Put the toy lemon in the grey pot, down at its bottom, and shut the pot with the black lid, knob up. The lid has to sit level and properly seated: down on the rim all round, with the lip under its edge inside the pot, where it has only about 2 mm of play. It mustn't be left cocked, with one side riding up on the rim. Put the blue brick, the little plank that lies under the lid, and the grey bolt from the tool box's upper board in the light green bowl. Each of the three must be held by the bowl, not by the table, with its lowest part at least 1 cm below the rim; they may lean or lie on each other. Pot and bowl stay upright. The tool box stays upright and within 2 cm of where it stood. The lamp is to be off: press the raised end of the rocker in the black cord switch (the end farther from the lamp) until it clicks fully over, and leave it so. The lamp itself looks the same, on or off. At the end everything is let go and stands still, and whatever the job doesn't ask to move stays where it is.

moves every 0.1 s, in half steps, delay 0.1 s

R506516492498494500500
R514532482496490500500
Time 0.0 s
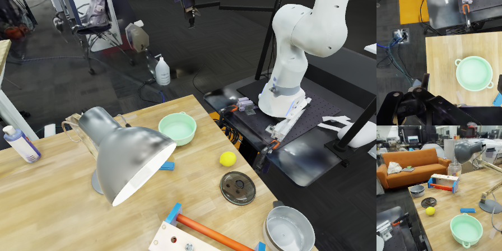C546 R493547406517594530538521410088e594481423

R526560466492480500500
R540582452490472500500
R558606436486464502500
R574620428482458502500
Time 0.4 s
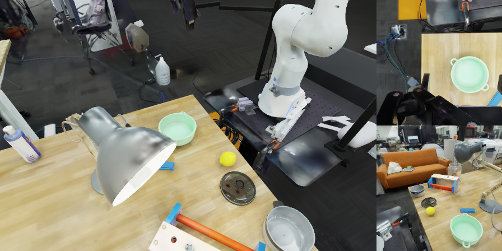C546 R494558401516594529547519414088e596481423

R586630424480454504500
R590632424478452504500
R592634424478452504500
R590632424476452504500
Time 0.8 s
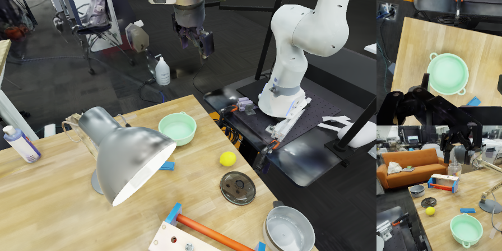C546 R503579389509596525566513426088e600482426

R586632424476452502500
R584632424476452502500
R582630424478452502500
R580630422478452502500
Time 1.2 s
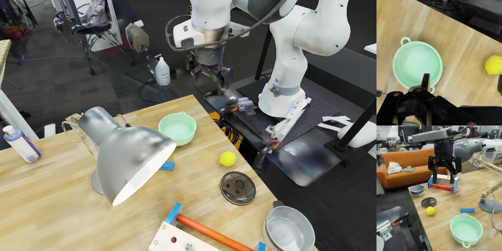C546 R514600378504599516582506443088e601482427

R578632420480454500500
R574638420482454498500
R568640422484458498500
R564642424486462498500
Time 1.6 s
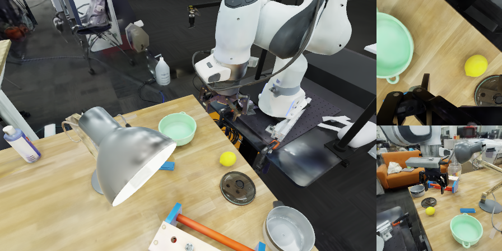C546 R525619367499600507593503463088e595481423

R552630436488466496500
R542618448488466496500
R526594464492476496500
R514572476496486498500
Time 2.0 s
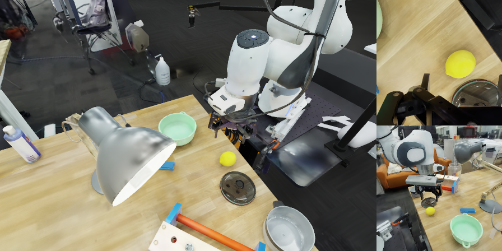C546 R532637359500600501598500479088e583482411

R506542486498494500500
R500518486
R498502484
R498496484
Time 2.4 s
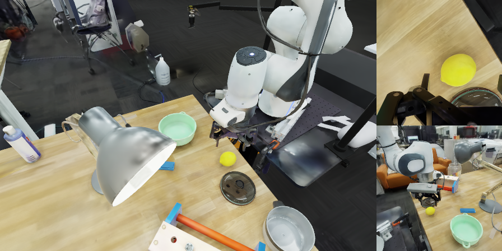C546 R533643359500600501598500481088e578484404

R500494486
R502496490
R502498494
hold
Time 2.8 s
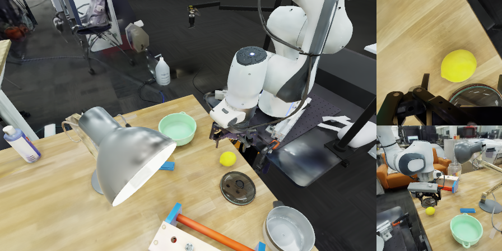C546 R533643357500600500598500481088e578484404

hold
hold
hold
R500520500
R502542498
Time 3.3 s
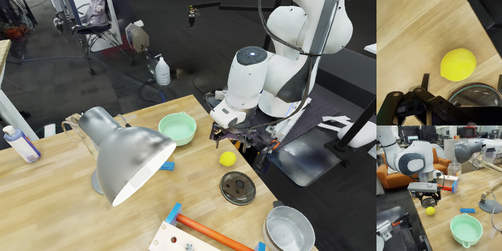C546 R532643357500600500598500481088e577485403

R502566498
R504588500
R504590502
R500586502
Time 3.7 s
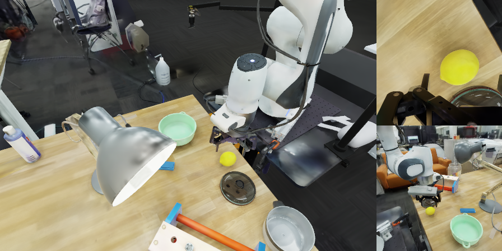C546 R533650357499600499598501482088e572488397

R496562500
R492538500
R492518500
R492506500
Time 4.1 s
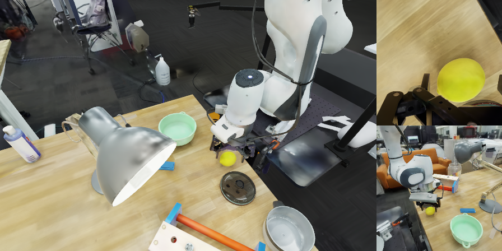C546 R534658357500600500598501482088e566492390

R494502502
R496502504
R496502504
R498502504
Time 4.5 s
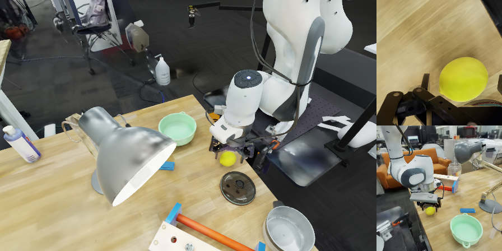C546 R533658357500600500598500481088e565492389

hold
hold
hold
hold
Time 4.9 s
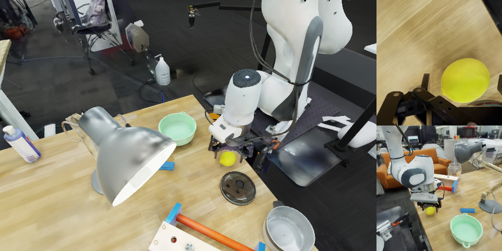C546 R533658357500600500598500481088e565492390

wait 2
R500502500500500500460
R500502500500500500460
R500500500500500500460
R500500498500500500460
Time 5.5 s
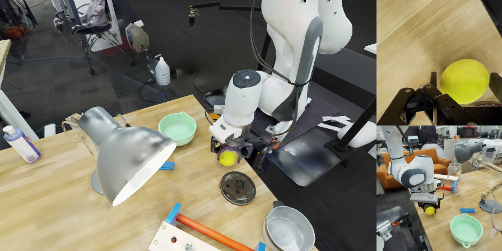C546 R533658357500600500598500481055e565492390

R500500498500500500460
R500500498500500500460
R500500498500500500460
R500500500500500500460
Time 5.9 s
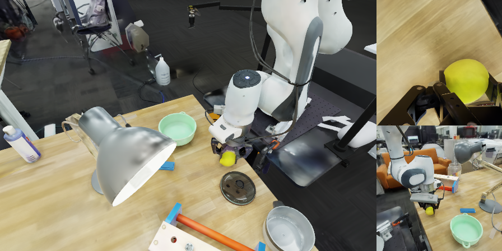C546 R533658357500600500598500481052e565492390

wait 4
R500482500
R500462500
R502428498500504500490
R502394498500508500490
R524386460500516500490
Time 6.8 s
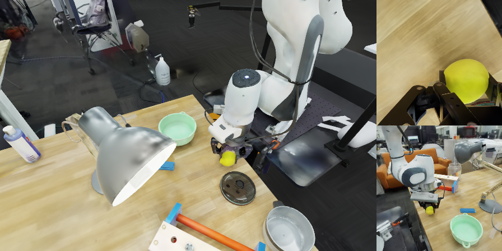C546 R532655356501600501598499480052e568490392

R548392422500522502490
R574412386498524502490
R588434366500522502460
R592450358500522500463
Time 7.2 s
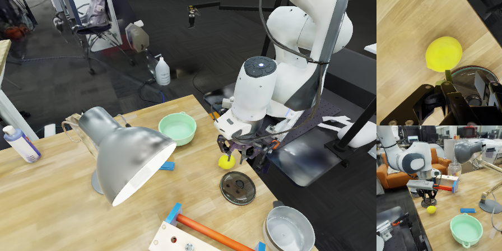C546 R539642342500600500595500470019e577486398

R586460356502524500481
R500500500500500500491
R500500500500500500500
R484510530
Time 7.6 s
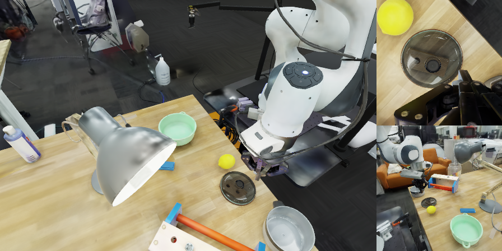C546 R548638329500600499594499465000e581485397

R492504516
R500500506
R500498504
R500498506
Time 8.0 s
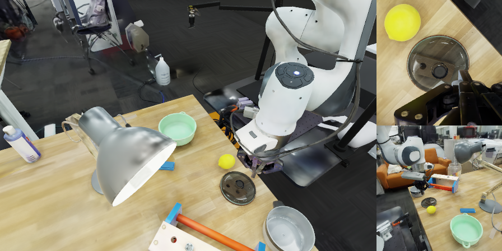C546 R547639330501600500593499464000e580486397

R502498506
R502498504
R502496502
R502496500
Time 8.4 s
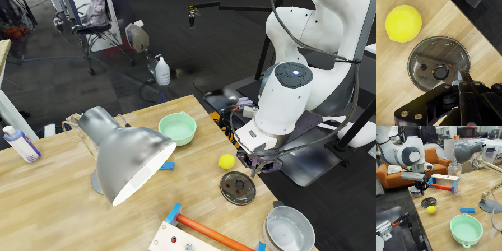C546 R546640331500600499593500464000e580486397

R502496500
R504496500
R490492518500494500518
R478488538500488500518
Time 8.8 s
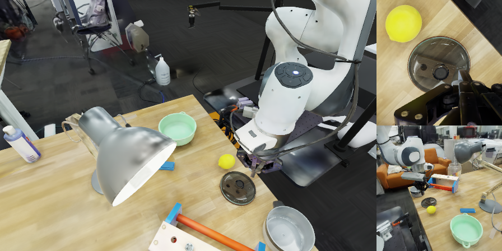C546 R546640331500600500594500465000e580485398

R454482574500482500540
R436476602500476500532
R426480616500472502540
R426486620498468502540
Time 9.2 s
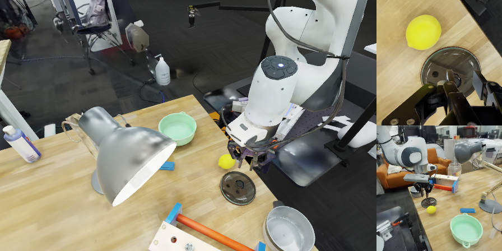C546 R539639342500600500597500477045e580484401

R446504592498474502540
R466518564498482500531
R484518532500490500518
R494514512500496500505
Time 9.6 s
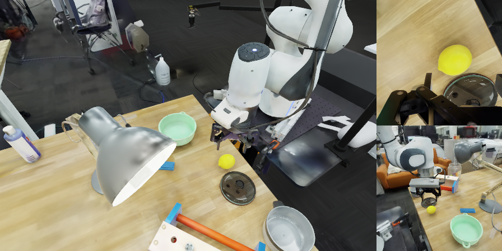C546 R532640354500600499599500489088e580483406

R494510502
R494508500
R494508502
R494508502
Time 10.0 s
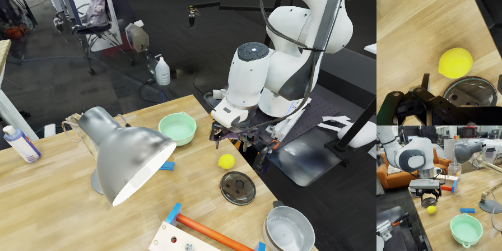C546 R532640355499600499599500490088e579483406

R494508502
R494508500
R496508498
R498504496
R498502494
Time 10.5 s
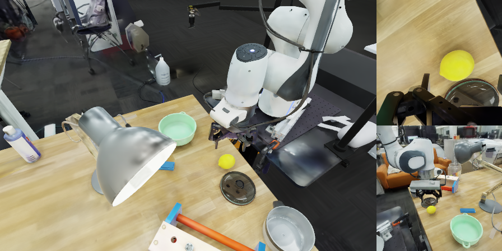C546 R531641356500600499599500490088e579484405

R498498494
R496498494
R496498496
hold
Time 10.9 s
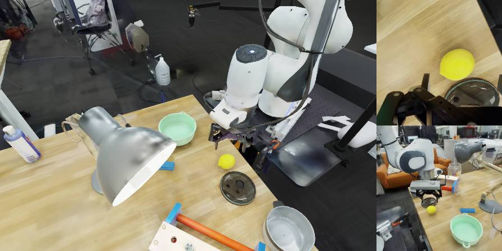C546 R531641355499600499599501490088e578484404

hold
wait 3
R502516500
R504532500502500498500
R504554498
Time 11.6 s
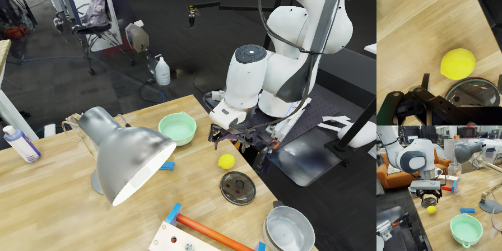C546 R531642355500600500599500489088e577485403

R502570494
R500578492
R498580494
R496570494
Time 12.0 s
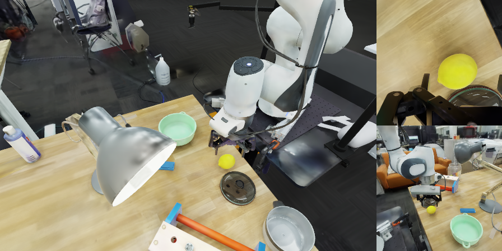C546 R532651355501600500599499489088e571488395

R494558496
R494536496
R494518496
R496504496
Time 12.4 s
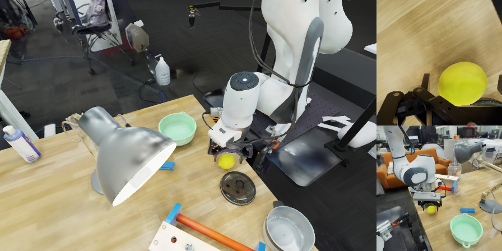C546 R532659355502600501599499489088e565493389

R498496494
R498492496
R500494496
R500494498
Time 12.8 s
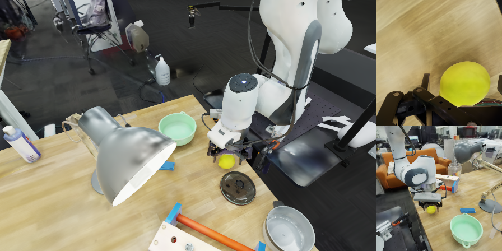C546 R531659354501600501599499489088e564494388

R502494502
R502496504
R502496504
R504496504
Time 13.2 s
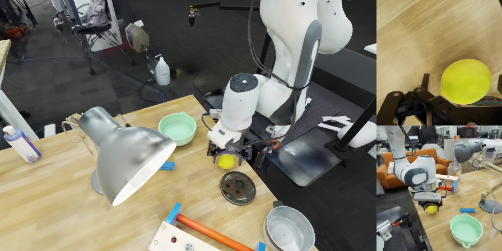C546 R531659354500600500599500490088e564494388

R504496506
R504496504
R502496504
R502494502
R500494500
R500494500
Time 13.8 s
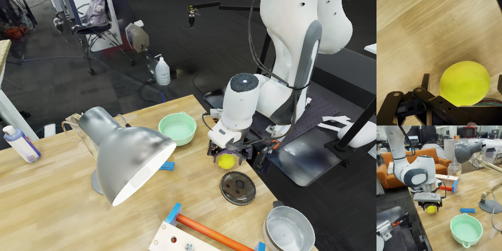C546 R532659354500600500599500490088e564494388

R500494500
hold
R502498500502500500460
R502500500502500498460
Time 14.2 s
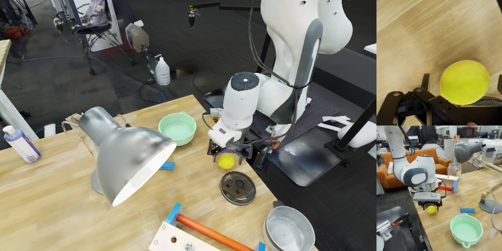C546 R531658354500600500599500490088e564493388

R502502500502500498460
R502502502502500498460
R502502500502500498460
R500502500502500498460
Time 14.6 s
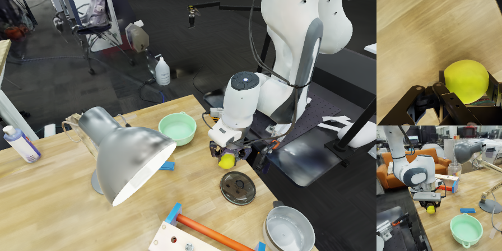C546 R532658354500600500599500490053e564493389

R500502500502500500460
R500502500502500500460
hold
hold
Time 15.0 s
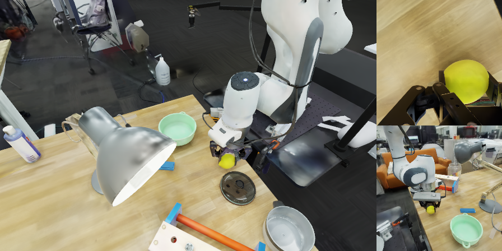C546 R532658354501600500599499490053e565493389

hold
hold
R498482498
R498464498
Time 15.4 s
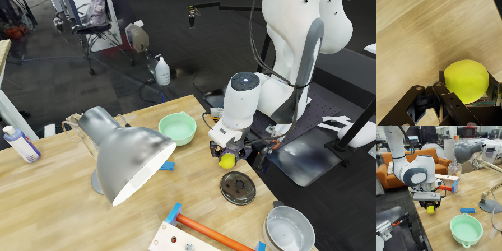C546 R532658355501600501599499490053e566492389

R498432496500504500490
R498402494498506502490
R516402462498516502490
R538412432496524504490
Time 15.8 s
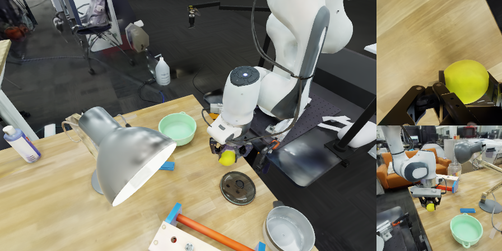C546 R531649353502600502599498486053e571489394

R566434398496526504490
R580454376498524504490
R584468360498524502490
R582476350500526502490
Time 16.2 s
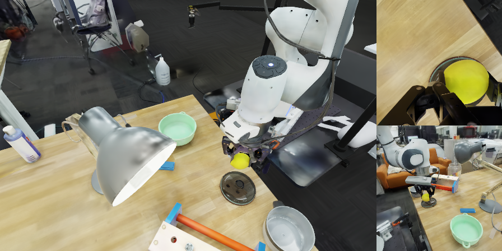C546 R543640338501600501596500472053e580485399

R576480346500528500490
R574484342500530500490
R570494344500528500490
R568504344502526500490
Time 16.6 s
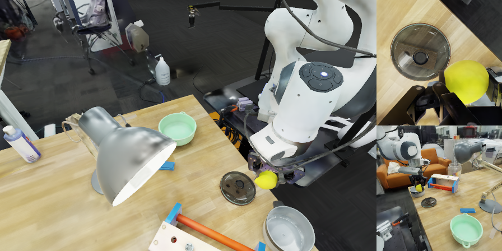C546 R556633317500600500590500457053e583486395

R560518360502524500490
R552528374502524500490
R534542404500518500490
R520552430500512500490
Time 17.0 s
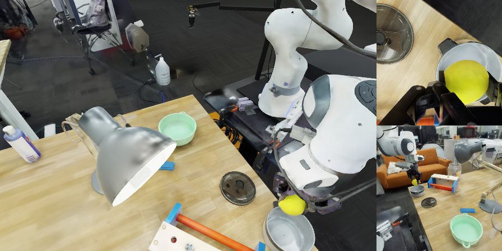C546 R566632300500600500584500446053e583489387

R508546456500506500490
R500538470
R496526476
R496518478
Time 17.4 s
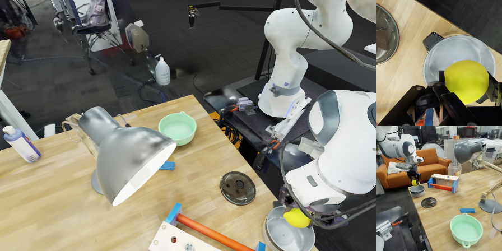C546 R567636297501600502583501444053e583492382

R496516478
R498516480
R498518482
R500516486
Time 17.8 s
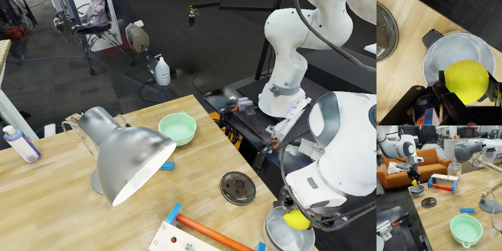C546 R566637295500600501583501444053e582492381

R500512490
R498506496
R498498498
R496494502
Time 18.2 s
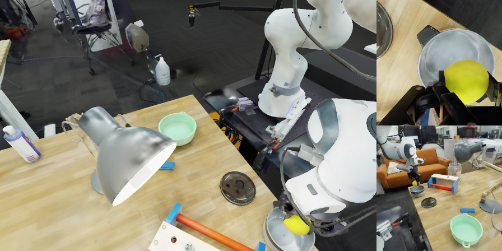C546 R567639294500600501583500444053e582494379

R498494504
R500494504
R502494504
R502494504
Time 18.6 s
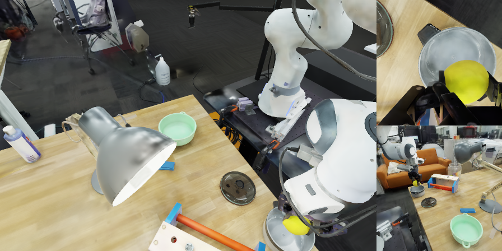C546 R566639294500600500583500444053e581494378

R502494504
R500494504
R500494504
R498512506
R498530508
R498552508
R498576508
R496592506
R496602504
R494592500
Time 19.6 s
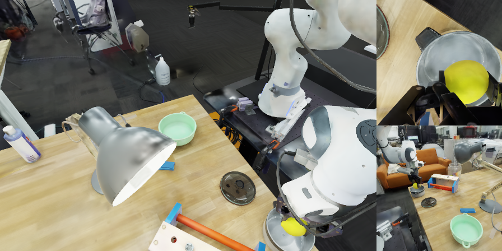C546 R567647295500600500583500445053e580497374

R492578498
R492554494
R490534490
R490520490
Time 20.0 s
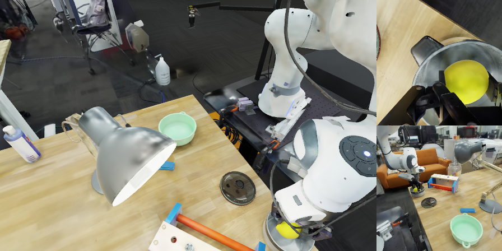C546 R567655296501600500583499445053e578501369

R490516490
R490516492
R492516494
R494516496
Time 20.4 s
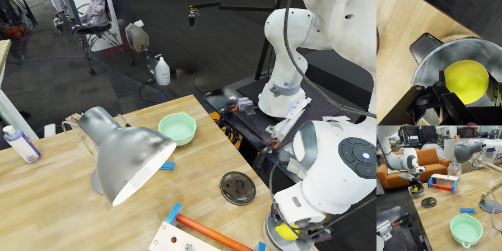C546 R566655295501600500583499444053e578502369

R498514496
R500510496
R502504496
hold
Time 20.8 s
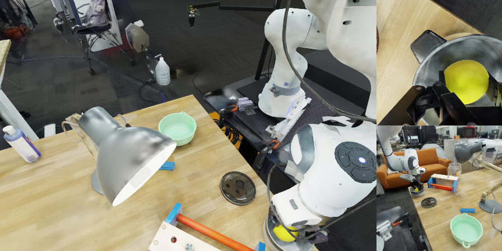C546 R566657295500600501583500444053e578503367

hold
hold
hold
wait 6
R502498504502502500516
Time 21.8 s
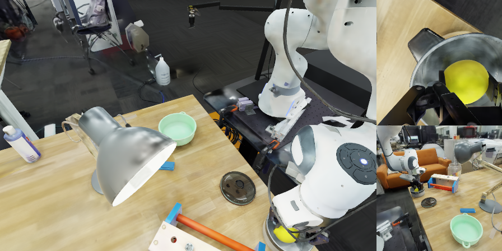C546 R566657294500600500583500444053e578503367

R502498504502502500516
R502498504502502500516
R502498504502500500513
hold
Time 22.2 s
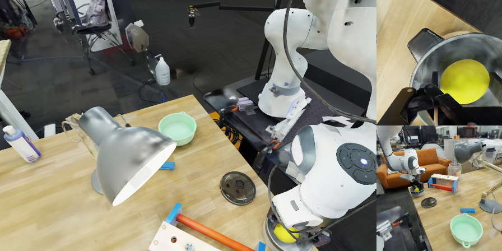C546 R566657294500600500583500444069e578503367

hold
hold
hold
hold
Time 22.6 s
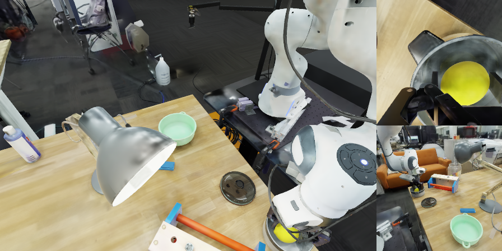C546 R566657295500600501583500444069e578503367

hold
R498496498
R498476498
R498458498
R498422498
R500394500
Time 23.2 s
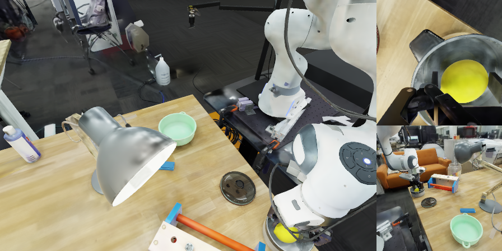C546 R566654295500600502583501444069e579501370

R476392536498500498495
R454402576498500498495
R428430620498500496493
R410454648
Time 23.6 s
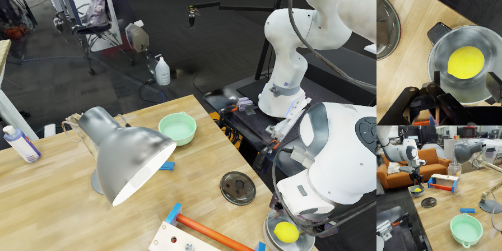C546 R560639299498600502582503443063e580493380

R406470656498500494495
R408478650
R422490626494498496494
R436500606492498498500
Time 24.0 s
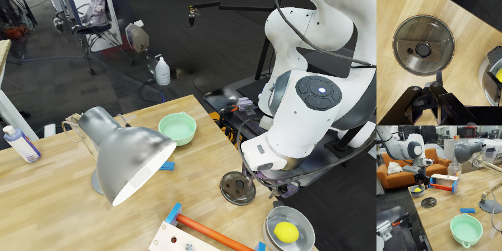C546 R544635321500600504582502443058e579487392

R458516570492498500500
R476528544492498500500
R490524520494498500500
R496516508494498498500
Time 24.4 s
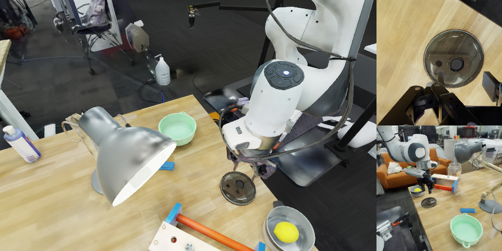C546 R539637331500600503582502443056e579486396

R496512500494498498500
R494510498494498498500
R494510498494498500500
R494510498494498500500
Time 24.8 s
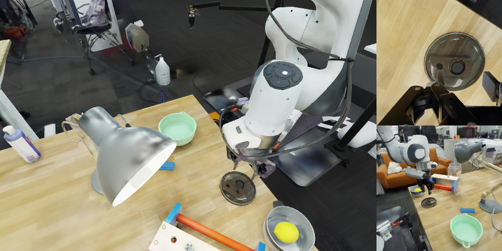C546 R539638331500600503582502443056e578486396

R496510498
R498510500
R500508498
R502506496
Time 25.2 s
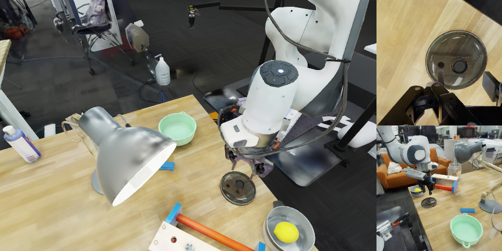C546 R538639331500600501583500444056e578486396

R504502496
R502500496
R500498496
R498498496
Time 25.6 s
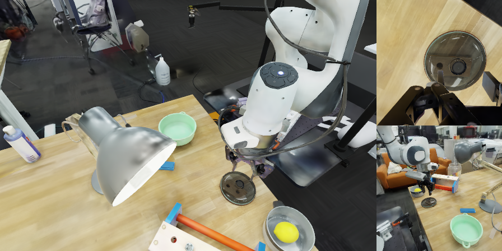C546 R539639331500600501583500444056e578486396

R498498498
R498498498
R498498498
R498498498
R498498498
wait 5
R500518498504500506500
R500538496508500512500
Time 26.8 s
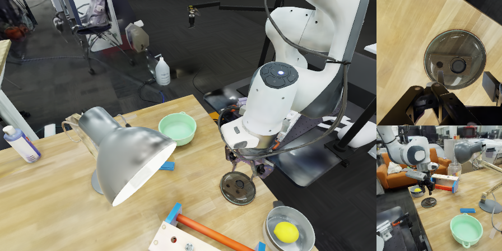C546 R539639331500600501583500444056e577487395

R498560494508500514500
R500578492508498512500
R498578492506498508500
R496572494504498506500
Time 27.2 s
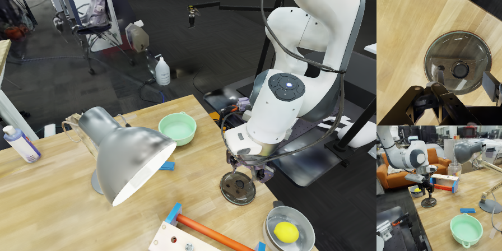C546 R539647331495600504582506443056e575489390

R494548494
R494528494
R496510496
R496500496500496504500
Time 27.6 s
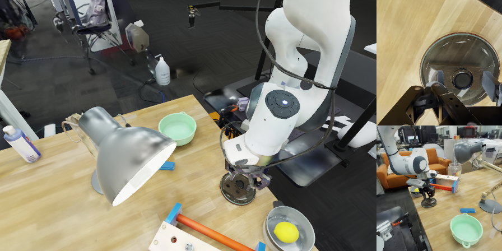C546 R539653330495600505581507442056e572493384

R498498498500496504500
R498500500500496504500
hold
hold
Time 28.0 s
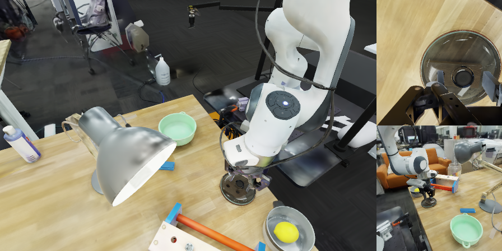C546 R538653330493600505582508443056e572493383

hold
hold
R502500504500500500460
R502500504500500500460
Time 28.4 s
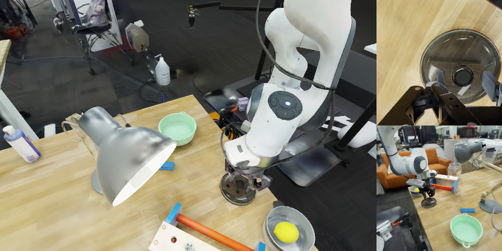C546 R538653330493600505582509444055e572493383

R502500504500500500460
R502500504500500500461
R502502504500500500470
R504502504500500500470
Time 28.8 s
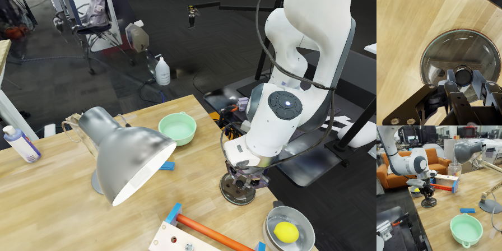C546 R538653330493600505582509444030e572493383

R504500504500500498470
R504500504
R502500504
R502500504
R502500504
R502480504
R502458502
R502416502500498498490
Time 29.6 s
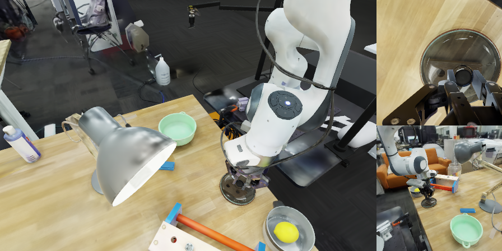C546 R538653330493600505582509444030e573492385

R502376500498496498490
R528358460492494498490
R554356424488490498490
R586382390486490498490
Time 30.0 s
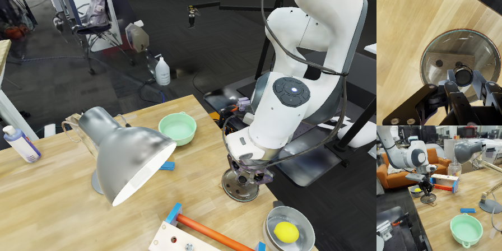C546 R540639325493600502583507445030e578488392

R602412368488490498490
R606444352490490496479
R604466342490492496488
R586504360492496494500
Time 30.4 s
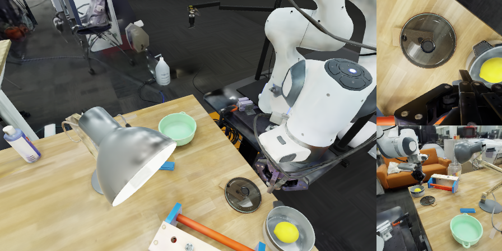C546 R556628308493600495587503451000e583486396

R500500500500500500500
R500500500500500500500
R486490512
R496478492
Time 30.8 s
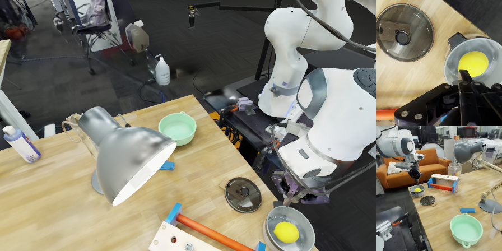C546 R560630305494600495587502451000e584487393

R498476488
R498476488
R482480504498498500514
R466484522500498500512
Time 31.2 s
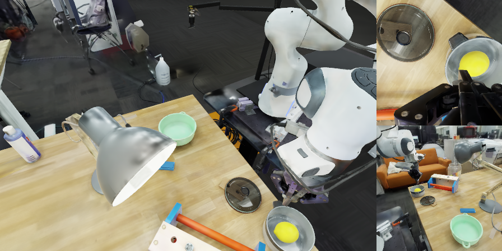C546 R560629304494600494587502451000e583486393

R438496554502498496529
R416508582506500494516
R406522596508500492539
R408532594508502490527
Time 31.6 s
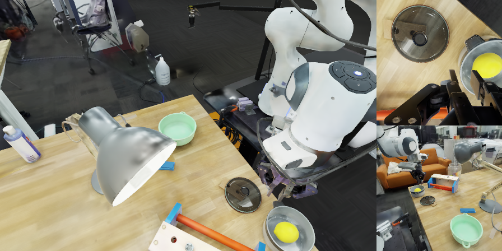C546 R549630313495600496588502453029e582486395

R436538570504502492526
R460542544502502494513
R482534518
R494526502
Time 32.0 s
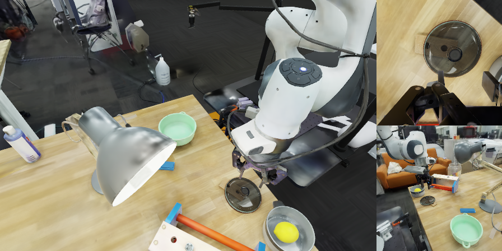C546 R541634323497600498588501452055e580486397

R496520494
R496516492
R496514492
R496514492
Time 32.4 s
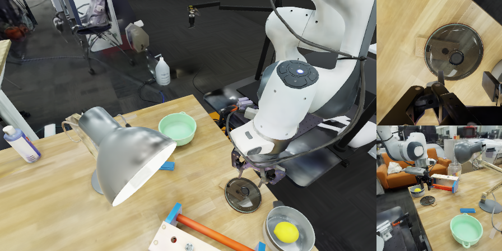C546 R541635323498600498588501452055e579486396

R496512492
R494510494
R494506492
R494502492
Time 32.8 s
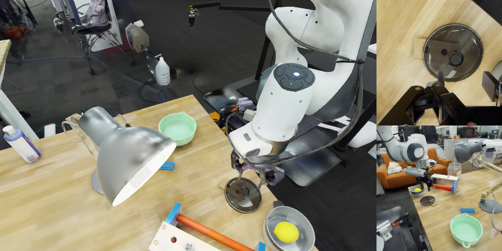C546 R541636323499600498588500452055e578487395

R496498494
R498498498
hold
R502498504
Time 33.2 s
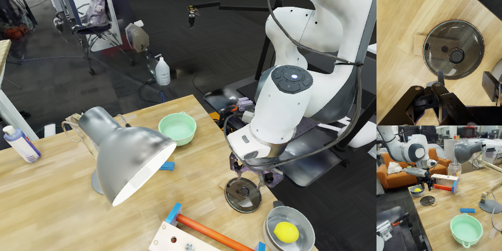C546 R540637321499600498588500452055e578487393

R502498504
R502498504
R502498504
R502498504
R502498504
R502498504
R502498504
R506520508506500504500
R508542514512500506500
R510568516516500510500
R510590514516500510500
R508592504510500508500
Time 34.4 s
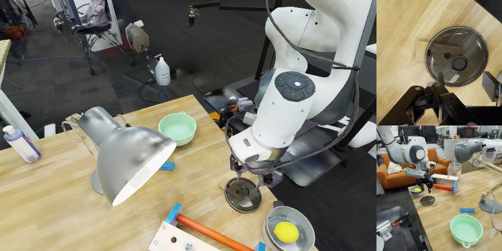C546 R542642325497600505588505452055e576489390

R500586492504500506500
R494560486
R492536484
R494516484
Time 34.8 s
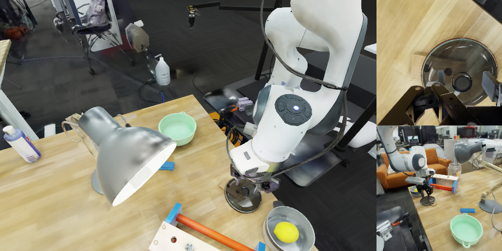C546 R542652326496600507588507452055e573493383

R496504484
R500502488
R502502494
R500504498
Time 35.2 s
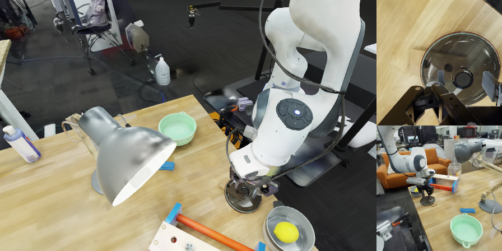C546 R542652324494600506588508452055e572494381

R500504502
R498504502
hold
hold
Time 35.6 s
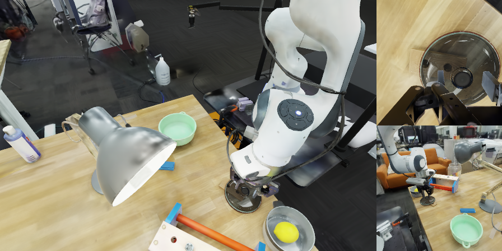C546 R542653324494600506587508452055e572494381

hold
hold
hold
R500500500500500500460
R500500500500500500460
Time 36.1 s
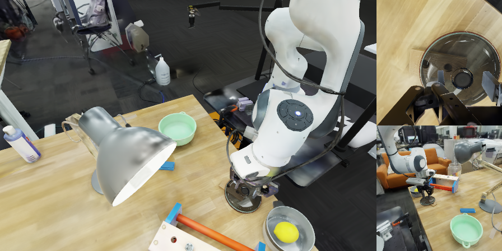C546 R542653324494600506587508452055e572494381

R500500500500500500460
R500500500500500500462
R500500500500500500470
R500500500500500500470
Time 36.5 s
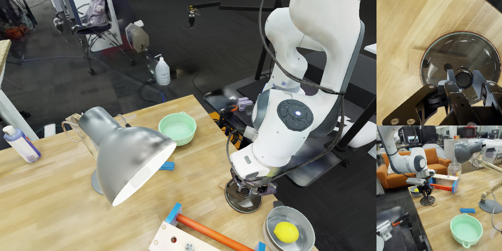C546 R542653324494600506588508452030e572494381

R500500500500500500470
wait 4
R500480500
R500460500
R500422500
R502386504498500500490
R518352490492500498490
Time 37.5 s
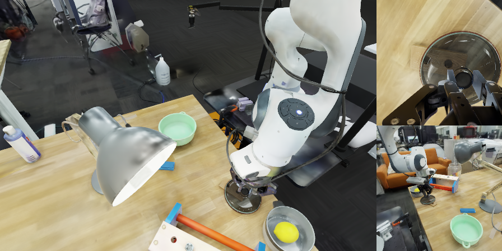C546 R541649322493600506587509452030e574492384

R534332478486500496490
R570364446486498494490
R598408424486498494490
R616462406488496494490
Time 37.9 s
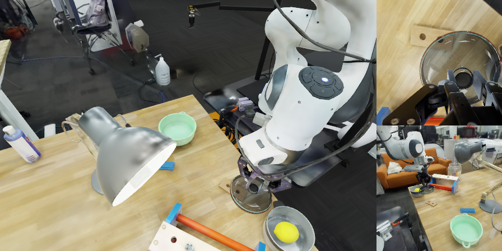C546 R545629313492600498588506452030e581487393

R620502392492500494490
R604528396492500492490
R584548400492500494490
R550558428494500494490
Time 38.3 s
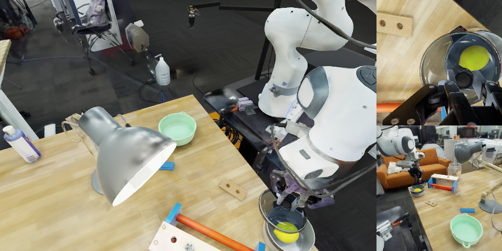C546 R562629299494600493588502452030e583488390

R528560452
R512542474
R504520484
R502502490
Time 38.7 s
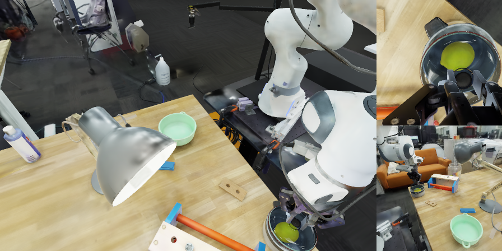C546 R565638294496600492588500452030e581492382

R502492492
R502490496
R502492498
R502492500
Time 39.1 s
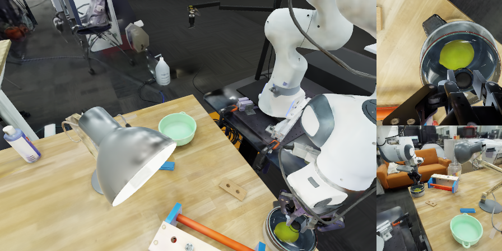C546 R565637293496600492588500452030e580492381

R502492500
R504494502
R504494502
R502494504
R500494504
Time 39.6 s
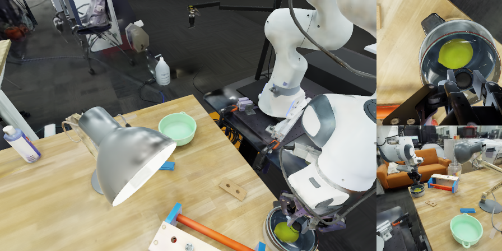C546 R565637292496600491588499452030e580492381

R500494504
R500496504
R500498506
R500500506
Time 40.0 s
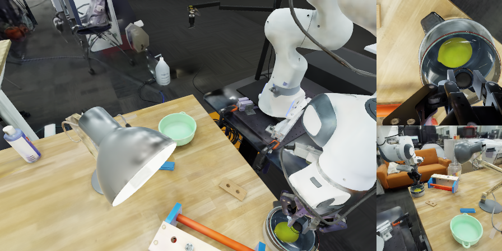C546 R565637292496599491588499452030e581492381

R500500506
R500500506
R500500504
R500500504
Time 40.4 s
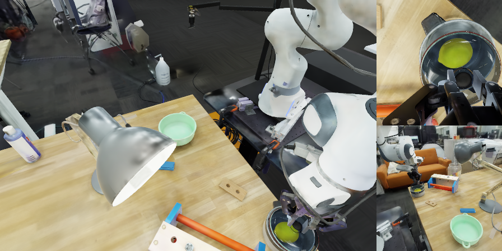C546 R565637293496600491588500452030e581492382

hold
R500506506
R502510510
R502512512
R502512510
R502510508
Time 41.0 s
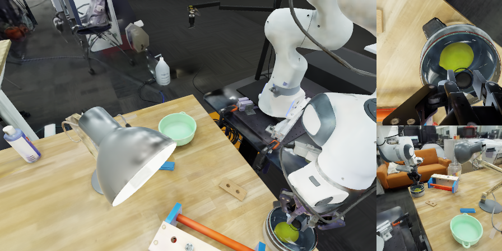C546 R566638295496600493588500452030e581492382

R502508504
R504508502
R504506502
R504506502
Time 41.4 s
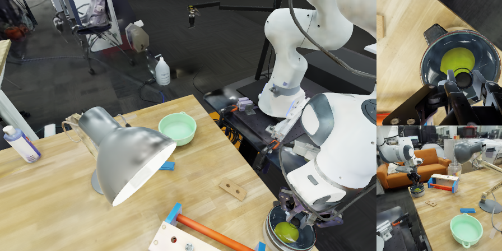C546 R566639296496600493588500452030e581492382

R504504504
R504504504
R504504504
R504506504
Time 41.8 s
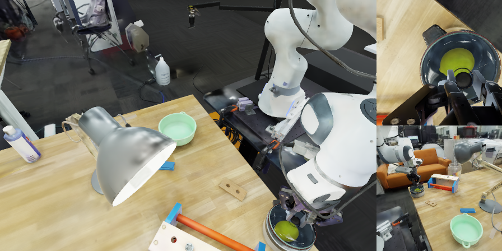C546 R567639297496600493588500452030e581492382

R504508504
R504512502
R504514502
R504518502
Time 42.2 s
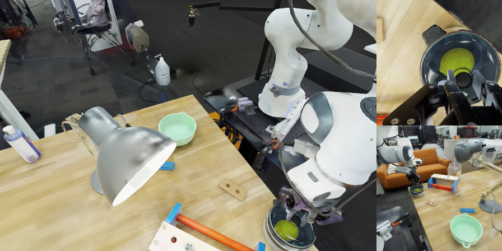C546 R567639297496600493588500452030e581492382

R504520502
R502524502
R502526502
R502526502
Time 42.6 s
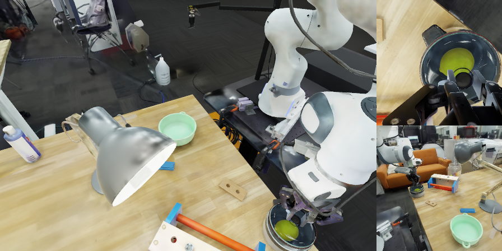C546 R567639297495600492588500452030e581492382

R502526502
R502526502
R502526502
R502524504
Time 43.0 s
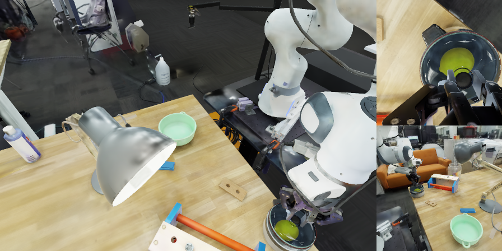C546 R567639297495599491588500452030e581492382

R504524504
R504524504
R504524504
R504524504
R504524504
R504524504
R504524504
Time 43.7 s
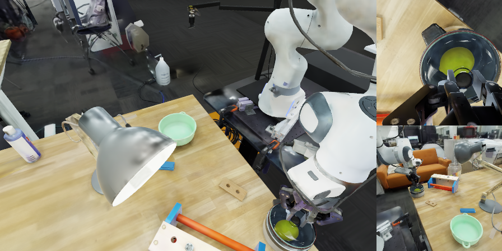C546 R567640297495599491588500452030e581492382

R502520500
R498508490
R498504492
R500504492
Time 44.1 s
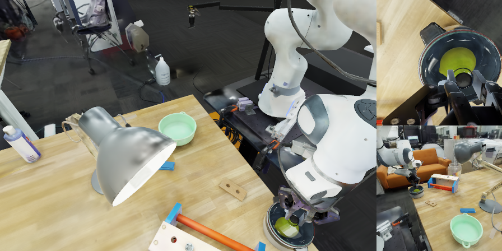C546 R567642298496600491588500452030e581492381

R500504492
R500504494
R500504494
R500504494
R500504494
R500504494
R500504494
R500504494
R500504494
R500504494502500502519
R500504494502500502519
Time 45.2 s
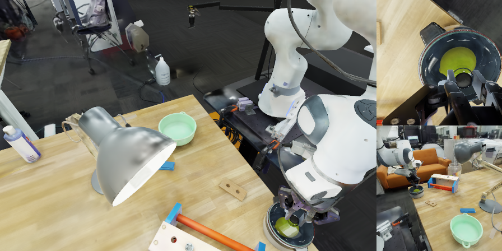C546 R567642298495600491588500452030e581493380

R500504494502500500519
R498502494500500500514
R496494492
R496490494
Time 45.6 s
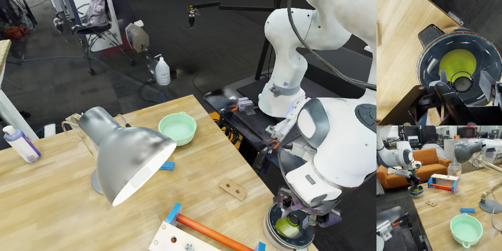C546 R568644298495600492588500452049e581493379

R496490498
R498490500
R498490502
R498490502
R498492502
R498492504
R494472508
R490452512
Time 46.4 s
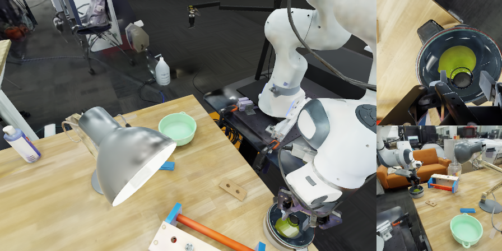C546 R567643297495600491588500452049e581493380

R478442526502478500500
R466442544506456500500
R454458566508434498505
R444474584508422498505
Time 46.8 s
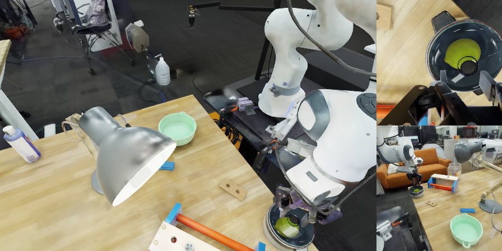C546 R562636298495600491595502468049e580491385

R440494594510414498508
R440506598510410498500
R440512596510412498506
R442514594508414498500
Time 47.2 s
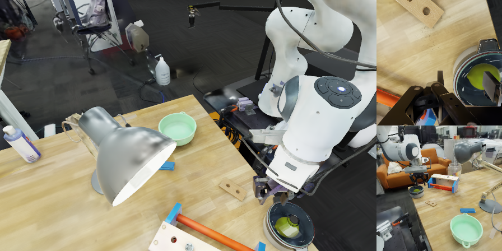C546 R550636310497600495599503514056e577488390

R438516594508412496506
R436520594508410496500
R446524584508410496506
R456530572508408496500
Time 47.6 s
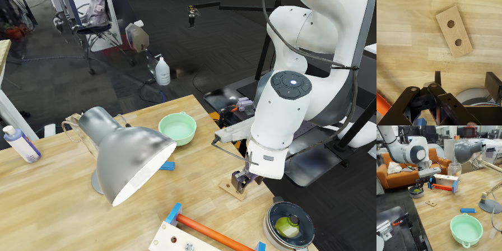C546 R537639323499600498582502557062e573488393

R478538550506432496500
R492546534504454496500
R504540518502476496500
R508532506500486498500
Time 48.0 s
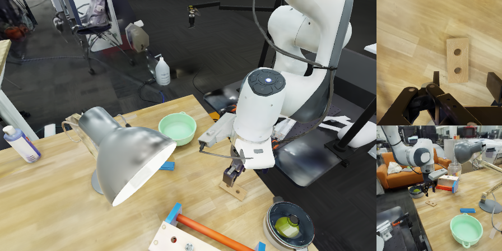C546 R533643330499600501563500577065e571489394

R508522502498492498500
R504516500498494498500
R504512500
R504512500
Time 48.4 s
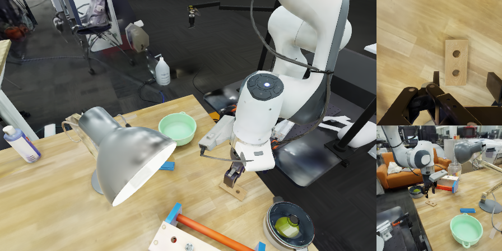C546 R534644330499600501562499579065e569490392

R504512502
R504510502
R504506502
hold
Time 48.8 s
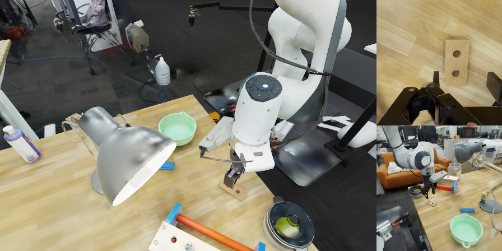C546 R534646330500600501561499580065e568490392

hold
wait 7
R500518500
R500540502
R500564502
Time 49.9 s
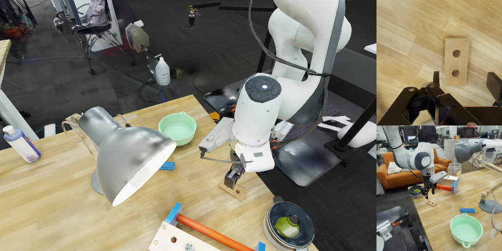C546 R534647330500600500560500580065e566491391

R500584502
R500588500
R500584496
R498560490
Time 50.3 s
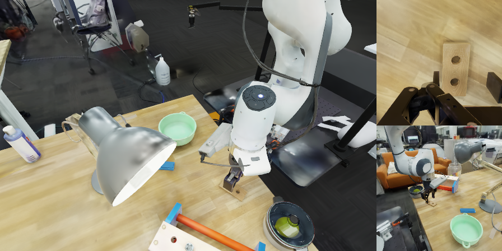C546 R535656332501600499560500580065e562495387

R494538486
R492520486
R490510488
R492508490
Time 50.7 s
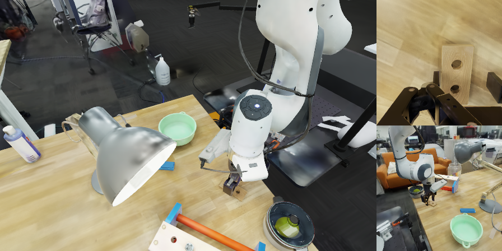C546 R535660331501600499560500580065e559498383

R494510494
R498510496
R500508500
R500506502
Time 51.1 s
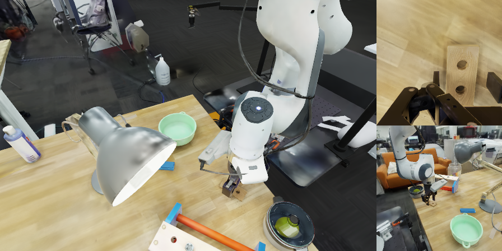C546 R534661330500600500561500580065e559499382

hold
hold
hold
R500496502
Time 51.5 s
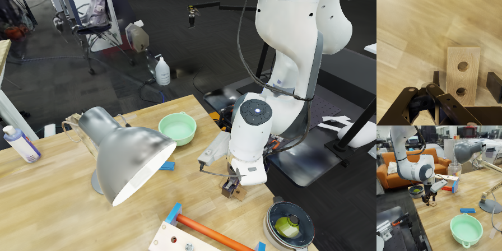C546 R534661330500600500561499580065e559499382

R500496502
R500496502
R500496502
R500496502
R500496502
R500496500500498500460
R500496500500498500460
R500496500500498500460
R500496502500500500460
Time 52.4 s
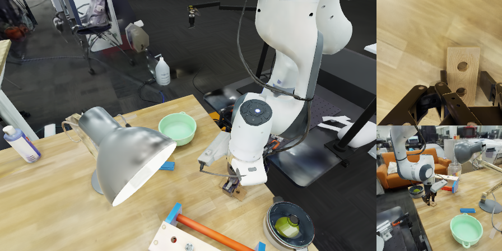C546 R534661330500600501560499580040e559499382

R500496502500500500460
R500496502500500500460
R500496500500500500460
hold
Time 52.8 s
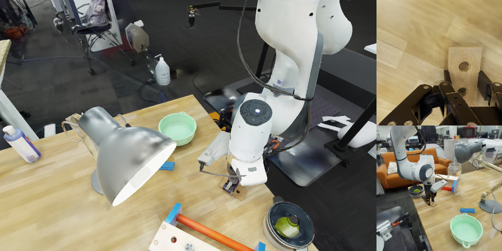C546 R534661330500600501560499580040e559499382

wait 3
R498480504
R498462508
R482438528500514500490
R468420548500528500490
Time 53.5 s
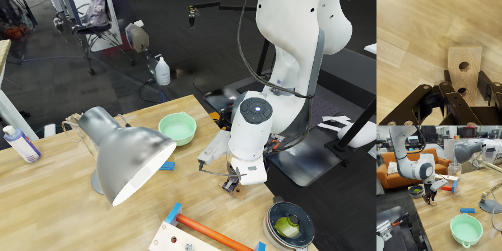C546 R533658330500600501561499579040e560497385

R446418586498548500490
R432422614498562500490
R422432634498570500490
R418442642498576500490
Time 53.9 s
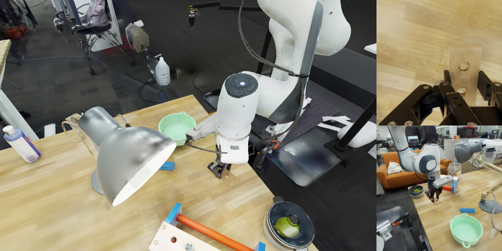C546 R521647343500600502580499560040e565490396

R416448640498578502490
R414450638498580502490
R414452632498582502490
R412452630496582500490
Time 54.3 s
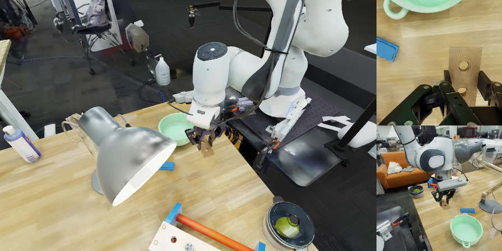C546 R507639365500600502597500526040e569486405

R412458624496584500490
R412464620496586500490
R420490598496578500490
R428516580496570500490
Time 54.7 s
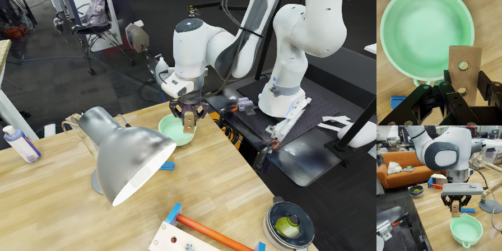C546 R494633385500600502599501485040e570485411

R444550552496548500490
R456580534496528498490
R464606514496516500490
R468620504498510500490
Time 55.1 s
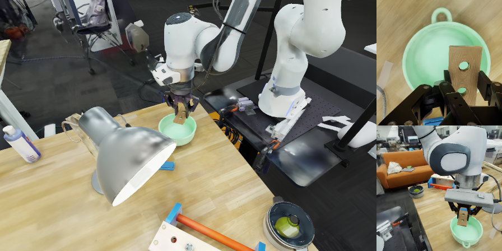C546 R489637394500600502594500467040e564487412

R472626500
R476624498
R476606496
R478590496
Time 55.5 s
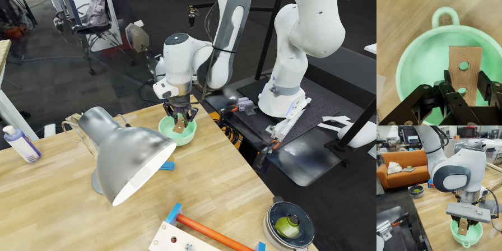C546 R488652394501600502594500465040e552492409

R480562494
R480540494
R482526496
R484518496
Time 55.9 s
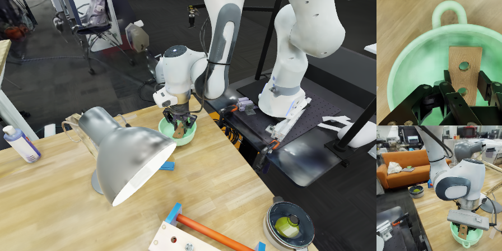C546 R487657394502600502594499465040e546497407

R486518498
R488518498
R490518498
R492516500
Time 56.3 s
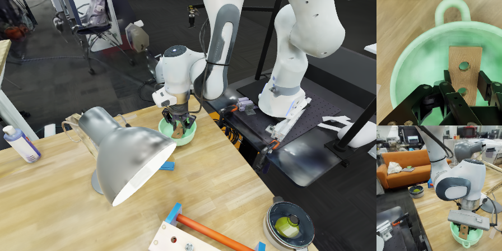C546 R486658394500600501593500464040e545497407

R494512500
R496506500
hold
R500496500
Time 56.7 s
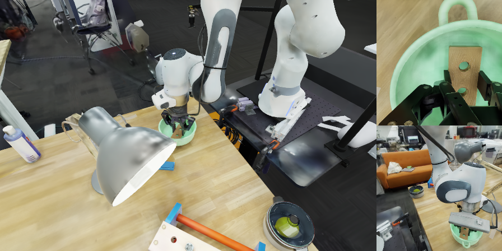C546 R485660394500600501593500464040e543499406

R502494500
R502494500
R504494500
R502494500
R502494500
R502494500
R502494500
R502494500500500500514
R502494500500500500513
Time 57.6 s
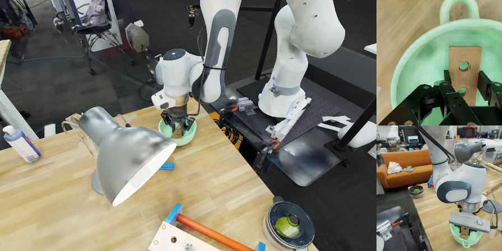C546 R485660393500600501593500464040e543499406

R504494500500500500513
R504496500500500500510
R504498502
R506498502
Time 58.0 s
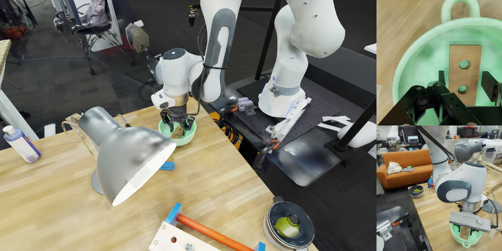C546 R485660393500600501593501464053e544499406

R508500502
R508500502
R506500502
R504500502
hold
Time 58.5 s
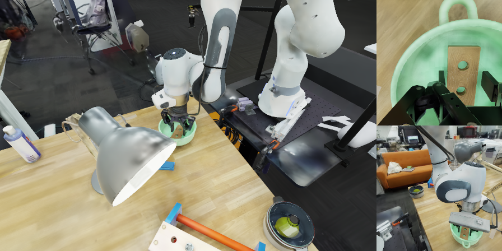C546 R486660394500600501593500464053e544498406

R500480500
R500460500
R500432500500504500500
R502410500500510500500
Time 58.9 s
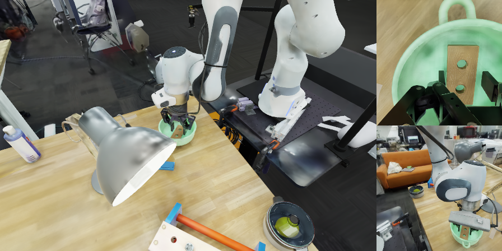C546 R485656393500600501593500464053e547496407

R502408500500530500500
R502416502500548500500
R494436482502566500500
R486454462502576500500
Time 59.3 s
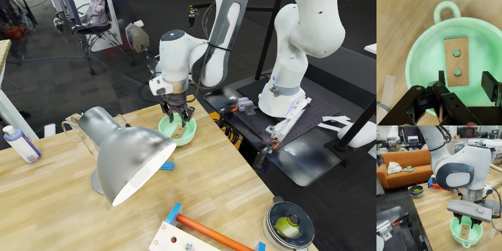C546 R485643393500600500585500448053e556490409

R470472426502582500500
R454484400502582500500
R438494384502580500500
R428502380504576498500
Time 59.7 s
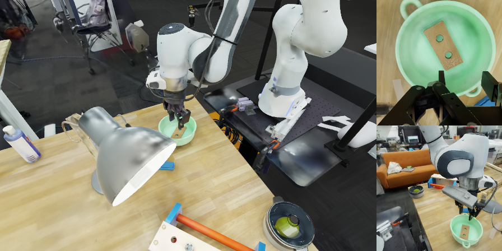C546 R483637381500600499557499418053e560489407

R420518378504576498500
R414532378504578498500
R418548390504582498505
R424558404506586498505
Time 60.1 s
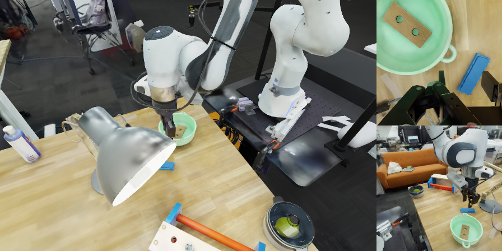C546 R476636363500600498521498402053e557492400

R436566434506564498505
R448568456506540498500
R458556478506522500500
R466542490506512500500
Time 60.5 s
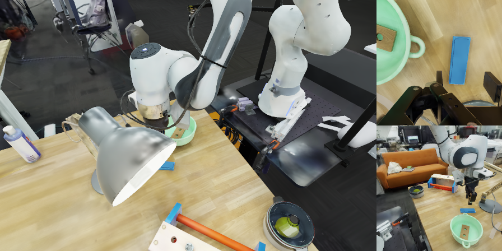C546 R472642355501600498496498400058e551498393

R470528494506508502500
R474520494504506502500
R476518494504504502500
R478520494504504502500
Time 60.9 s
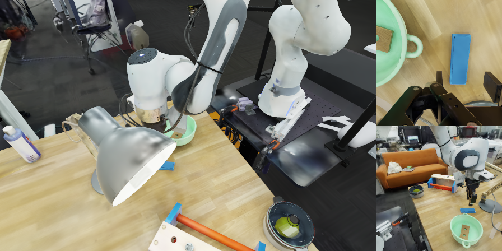C546 R470643355501600498494499400058e550500391

R480520494
R486518494
R492514496
R496506500
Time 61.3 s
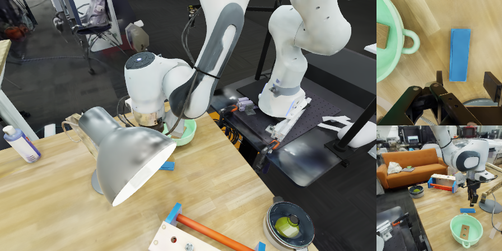C546 R468645354500600500492500400058e548501389

hold
R502494502
R504492502
R504492502
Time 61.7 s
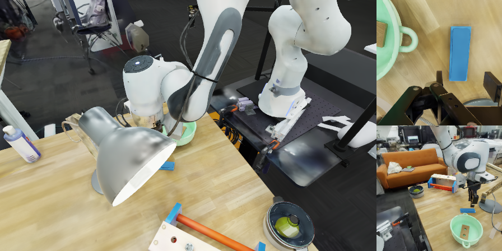C546 R467646354500600501492501400058e548502388

R504492502
R504492502
R504492502
R504492502
R506494502
R506496502
R506498504
R506500504
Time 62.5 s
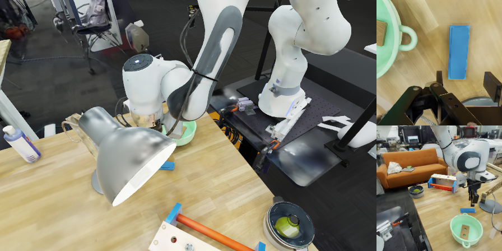C546 R467645353500600500492500400058e548502389

R506502504
R506502504
hold
hold
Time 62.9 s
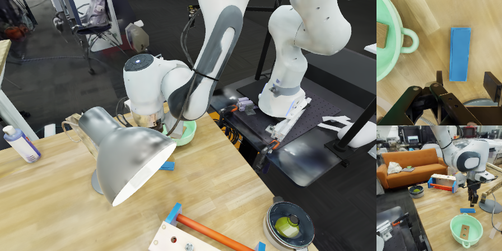C546 R468645354501600501492501400058e548502389

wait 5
R498522496
R498544494
R496568494
R494590496
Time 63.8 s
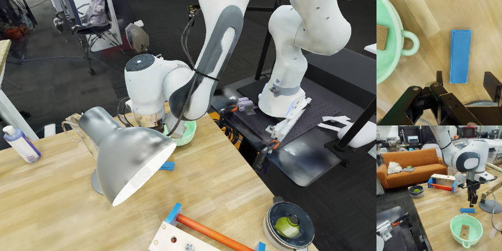C546 R469647354501600500492500400058e547503389

R490596496
R488592496
R484568494
R480544492
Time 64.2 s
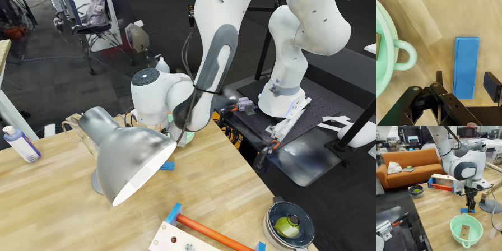C546 R471658355501600500492500400058e544507386

R476526490
R478516488
R480516488
R482516490
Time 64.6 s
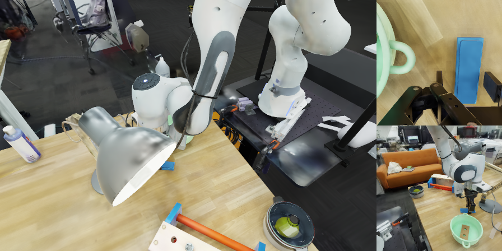C546 R470659354500600500492500400058e542509385

R484518492
R488516496
R492512498
R496506498
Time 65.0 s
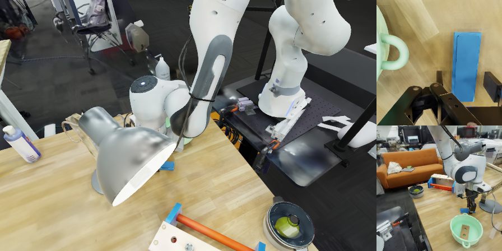C546 R468661354500600500492500400058e541510385

hold
R502494500
R504494502
R504494502
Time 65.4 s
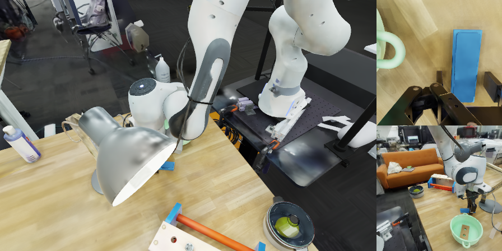C546 R467662353500600500492500400058e540511384

R504494502
R504494502
R504494502
R504494502
R504494502
R504494502
R504494502
R506496502
R506496504
R506498504
R506500502
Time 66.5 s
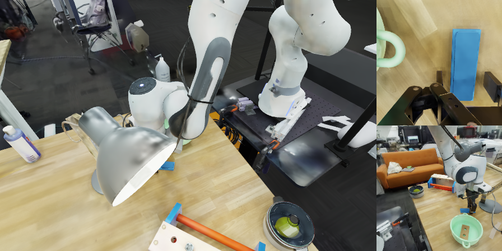C546 R468661353500600500492500400058e541511384

R504500502
hold
hold
hold
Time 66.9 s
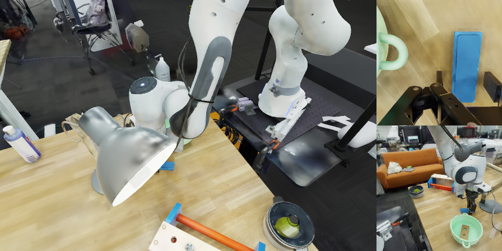C546 R468661354500600500492500400058e541510385

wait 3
R498500498500500500460
R498500498500500500460
R498500498500500500460
R498500498500500500460
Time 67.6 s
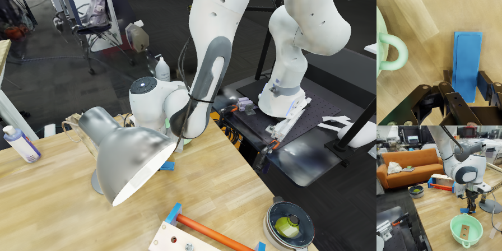C546 R468661354500600500492500400032e541510385

R498500500500500500468
R498502500500500500468
R498502500500500500468
hold
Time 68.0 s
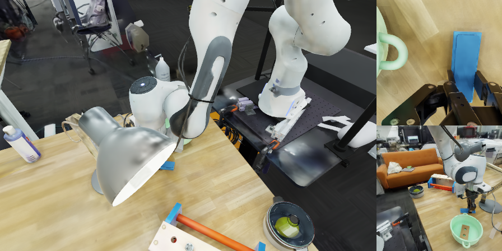C546 R468661354500600500492500400032e541510385

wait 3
R498482500
R498462500
R500424500
R502392502
R512362524502506498490
R522344546504510498490
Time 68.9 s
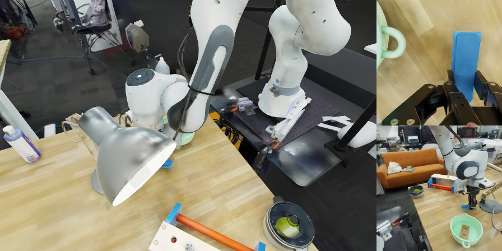C546 R466650352500600498492498400032e546504388

R542368598506512500490
R560400636508514500490
R574442664508514500490
R582472676506514498490
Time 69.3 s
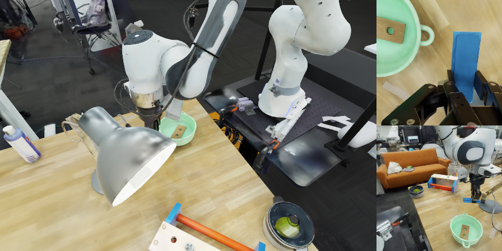C546 R470633366500600498486498401032e555494398

R572504658506512500490
R558522638504508502490
R542546602504504504490
R530562574
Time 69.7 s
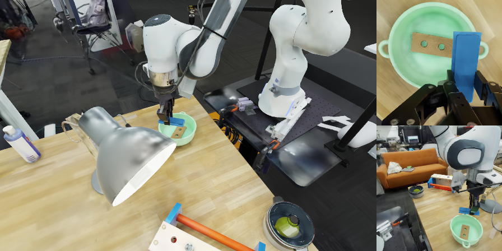C546 R479635388501600499479499402032e560489406

R518576546
R508590530
R498602516
R494610508
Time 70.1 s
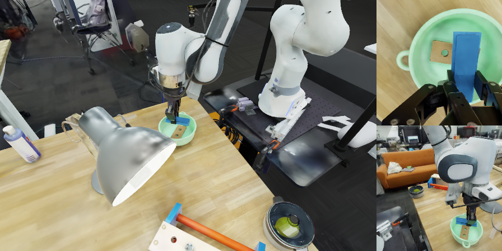C546 R483644394500600499480499402032e556491405

R490598504
R486582502
R480554498
R478530498
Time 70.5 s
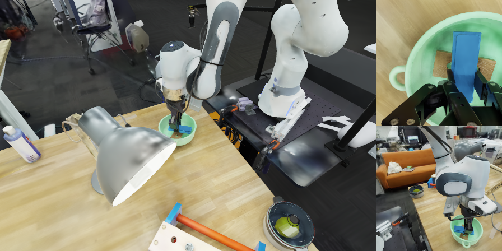C546 R484656395501600500480500402032e549496402

R480516496
R482508496
R484508498
R486508498
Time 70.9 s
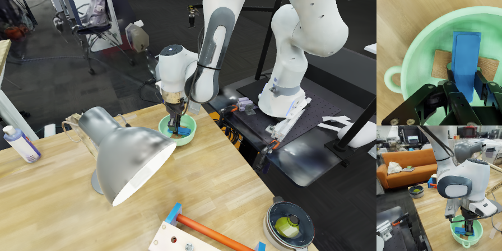C546 R483657394500600500480500402032e546498401

R488510500
R492510500
R494508500
R498506500
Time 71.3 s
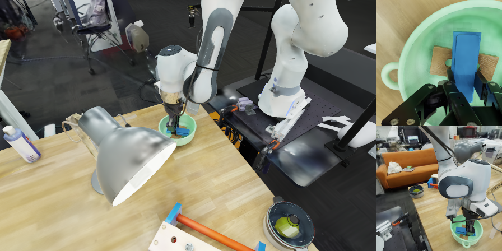C546 R482658394500600500480500402032e546499401

hold
hold
hold
R502502500500500500514
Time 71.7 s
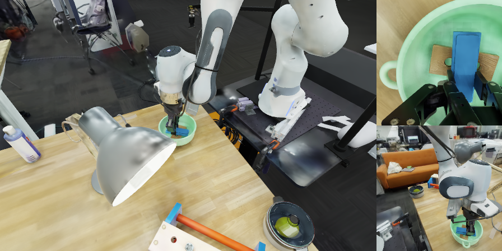C546 R481658394500600500480500402031e545499400

R502502500500500500514
R502502500500500500514
R502502500500500500511
hold
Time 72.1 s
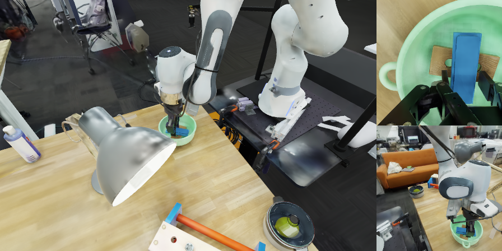C546 R482659394500600500480500402045e545499400

R498494500
R498494500
R498494500
R500494500
R500496500
R500496500
R500474500
R502454500
R506418494500500502500
R514386488502500502500
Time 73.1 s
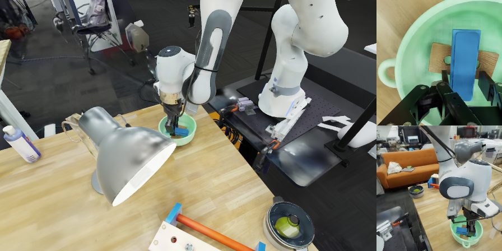C546 R480656394499600500479500402045e548497401

R546378444504500506500
R582384402504500508500
R614404366502500508500
R630422354502500508500
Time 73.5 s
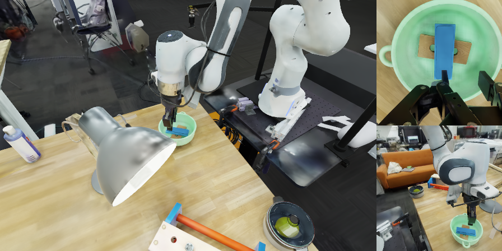C546 R483641382494600501480500402045e559490403

R626430358504502510500
R616434366504502510500
R598432366504502512500
R586432362504502512500
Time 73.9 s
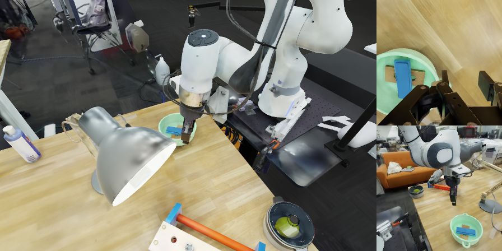C546 R498632358488599502480499402045e572485404

R566430354506502514500
R546430348506502514500
R520430342508502516500
R500432340508502518500
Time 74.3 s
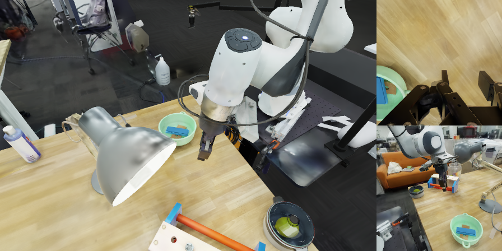C546 R508622334483599501481498402045e577484403

R478440338510502518500
R460450334510504518500
R446460330512504518500
R436464326512504518500
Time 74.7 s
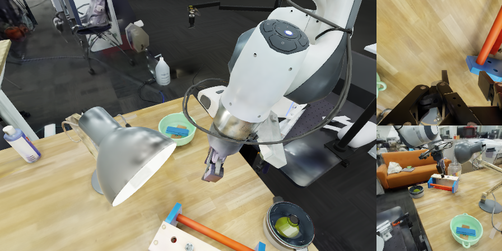C546 R507610310477597502481497402045e576487395

R432484326512504520500
R432500328512504522500
R442540362510504520500
R452574394510504516500
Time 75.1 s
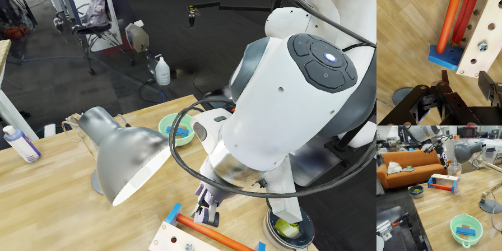C546 R500607286471596504481498402045e571495381

R464582438508504512500
R472572468508504510500
R478540484506504510500
R482514490504502512500
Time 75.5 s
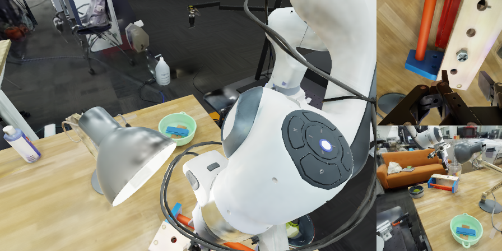C546 R498619279471595507481501402045e567503371

R484496494502502512500
R486492496502502512500
R488494498502502512500
R488496498502502510500
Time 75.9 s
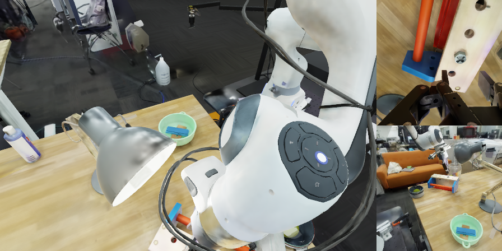C546 R497619278469595507481501402045e567505369

R492498500502502508500
R494500500502502506500
R494500500
R496502500
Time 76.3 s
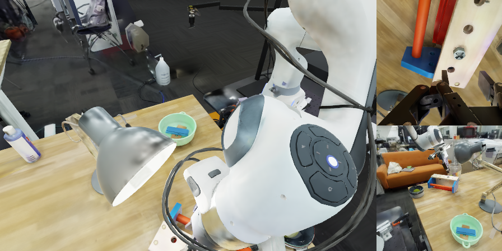C546 R496619278466594507480500402045e567505369

hold
hold
hold
hold
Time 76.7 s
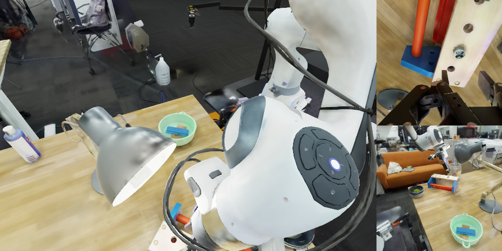C546 R496619278465594508480500402045e567505369

hold
hold
hold
hold
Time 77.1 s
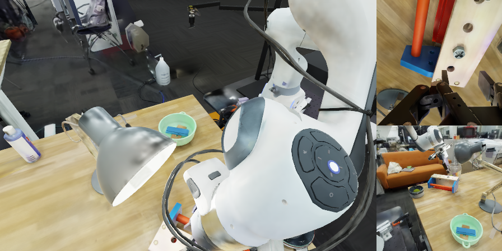C546 R495619278465594508479501402045e567505368

R504514502
R506530502
R508548502
R508562500
R506560498
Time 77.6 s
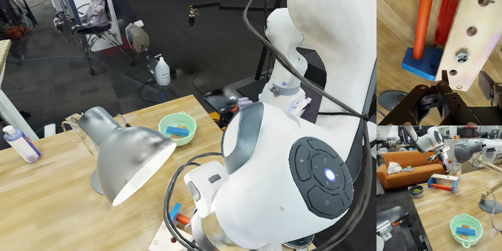C546 R496624279466593510479502402045e567507367

R504554496
R502534496
R500516496
R498502496
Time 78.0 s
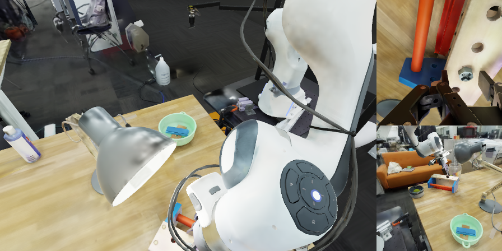C546 R497631279466594510479503402045e566510365

R498496496
hold
hold
R504500502
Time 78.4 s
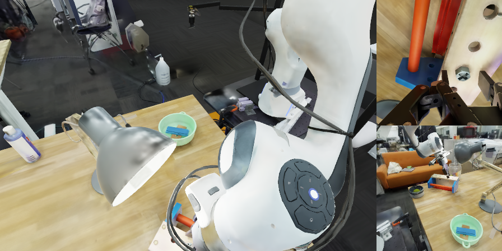C546 R496630278466594508479501402045e566510365

R504500504
R504500506
R504500506
R502500506
R502498504
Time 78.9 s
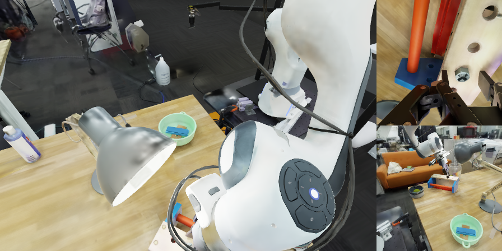C546 R496631278466594508479501402045e566510365

R502496504
R502496502
R502496502
R502496502500500500460
R502496502500500500460
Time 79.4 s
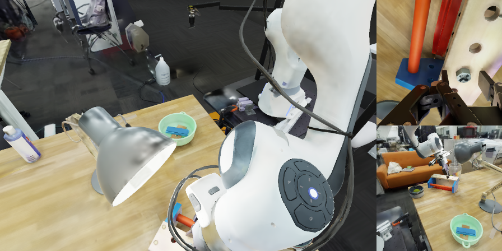C546 R496631278466594508479501402045e566510365

R502498502500500500460
R502500502500500500471
R502502502500500500481
R500502500500500500481
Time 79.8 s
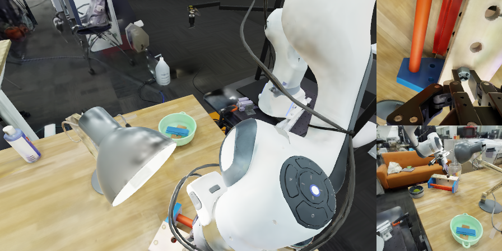C546 R497630279466594508479501402019e566509365

R500500498500500500481
R500500498
R500502498
R500500498
R500500498
R500486498
R500472498
R498456500
R498446502
R500440506
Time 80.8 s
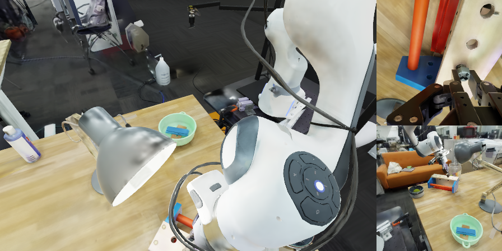C546 R496626278465593507479499402019e567508366

R502440506
R504444506
R506450504
R506468506504498494490
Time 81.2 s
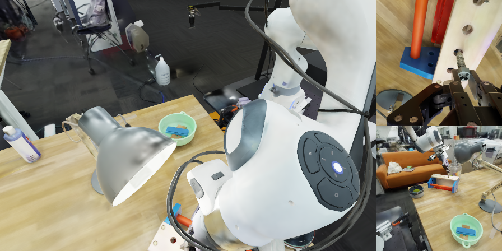C546 R495618278463593507478498402019e568505369

R508482504504498494490
R510494504504498494490
R510500502504498494490
R510502502504498494490
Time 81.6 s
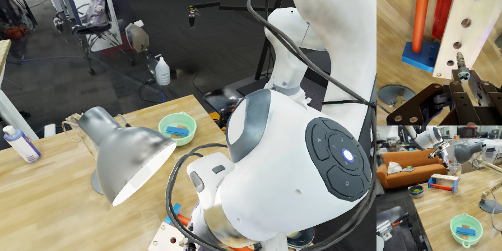C546 R495616278463593507479498402019e568503370

R510502502504498494490
R508500500502498494490
R506500498
R502498498
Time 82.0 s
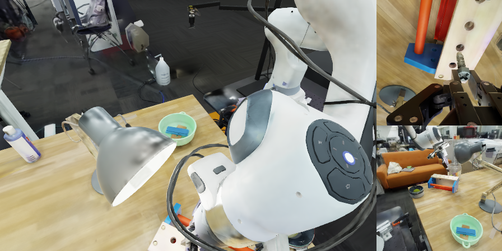C546 R497616279465593508480501402019e568503370

R500496498
R498496498
R496498498
R496500498
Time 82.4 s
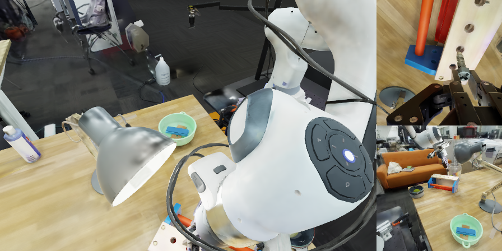C546 R497616279466594508480501402019e568503370

R496502498
hold
hold
hold
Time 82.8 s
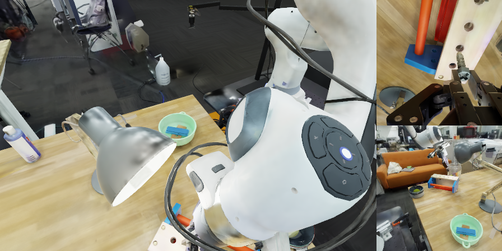C546 R497616279466594508480500402019e568503371

hold
R500480498500498498490
R498460498500496498490
R512450530500488494490
R526444562502482490490
R548468612502482488490
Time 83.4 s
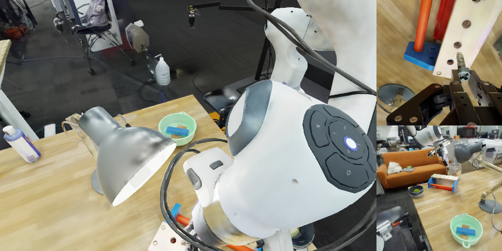C546 R497611279468594506484501401019e569500374

R566494654502482488490
R582518680500482488490
R590532688498480488490
R590538692496478488490
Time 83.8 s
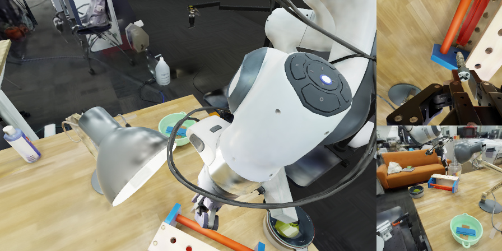C546 R503611299473596507493505400019e573492386

R586536692494478488490
R572536692494478488490
R558534692494478488490
R534534690494478488490
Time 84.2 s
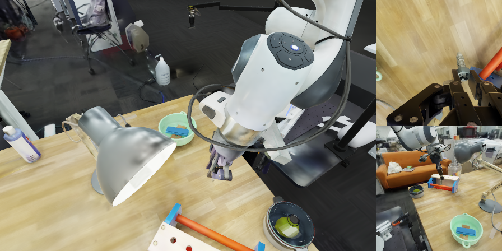C546 R512618325479598505505506400019e578485401

R514536688494478488490
R488536680494478488490
R470536672494478488490
R446536658494478488490
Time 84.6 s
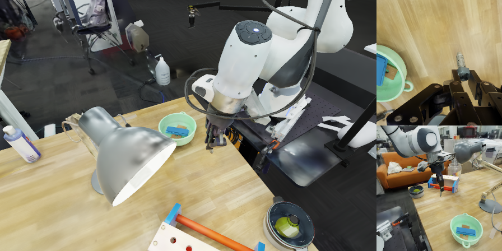C546 R510624353486599504518506402019e581482411

R430536646494478488490
R412536634494480490490
R398542628496480492490
R386552624500480492490
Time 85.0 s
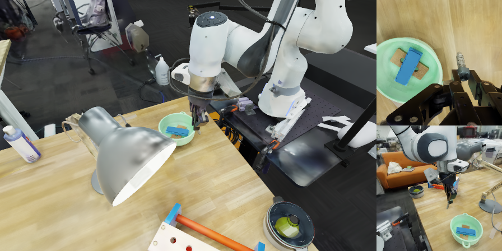C546 R499628375494600499529501404019e576483414

R374558624502482494490
R378570612506482494490
R386582604508482492490
R412592580508488494490
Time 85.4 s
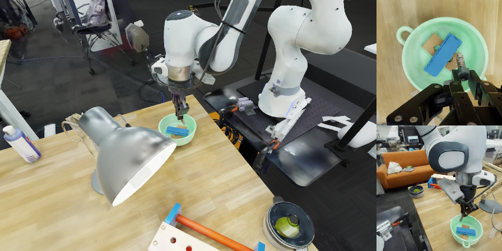C546 R483635393498600497539498408019e565487409

R434598556506492494490
R460588530506496498490
R474576516
R482548510
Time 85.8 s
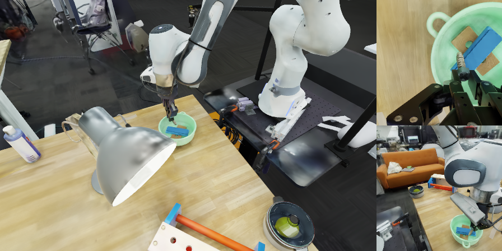C546 R477647399502600499542499409019e553494402

R486526506
R486510508
R486502510
R488500510
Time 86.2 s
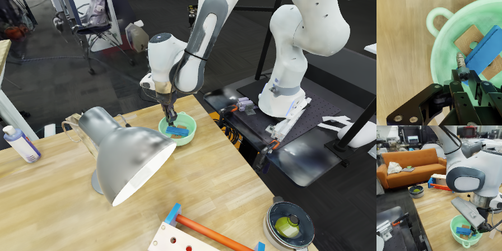C546 R476650399502600500542499409019e549496400

R490502510
R494502510
R498504508
R500504506
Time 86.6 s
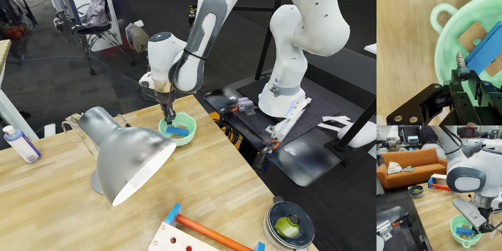C546 R474650400500600500542500409019e549496400

R502506504
R504504502
R504502500
hold
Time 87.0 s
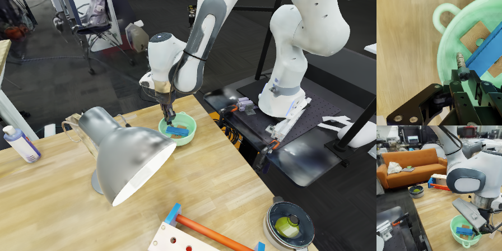C546 R474650400500600501542501409019e549497400

hold
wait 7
R504500500500500498514
R502500500500500498514
R504500500500500498514
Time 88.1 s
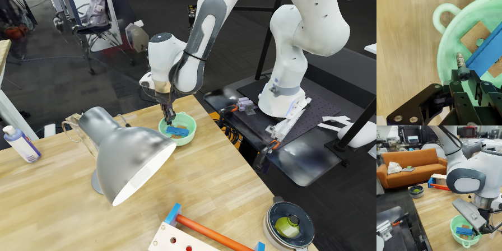C546 R475650400500600501542501409025e549497400

R502498498500500498509
hold
R496496498
R496496498
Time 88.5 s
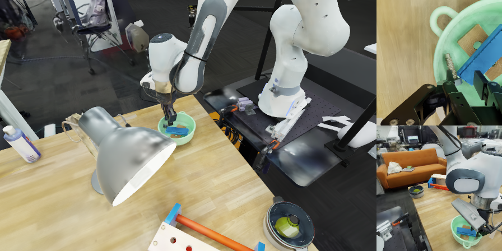C546 R475651400500600501542501409034e549497400

R496496500
R496496500
R496496500
R496496500
R488478498
R482460498
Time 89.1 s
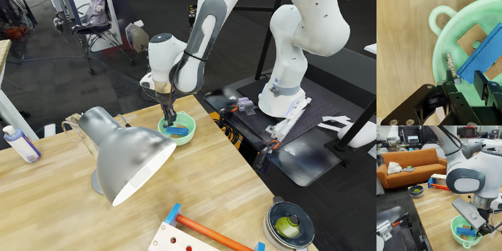C546 R475650400501600500542500409034e549496400

R450444490502488488491
R422434482504478478491
R380440472508468468482
R346454470510464464490
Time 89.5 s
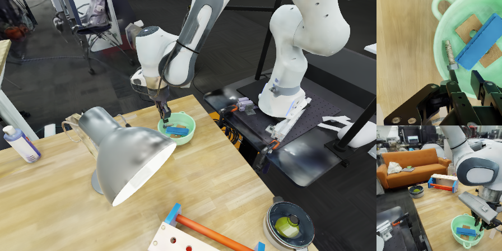C546 R468641396510599500549495413025e547498400

R370488486510470474491
R362522494512470474490
R400546504512478480491
R392546500512474476491
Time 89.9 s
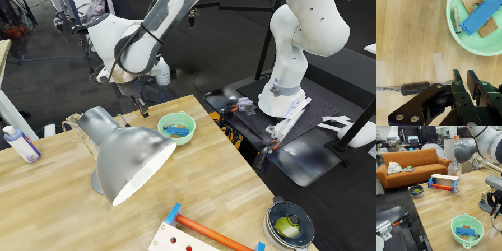C546 R451634391523597505559490420007e538506397

R408538500510478480500
R402546502508476476494
R398560508508474474494
R414572516506480482494
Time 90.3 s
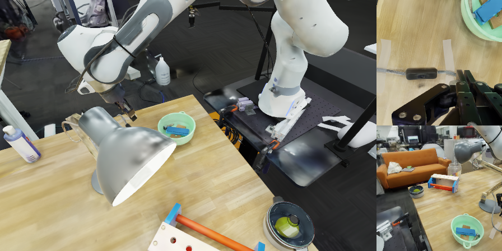C546 R441636389534594511566485427000e527522395

R432584522506486490500
R456574524504492496500
R476550520504494498500
R484524514
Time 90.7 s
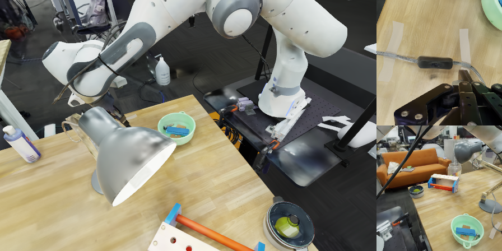C546 R434646391537592514569483430000e519536396

R488510512
R490506512
R492510514
R494514514
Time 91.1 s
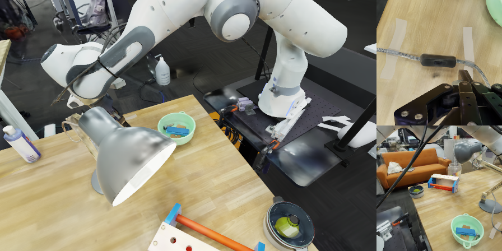C546 R433645391537592515570484431000e518538396

R496516510
R498512506
R498508500
R498502496
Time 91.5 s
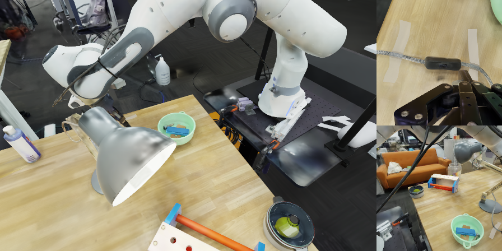C546 R432647393537592515570483430000e518539397

R498498496
R500496498
hold
hold
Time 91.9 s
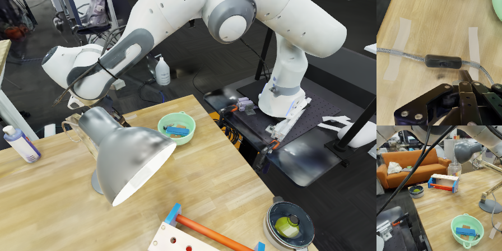C546 R432647392537592515570483431000e517540398

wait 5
R494510514500514500500
R486522530500528500500
R488532534500526500500
R490540530498520500500
R492540516496514500500
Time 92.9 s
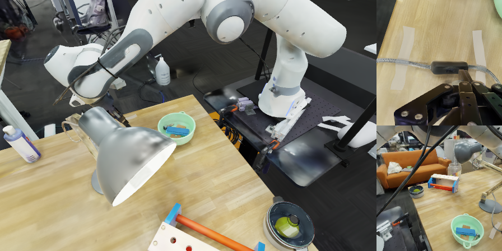C546 R432649398538591515565485425000e516541399

R492538502494510500500
R488532494494508502500
R486528492494508504500
R486524492494508504500
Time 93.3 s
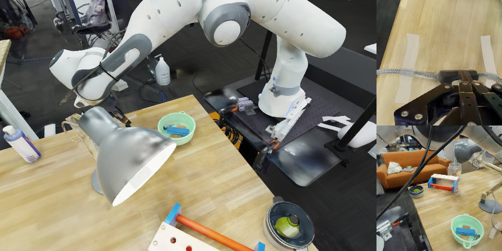C546 R433653400540590515564484425000e515543400

R484522494492508504500
R484520496492508504500
R482520496492508504500
R482522496492508504500
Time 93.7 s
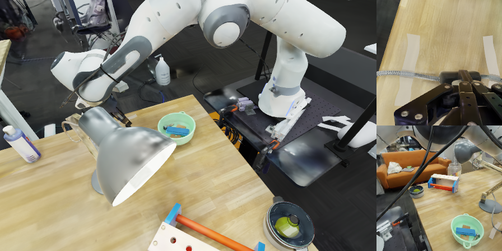C546 R433654400540590515563484424000e515544400

R482522496492508504500
R482524496492508506500
R482524496492506506500
R482524496492506504500
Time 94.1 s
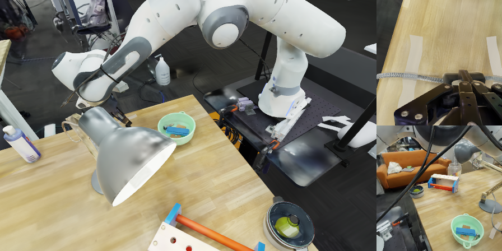C546 R432655401540590515563484424000e515545401

R482526498492506504500
R482526498492506504500
R484526498492506504500
R486526496492506504500
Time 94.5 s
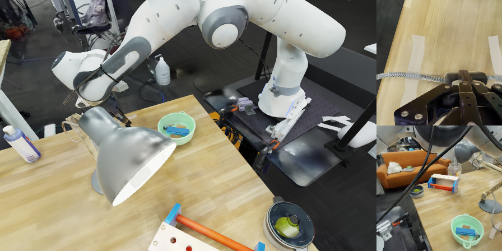C546 R432655402540591515563485424000e515545401

R488526494492506504500
R488526494492506504500
R488526494492506504500
R488526494494504504500
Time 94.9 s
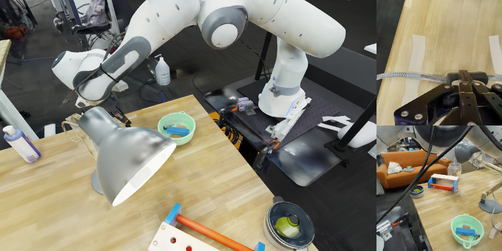C546 R432655402540591513562484423000e515545401

R488526494494504504500
R490526494494504502500
R492524494496504502500
R494522496
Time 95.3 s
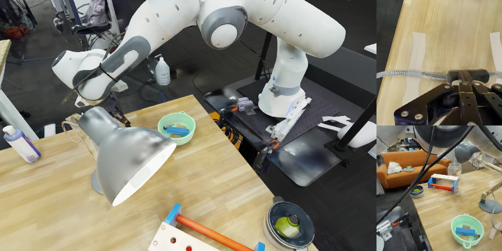C546 R431655402539591512562484423000e514546402

R500500500500500500500
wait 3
R490482496
R478464492496502500500
R464436486496502500540
R454412482496502500540
R456414482496502500540
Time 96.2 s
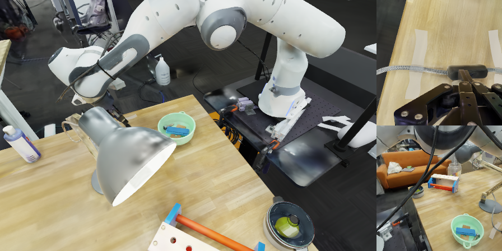C546 R428650401539591512562484423014e514547403

R460426484498502500540
R474456490498504500540
R484480492500504500540
R492496494500504500536
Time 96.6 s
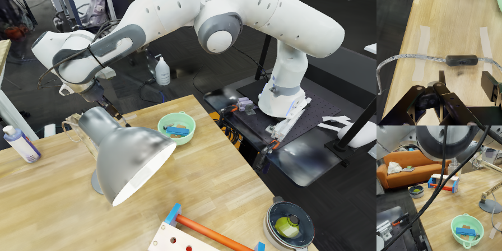C546 R423641400538592511563483424066e513551405

R498496494500504498522
R500492494500504498509
R500488494e498504504
R498488496
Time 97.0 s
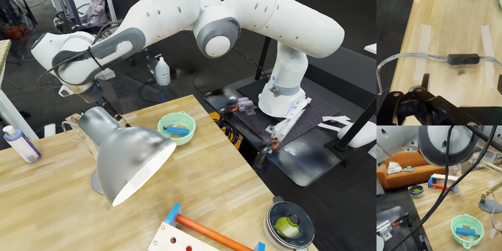C546 R423641399539591511562483423088e512554406

R498492498
R500496502
Re502492496
R502504502
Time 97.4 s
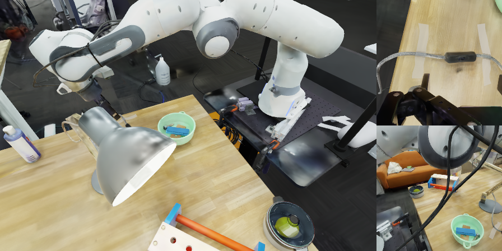C546 R422640399539592509561482423088e512555406

R502502502
hold
hold
hold
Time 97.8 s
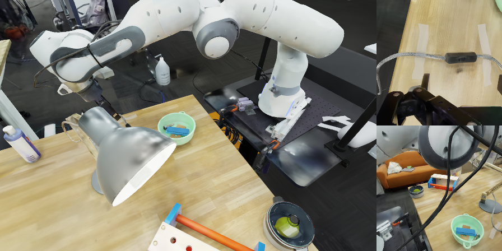C546 R423641399539591509561482423088e512555406

hold
R508506498502498502478
R514514494502498502478
R522522492502498502460
R532524492502498500473
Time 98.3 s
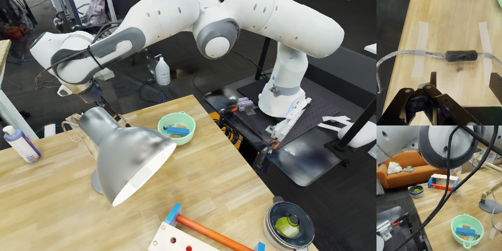C546 R423643397538592510561483423066e512554405

R536520494502500500460
R538516496502500500472
R540514500502500500460
R540514502502500500471
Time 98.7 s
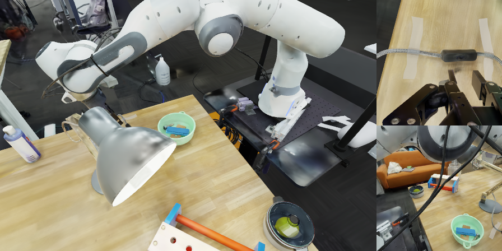C546 R425648395538592511562483423023e513550403

R536516508502500500477
R532516512502500500493
R526516518
R522516520
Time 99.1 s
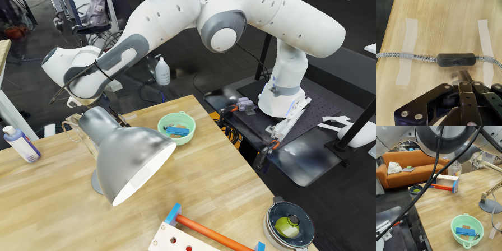C546 R428652395538592511562484423000e514548401

R516508518
R514500514
R512494510
R510492508
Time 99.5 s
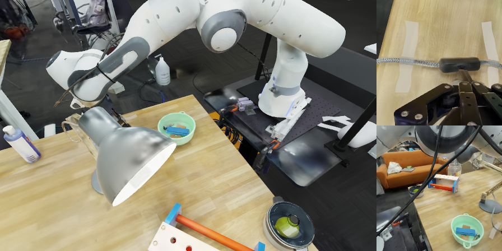C546 R429654397539592512562484423000e514547401

R510492508
R510492508
R514494508
R520498508
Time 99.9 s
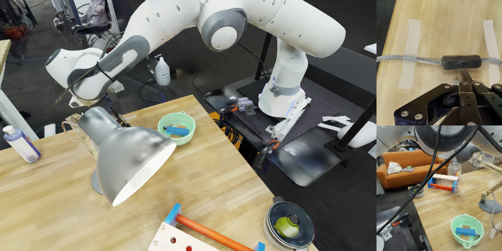C546 R428652397536592511562485423000e515546401

R522508508
R520514506
R514516504
R506512502
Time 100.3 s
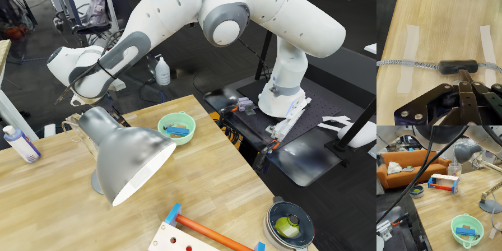C546 R431652398538592512562484423000e515543401

R498504500
R494498500
R494498498
R494498498
R494498498
R494498498
R494498498
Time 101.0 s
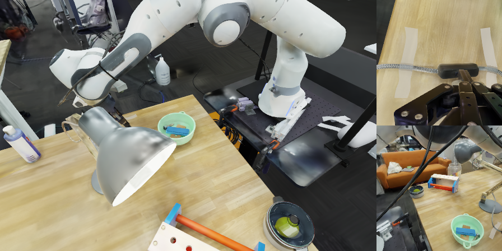C546 R431653398538592512562484423000e515543401

R496500498
hold
hold
hold
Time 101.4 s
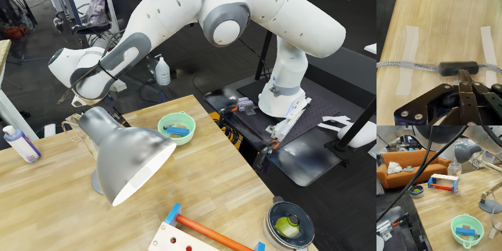C546 R430652398537592512562484423000e515543401

hold
R502510502
R502516504498502496500
R502518506
R500518508
R498518508
R496514508
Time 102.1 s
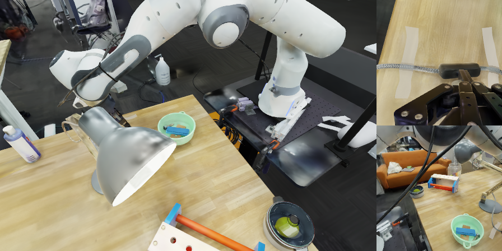C546 R431654398539591512562484423000e515545401

R496512508
R496512508
R496512508
R496512506
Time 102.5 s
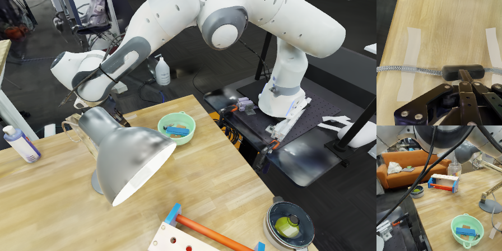C546 R431655399539591512562484423000e515546401

R496512506
R496512506
R496512506
R498512506
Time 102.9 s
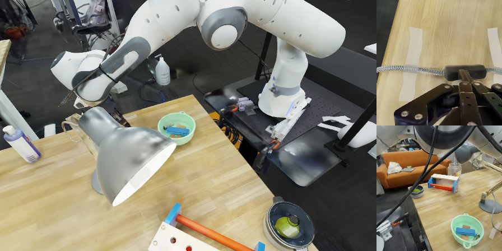C546 R430656400538592512562484423000e514546401

R498512504
R500512504
R500512504
R500512502
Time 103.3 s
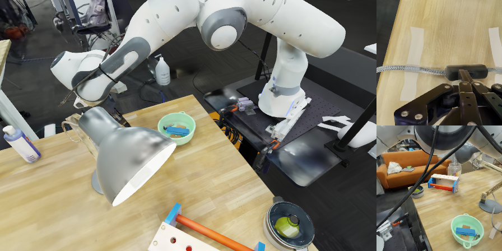C546 R430656400538592512562484423000e514546402

R502510502
R502510498
R504510498
R504510498
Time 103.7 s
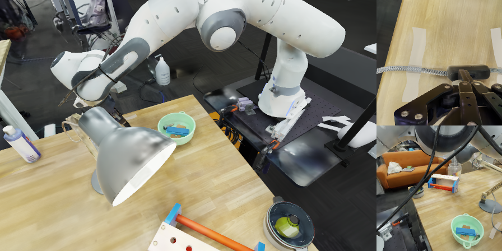C546 R430656401539591512562484423000e514547402

R504508498
R502508498
R504510498
R504510498
R504510498
R504510498
R494488496
R484468496
R470436492498500500540
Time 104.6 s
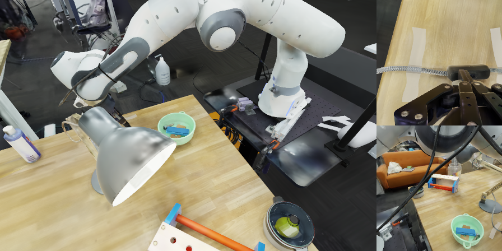C546 R430656401539591511561483423000e514548403

R454404488498500502540
R452400484498500504540
R456408484500500504540
R470442486500500504540
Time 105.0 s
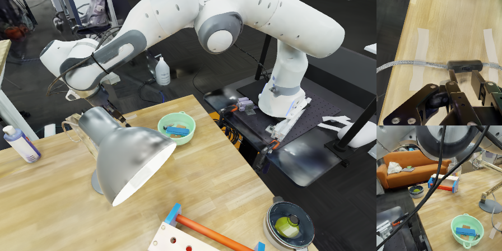C546 R425644400540591511562482423040e513551405

R480470488502502502540
R486488490502502502536e496522504
R490492490502502502523e498514502
R490490492502504504509e500502500
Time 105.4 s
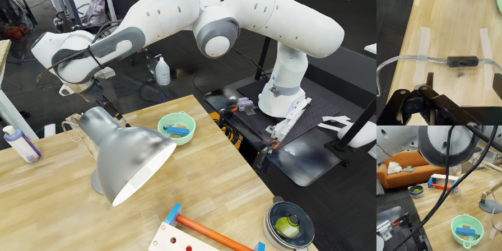C546 R423642400540591510562481424087e512554406

R492484494
R494480494
R496482496
R502488498
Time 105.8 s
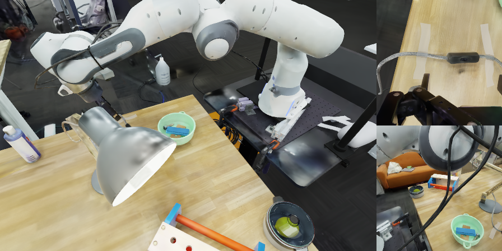C546 R422641399538592510561483423088e512556406

R504492502
R506494502
R508496502
R508498502
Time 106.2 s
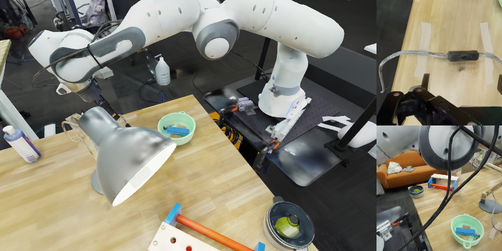C546 R421640399538592511561484423088e512555406

R508500502
R506500500
R504502500
hold
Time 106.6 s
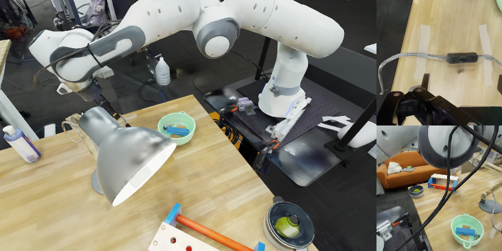C546 R423640399539591511561483422088e512554406

hold
hold
R496502500
R494502500
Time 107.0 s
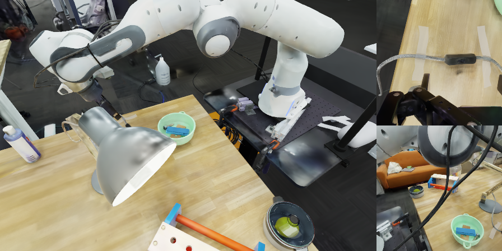C546 R423640399539591511561483423088e512554406

R494502502
R496500502
R496500502
hold
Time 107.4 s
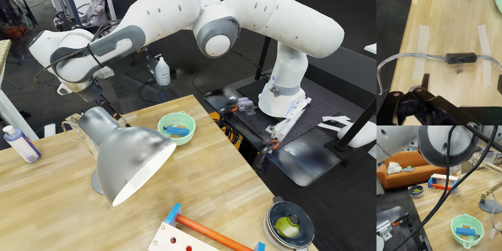C546 R423640399539592511561483423088e512554406

hold
hold
hold
hold
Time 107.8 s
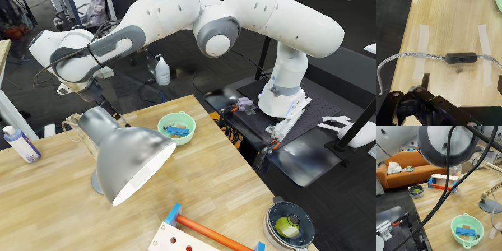C546 R423640399539592511561483423088e512554406

hold
hold
hold
hold
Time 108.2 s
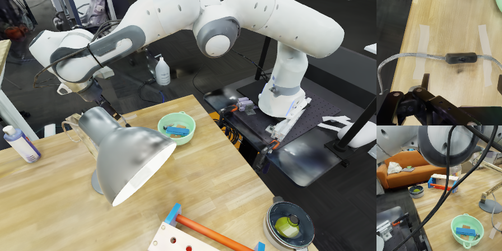C546 R423640399539592511561483423088e512554406

hold
hold
hold
hold
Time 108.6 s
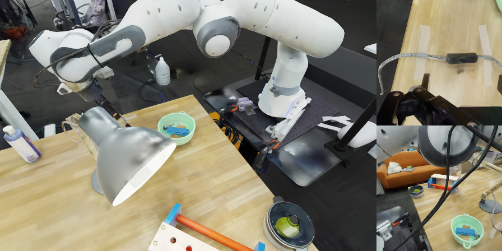C546 R423640399539592511561483422088e512554406

done
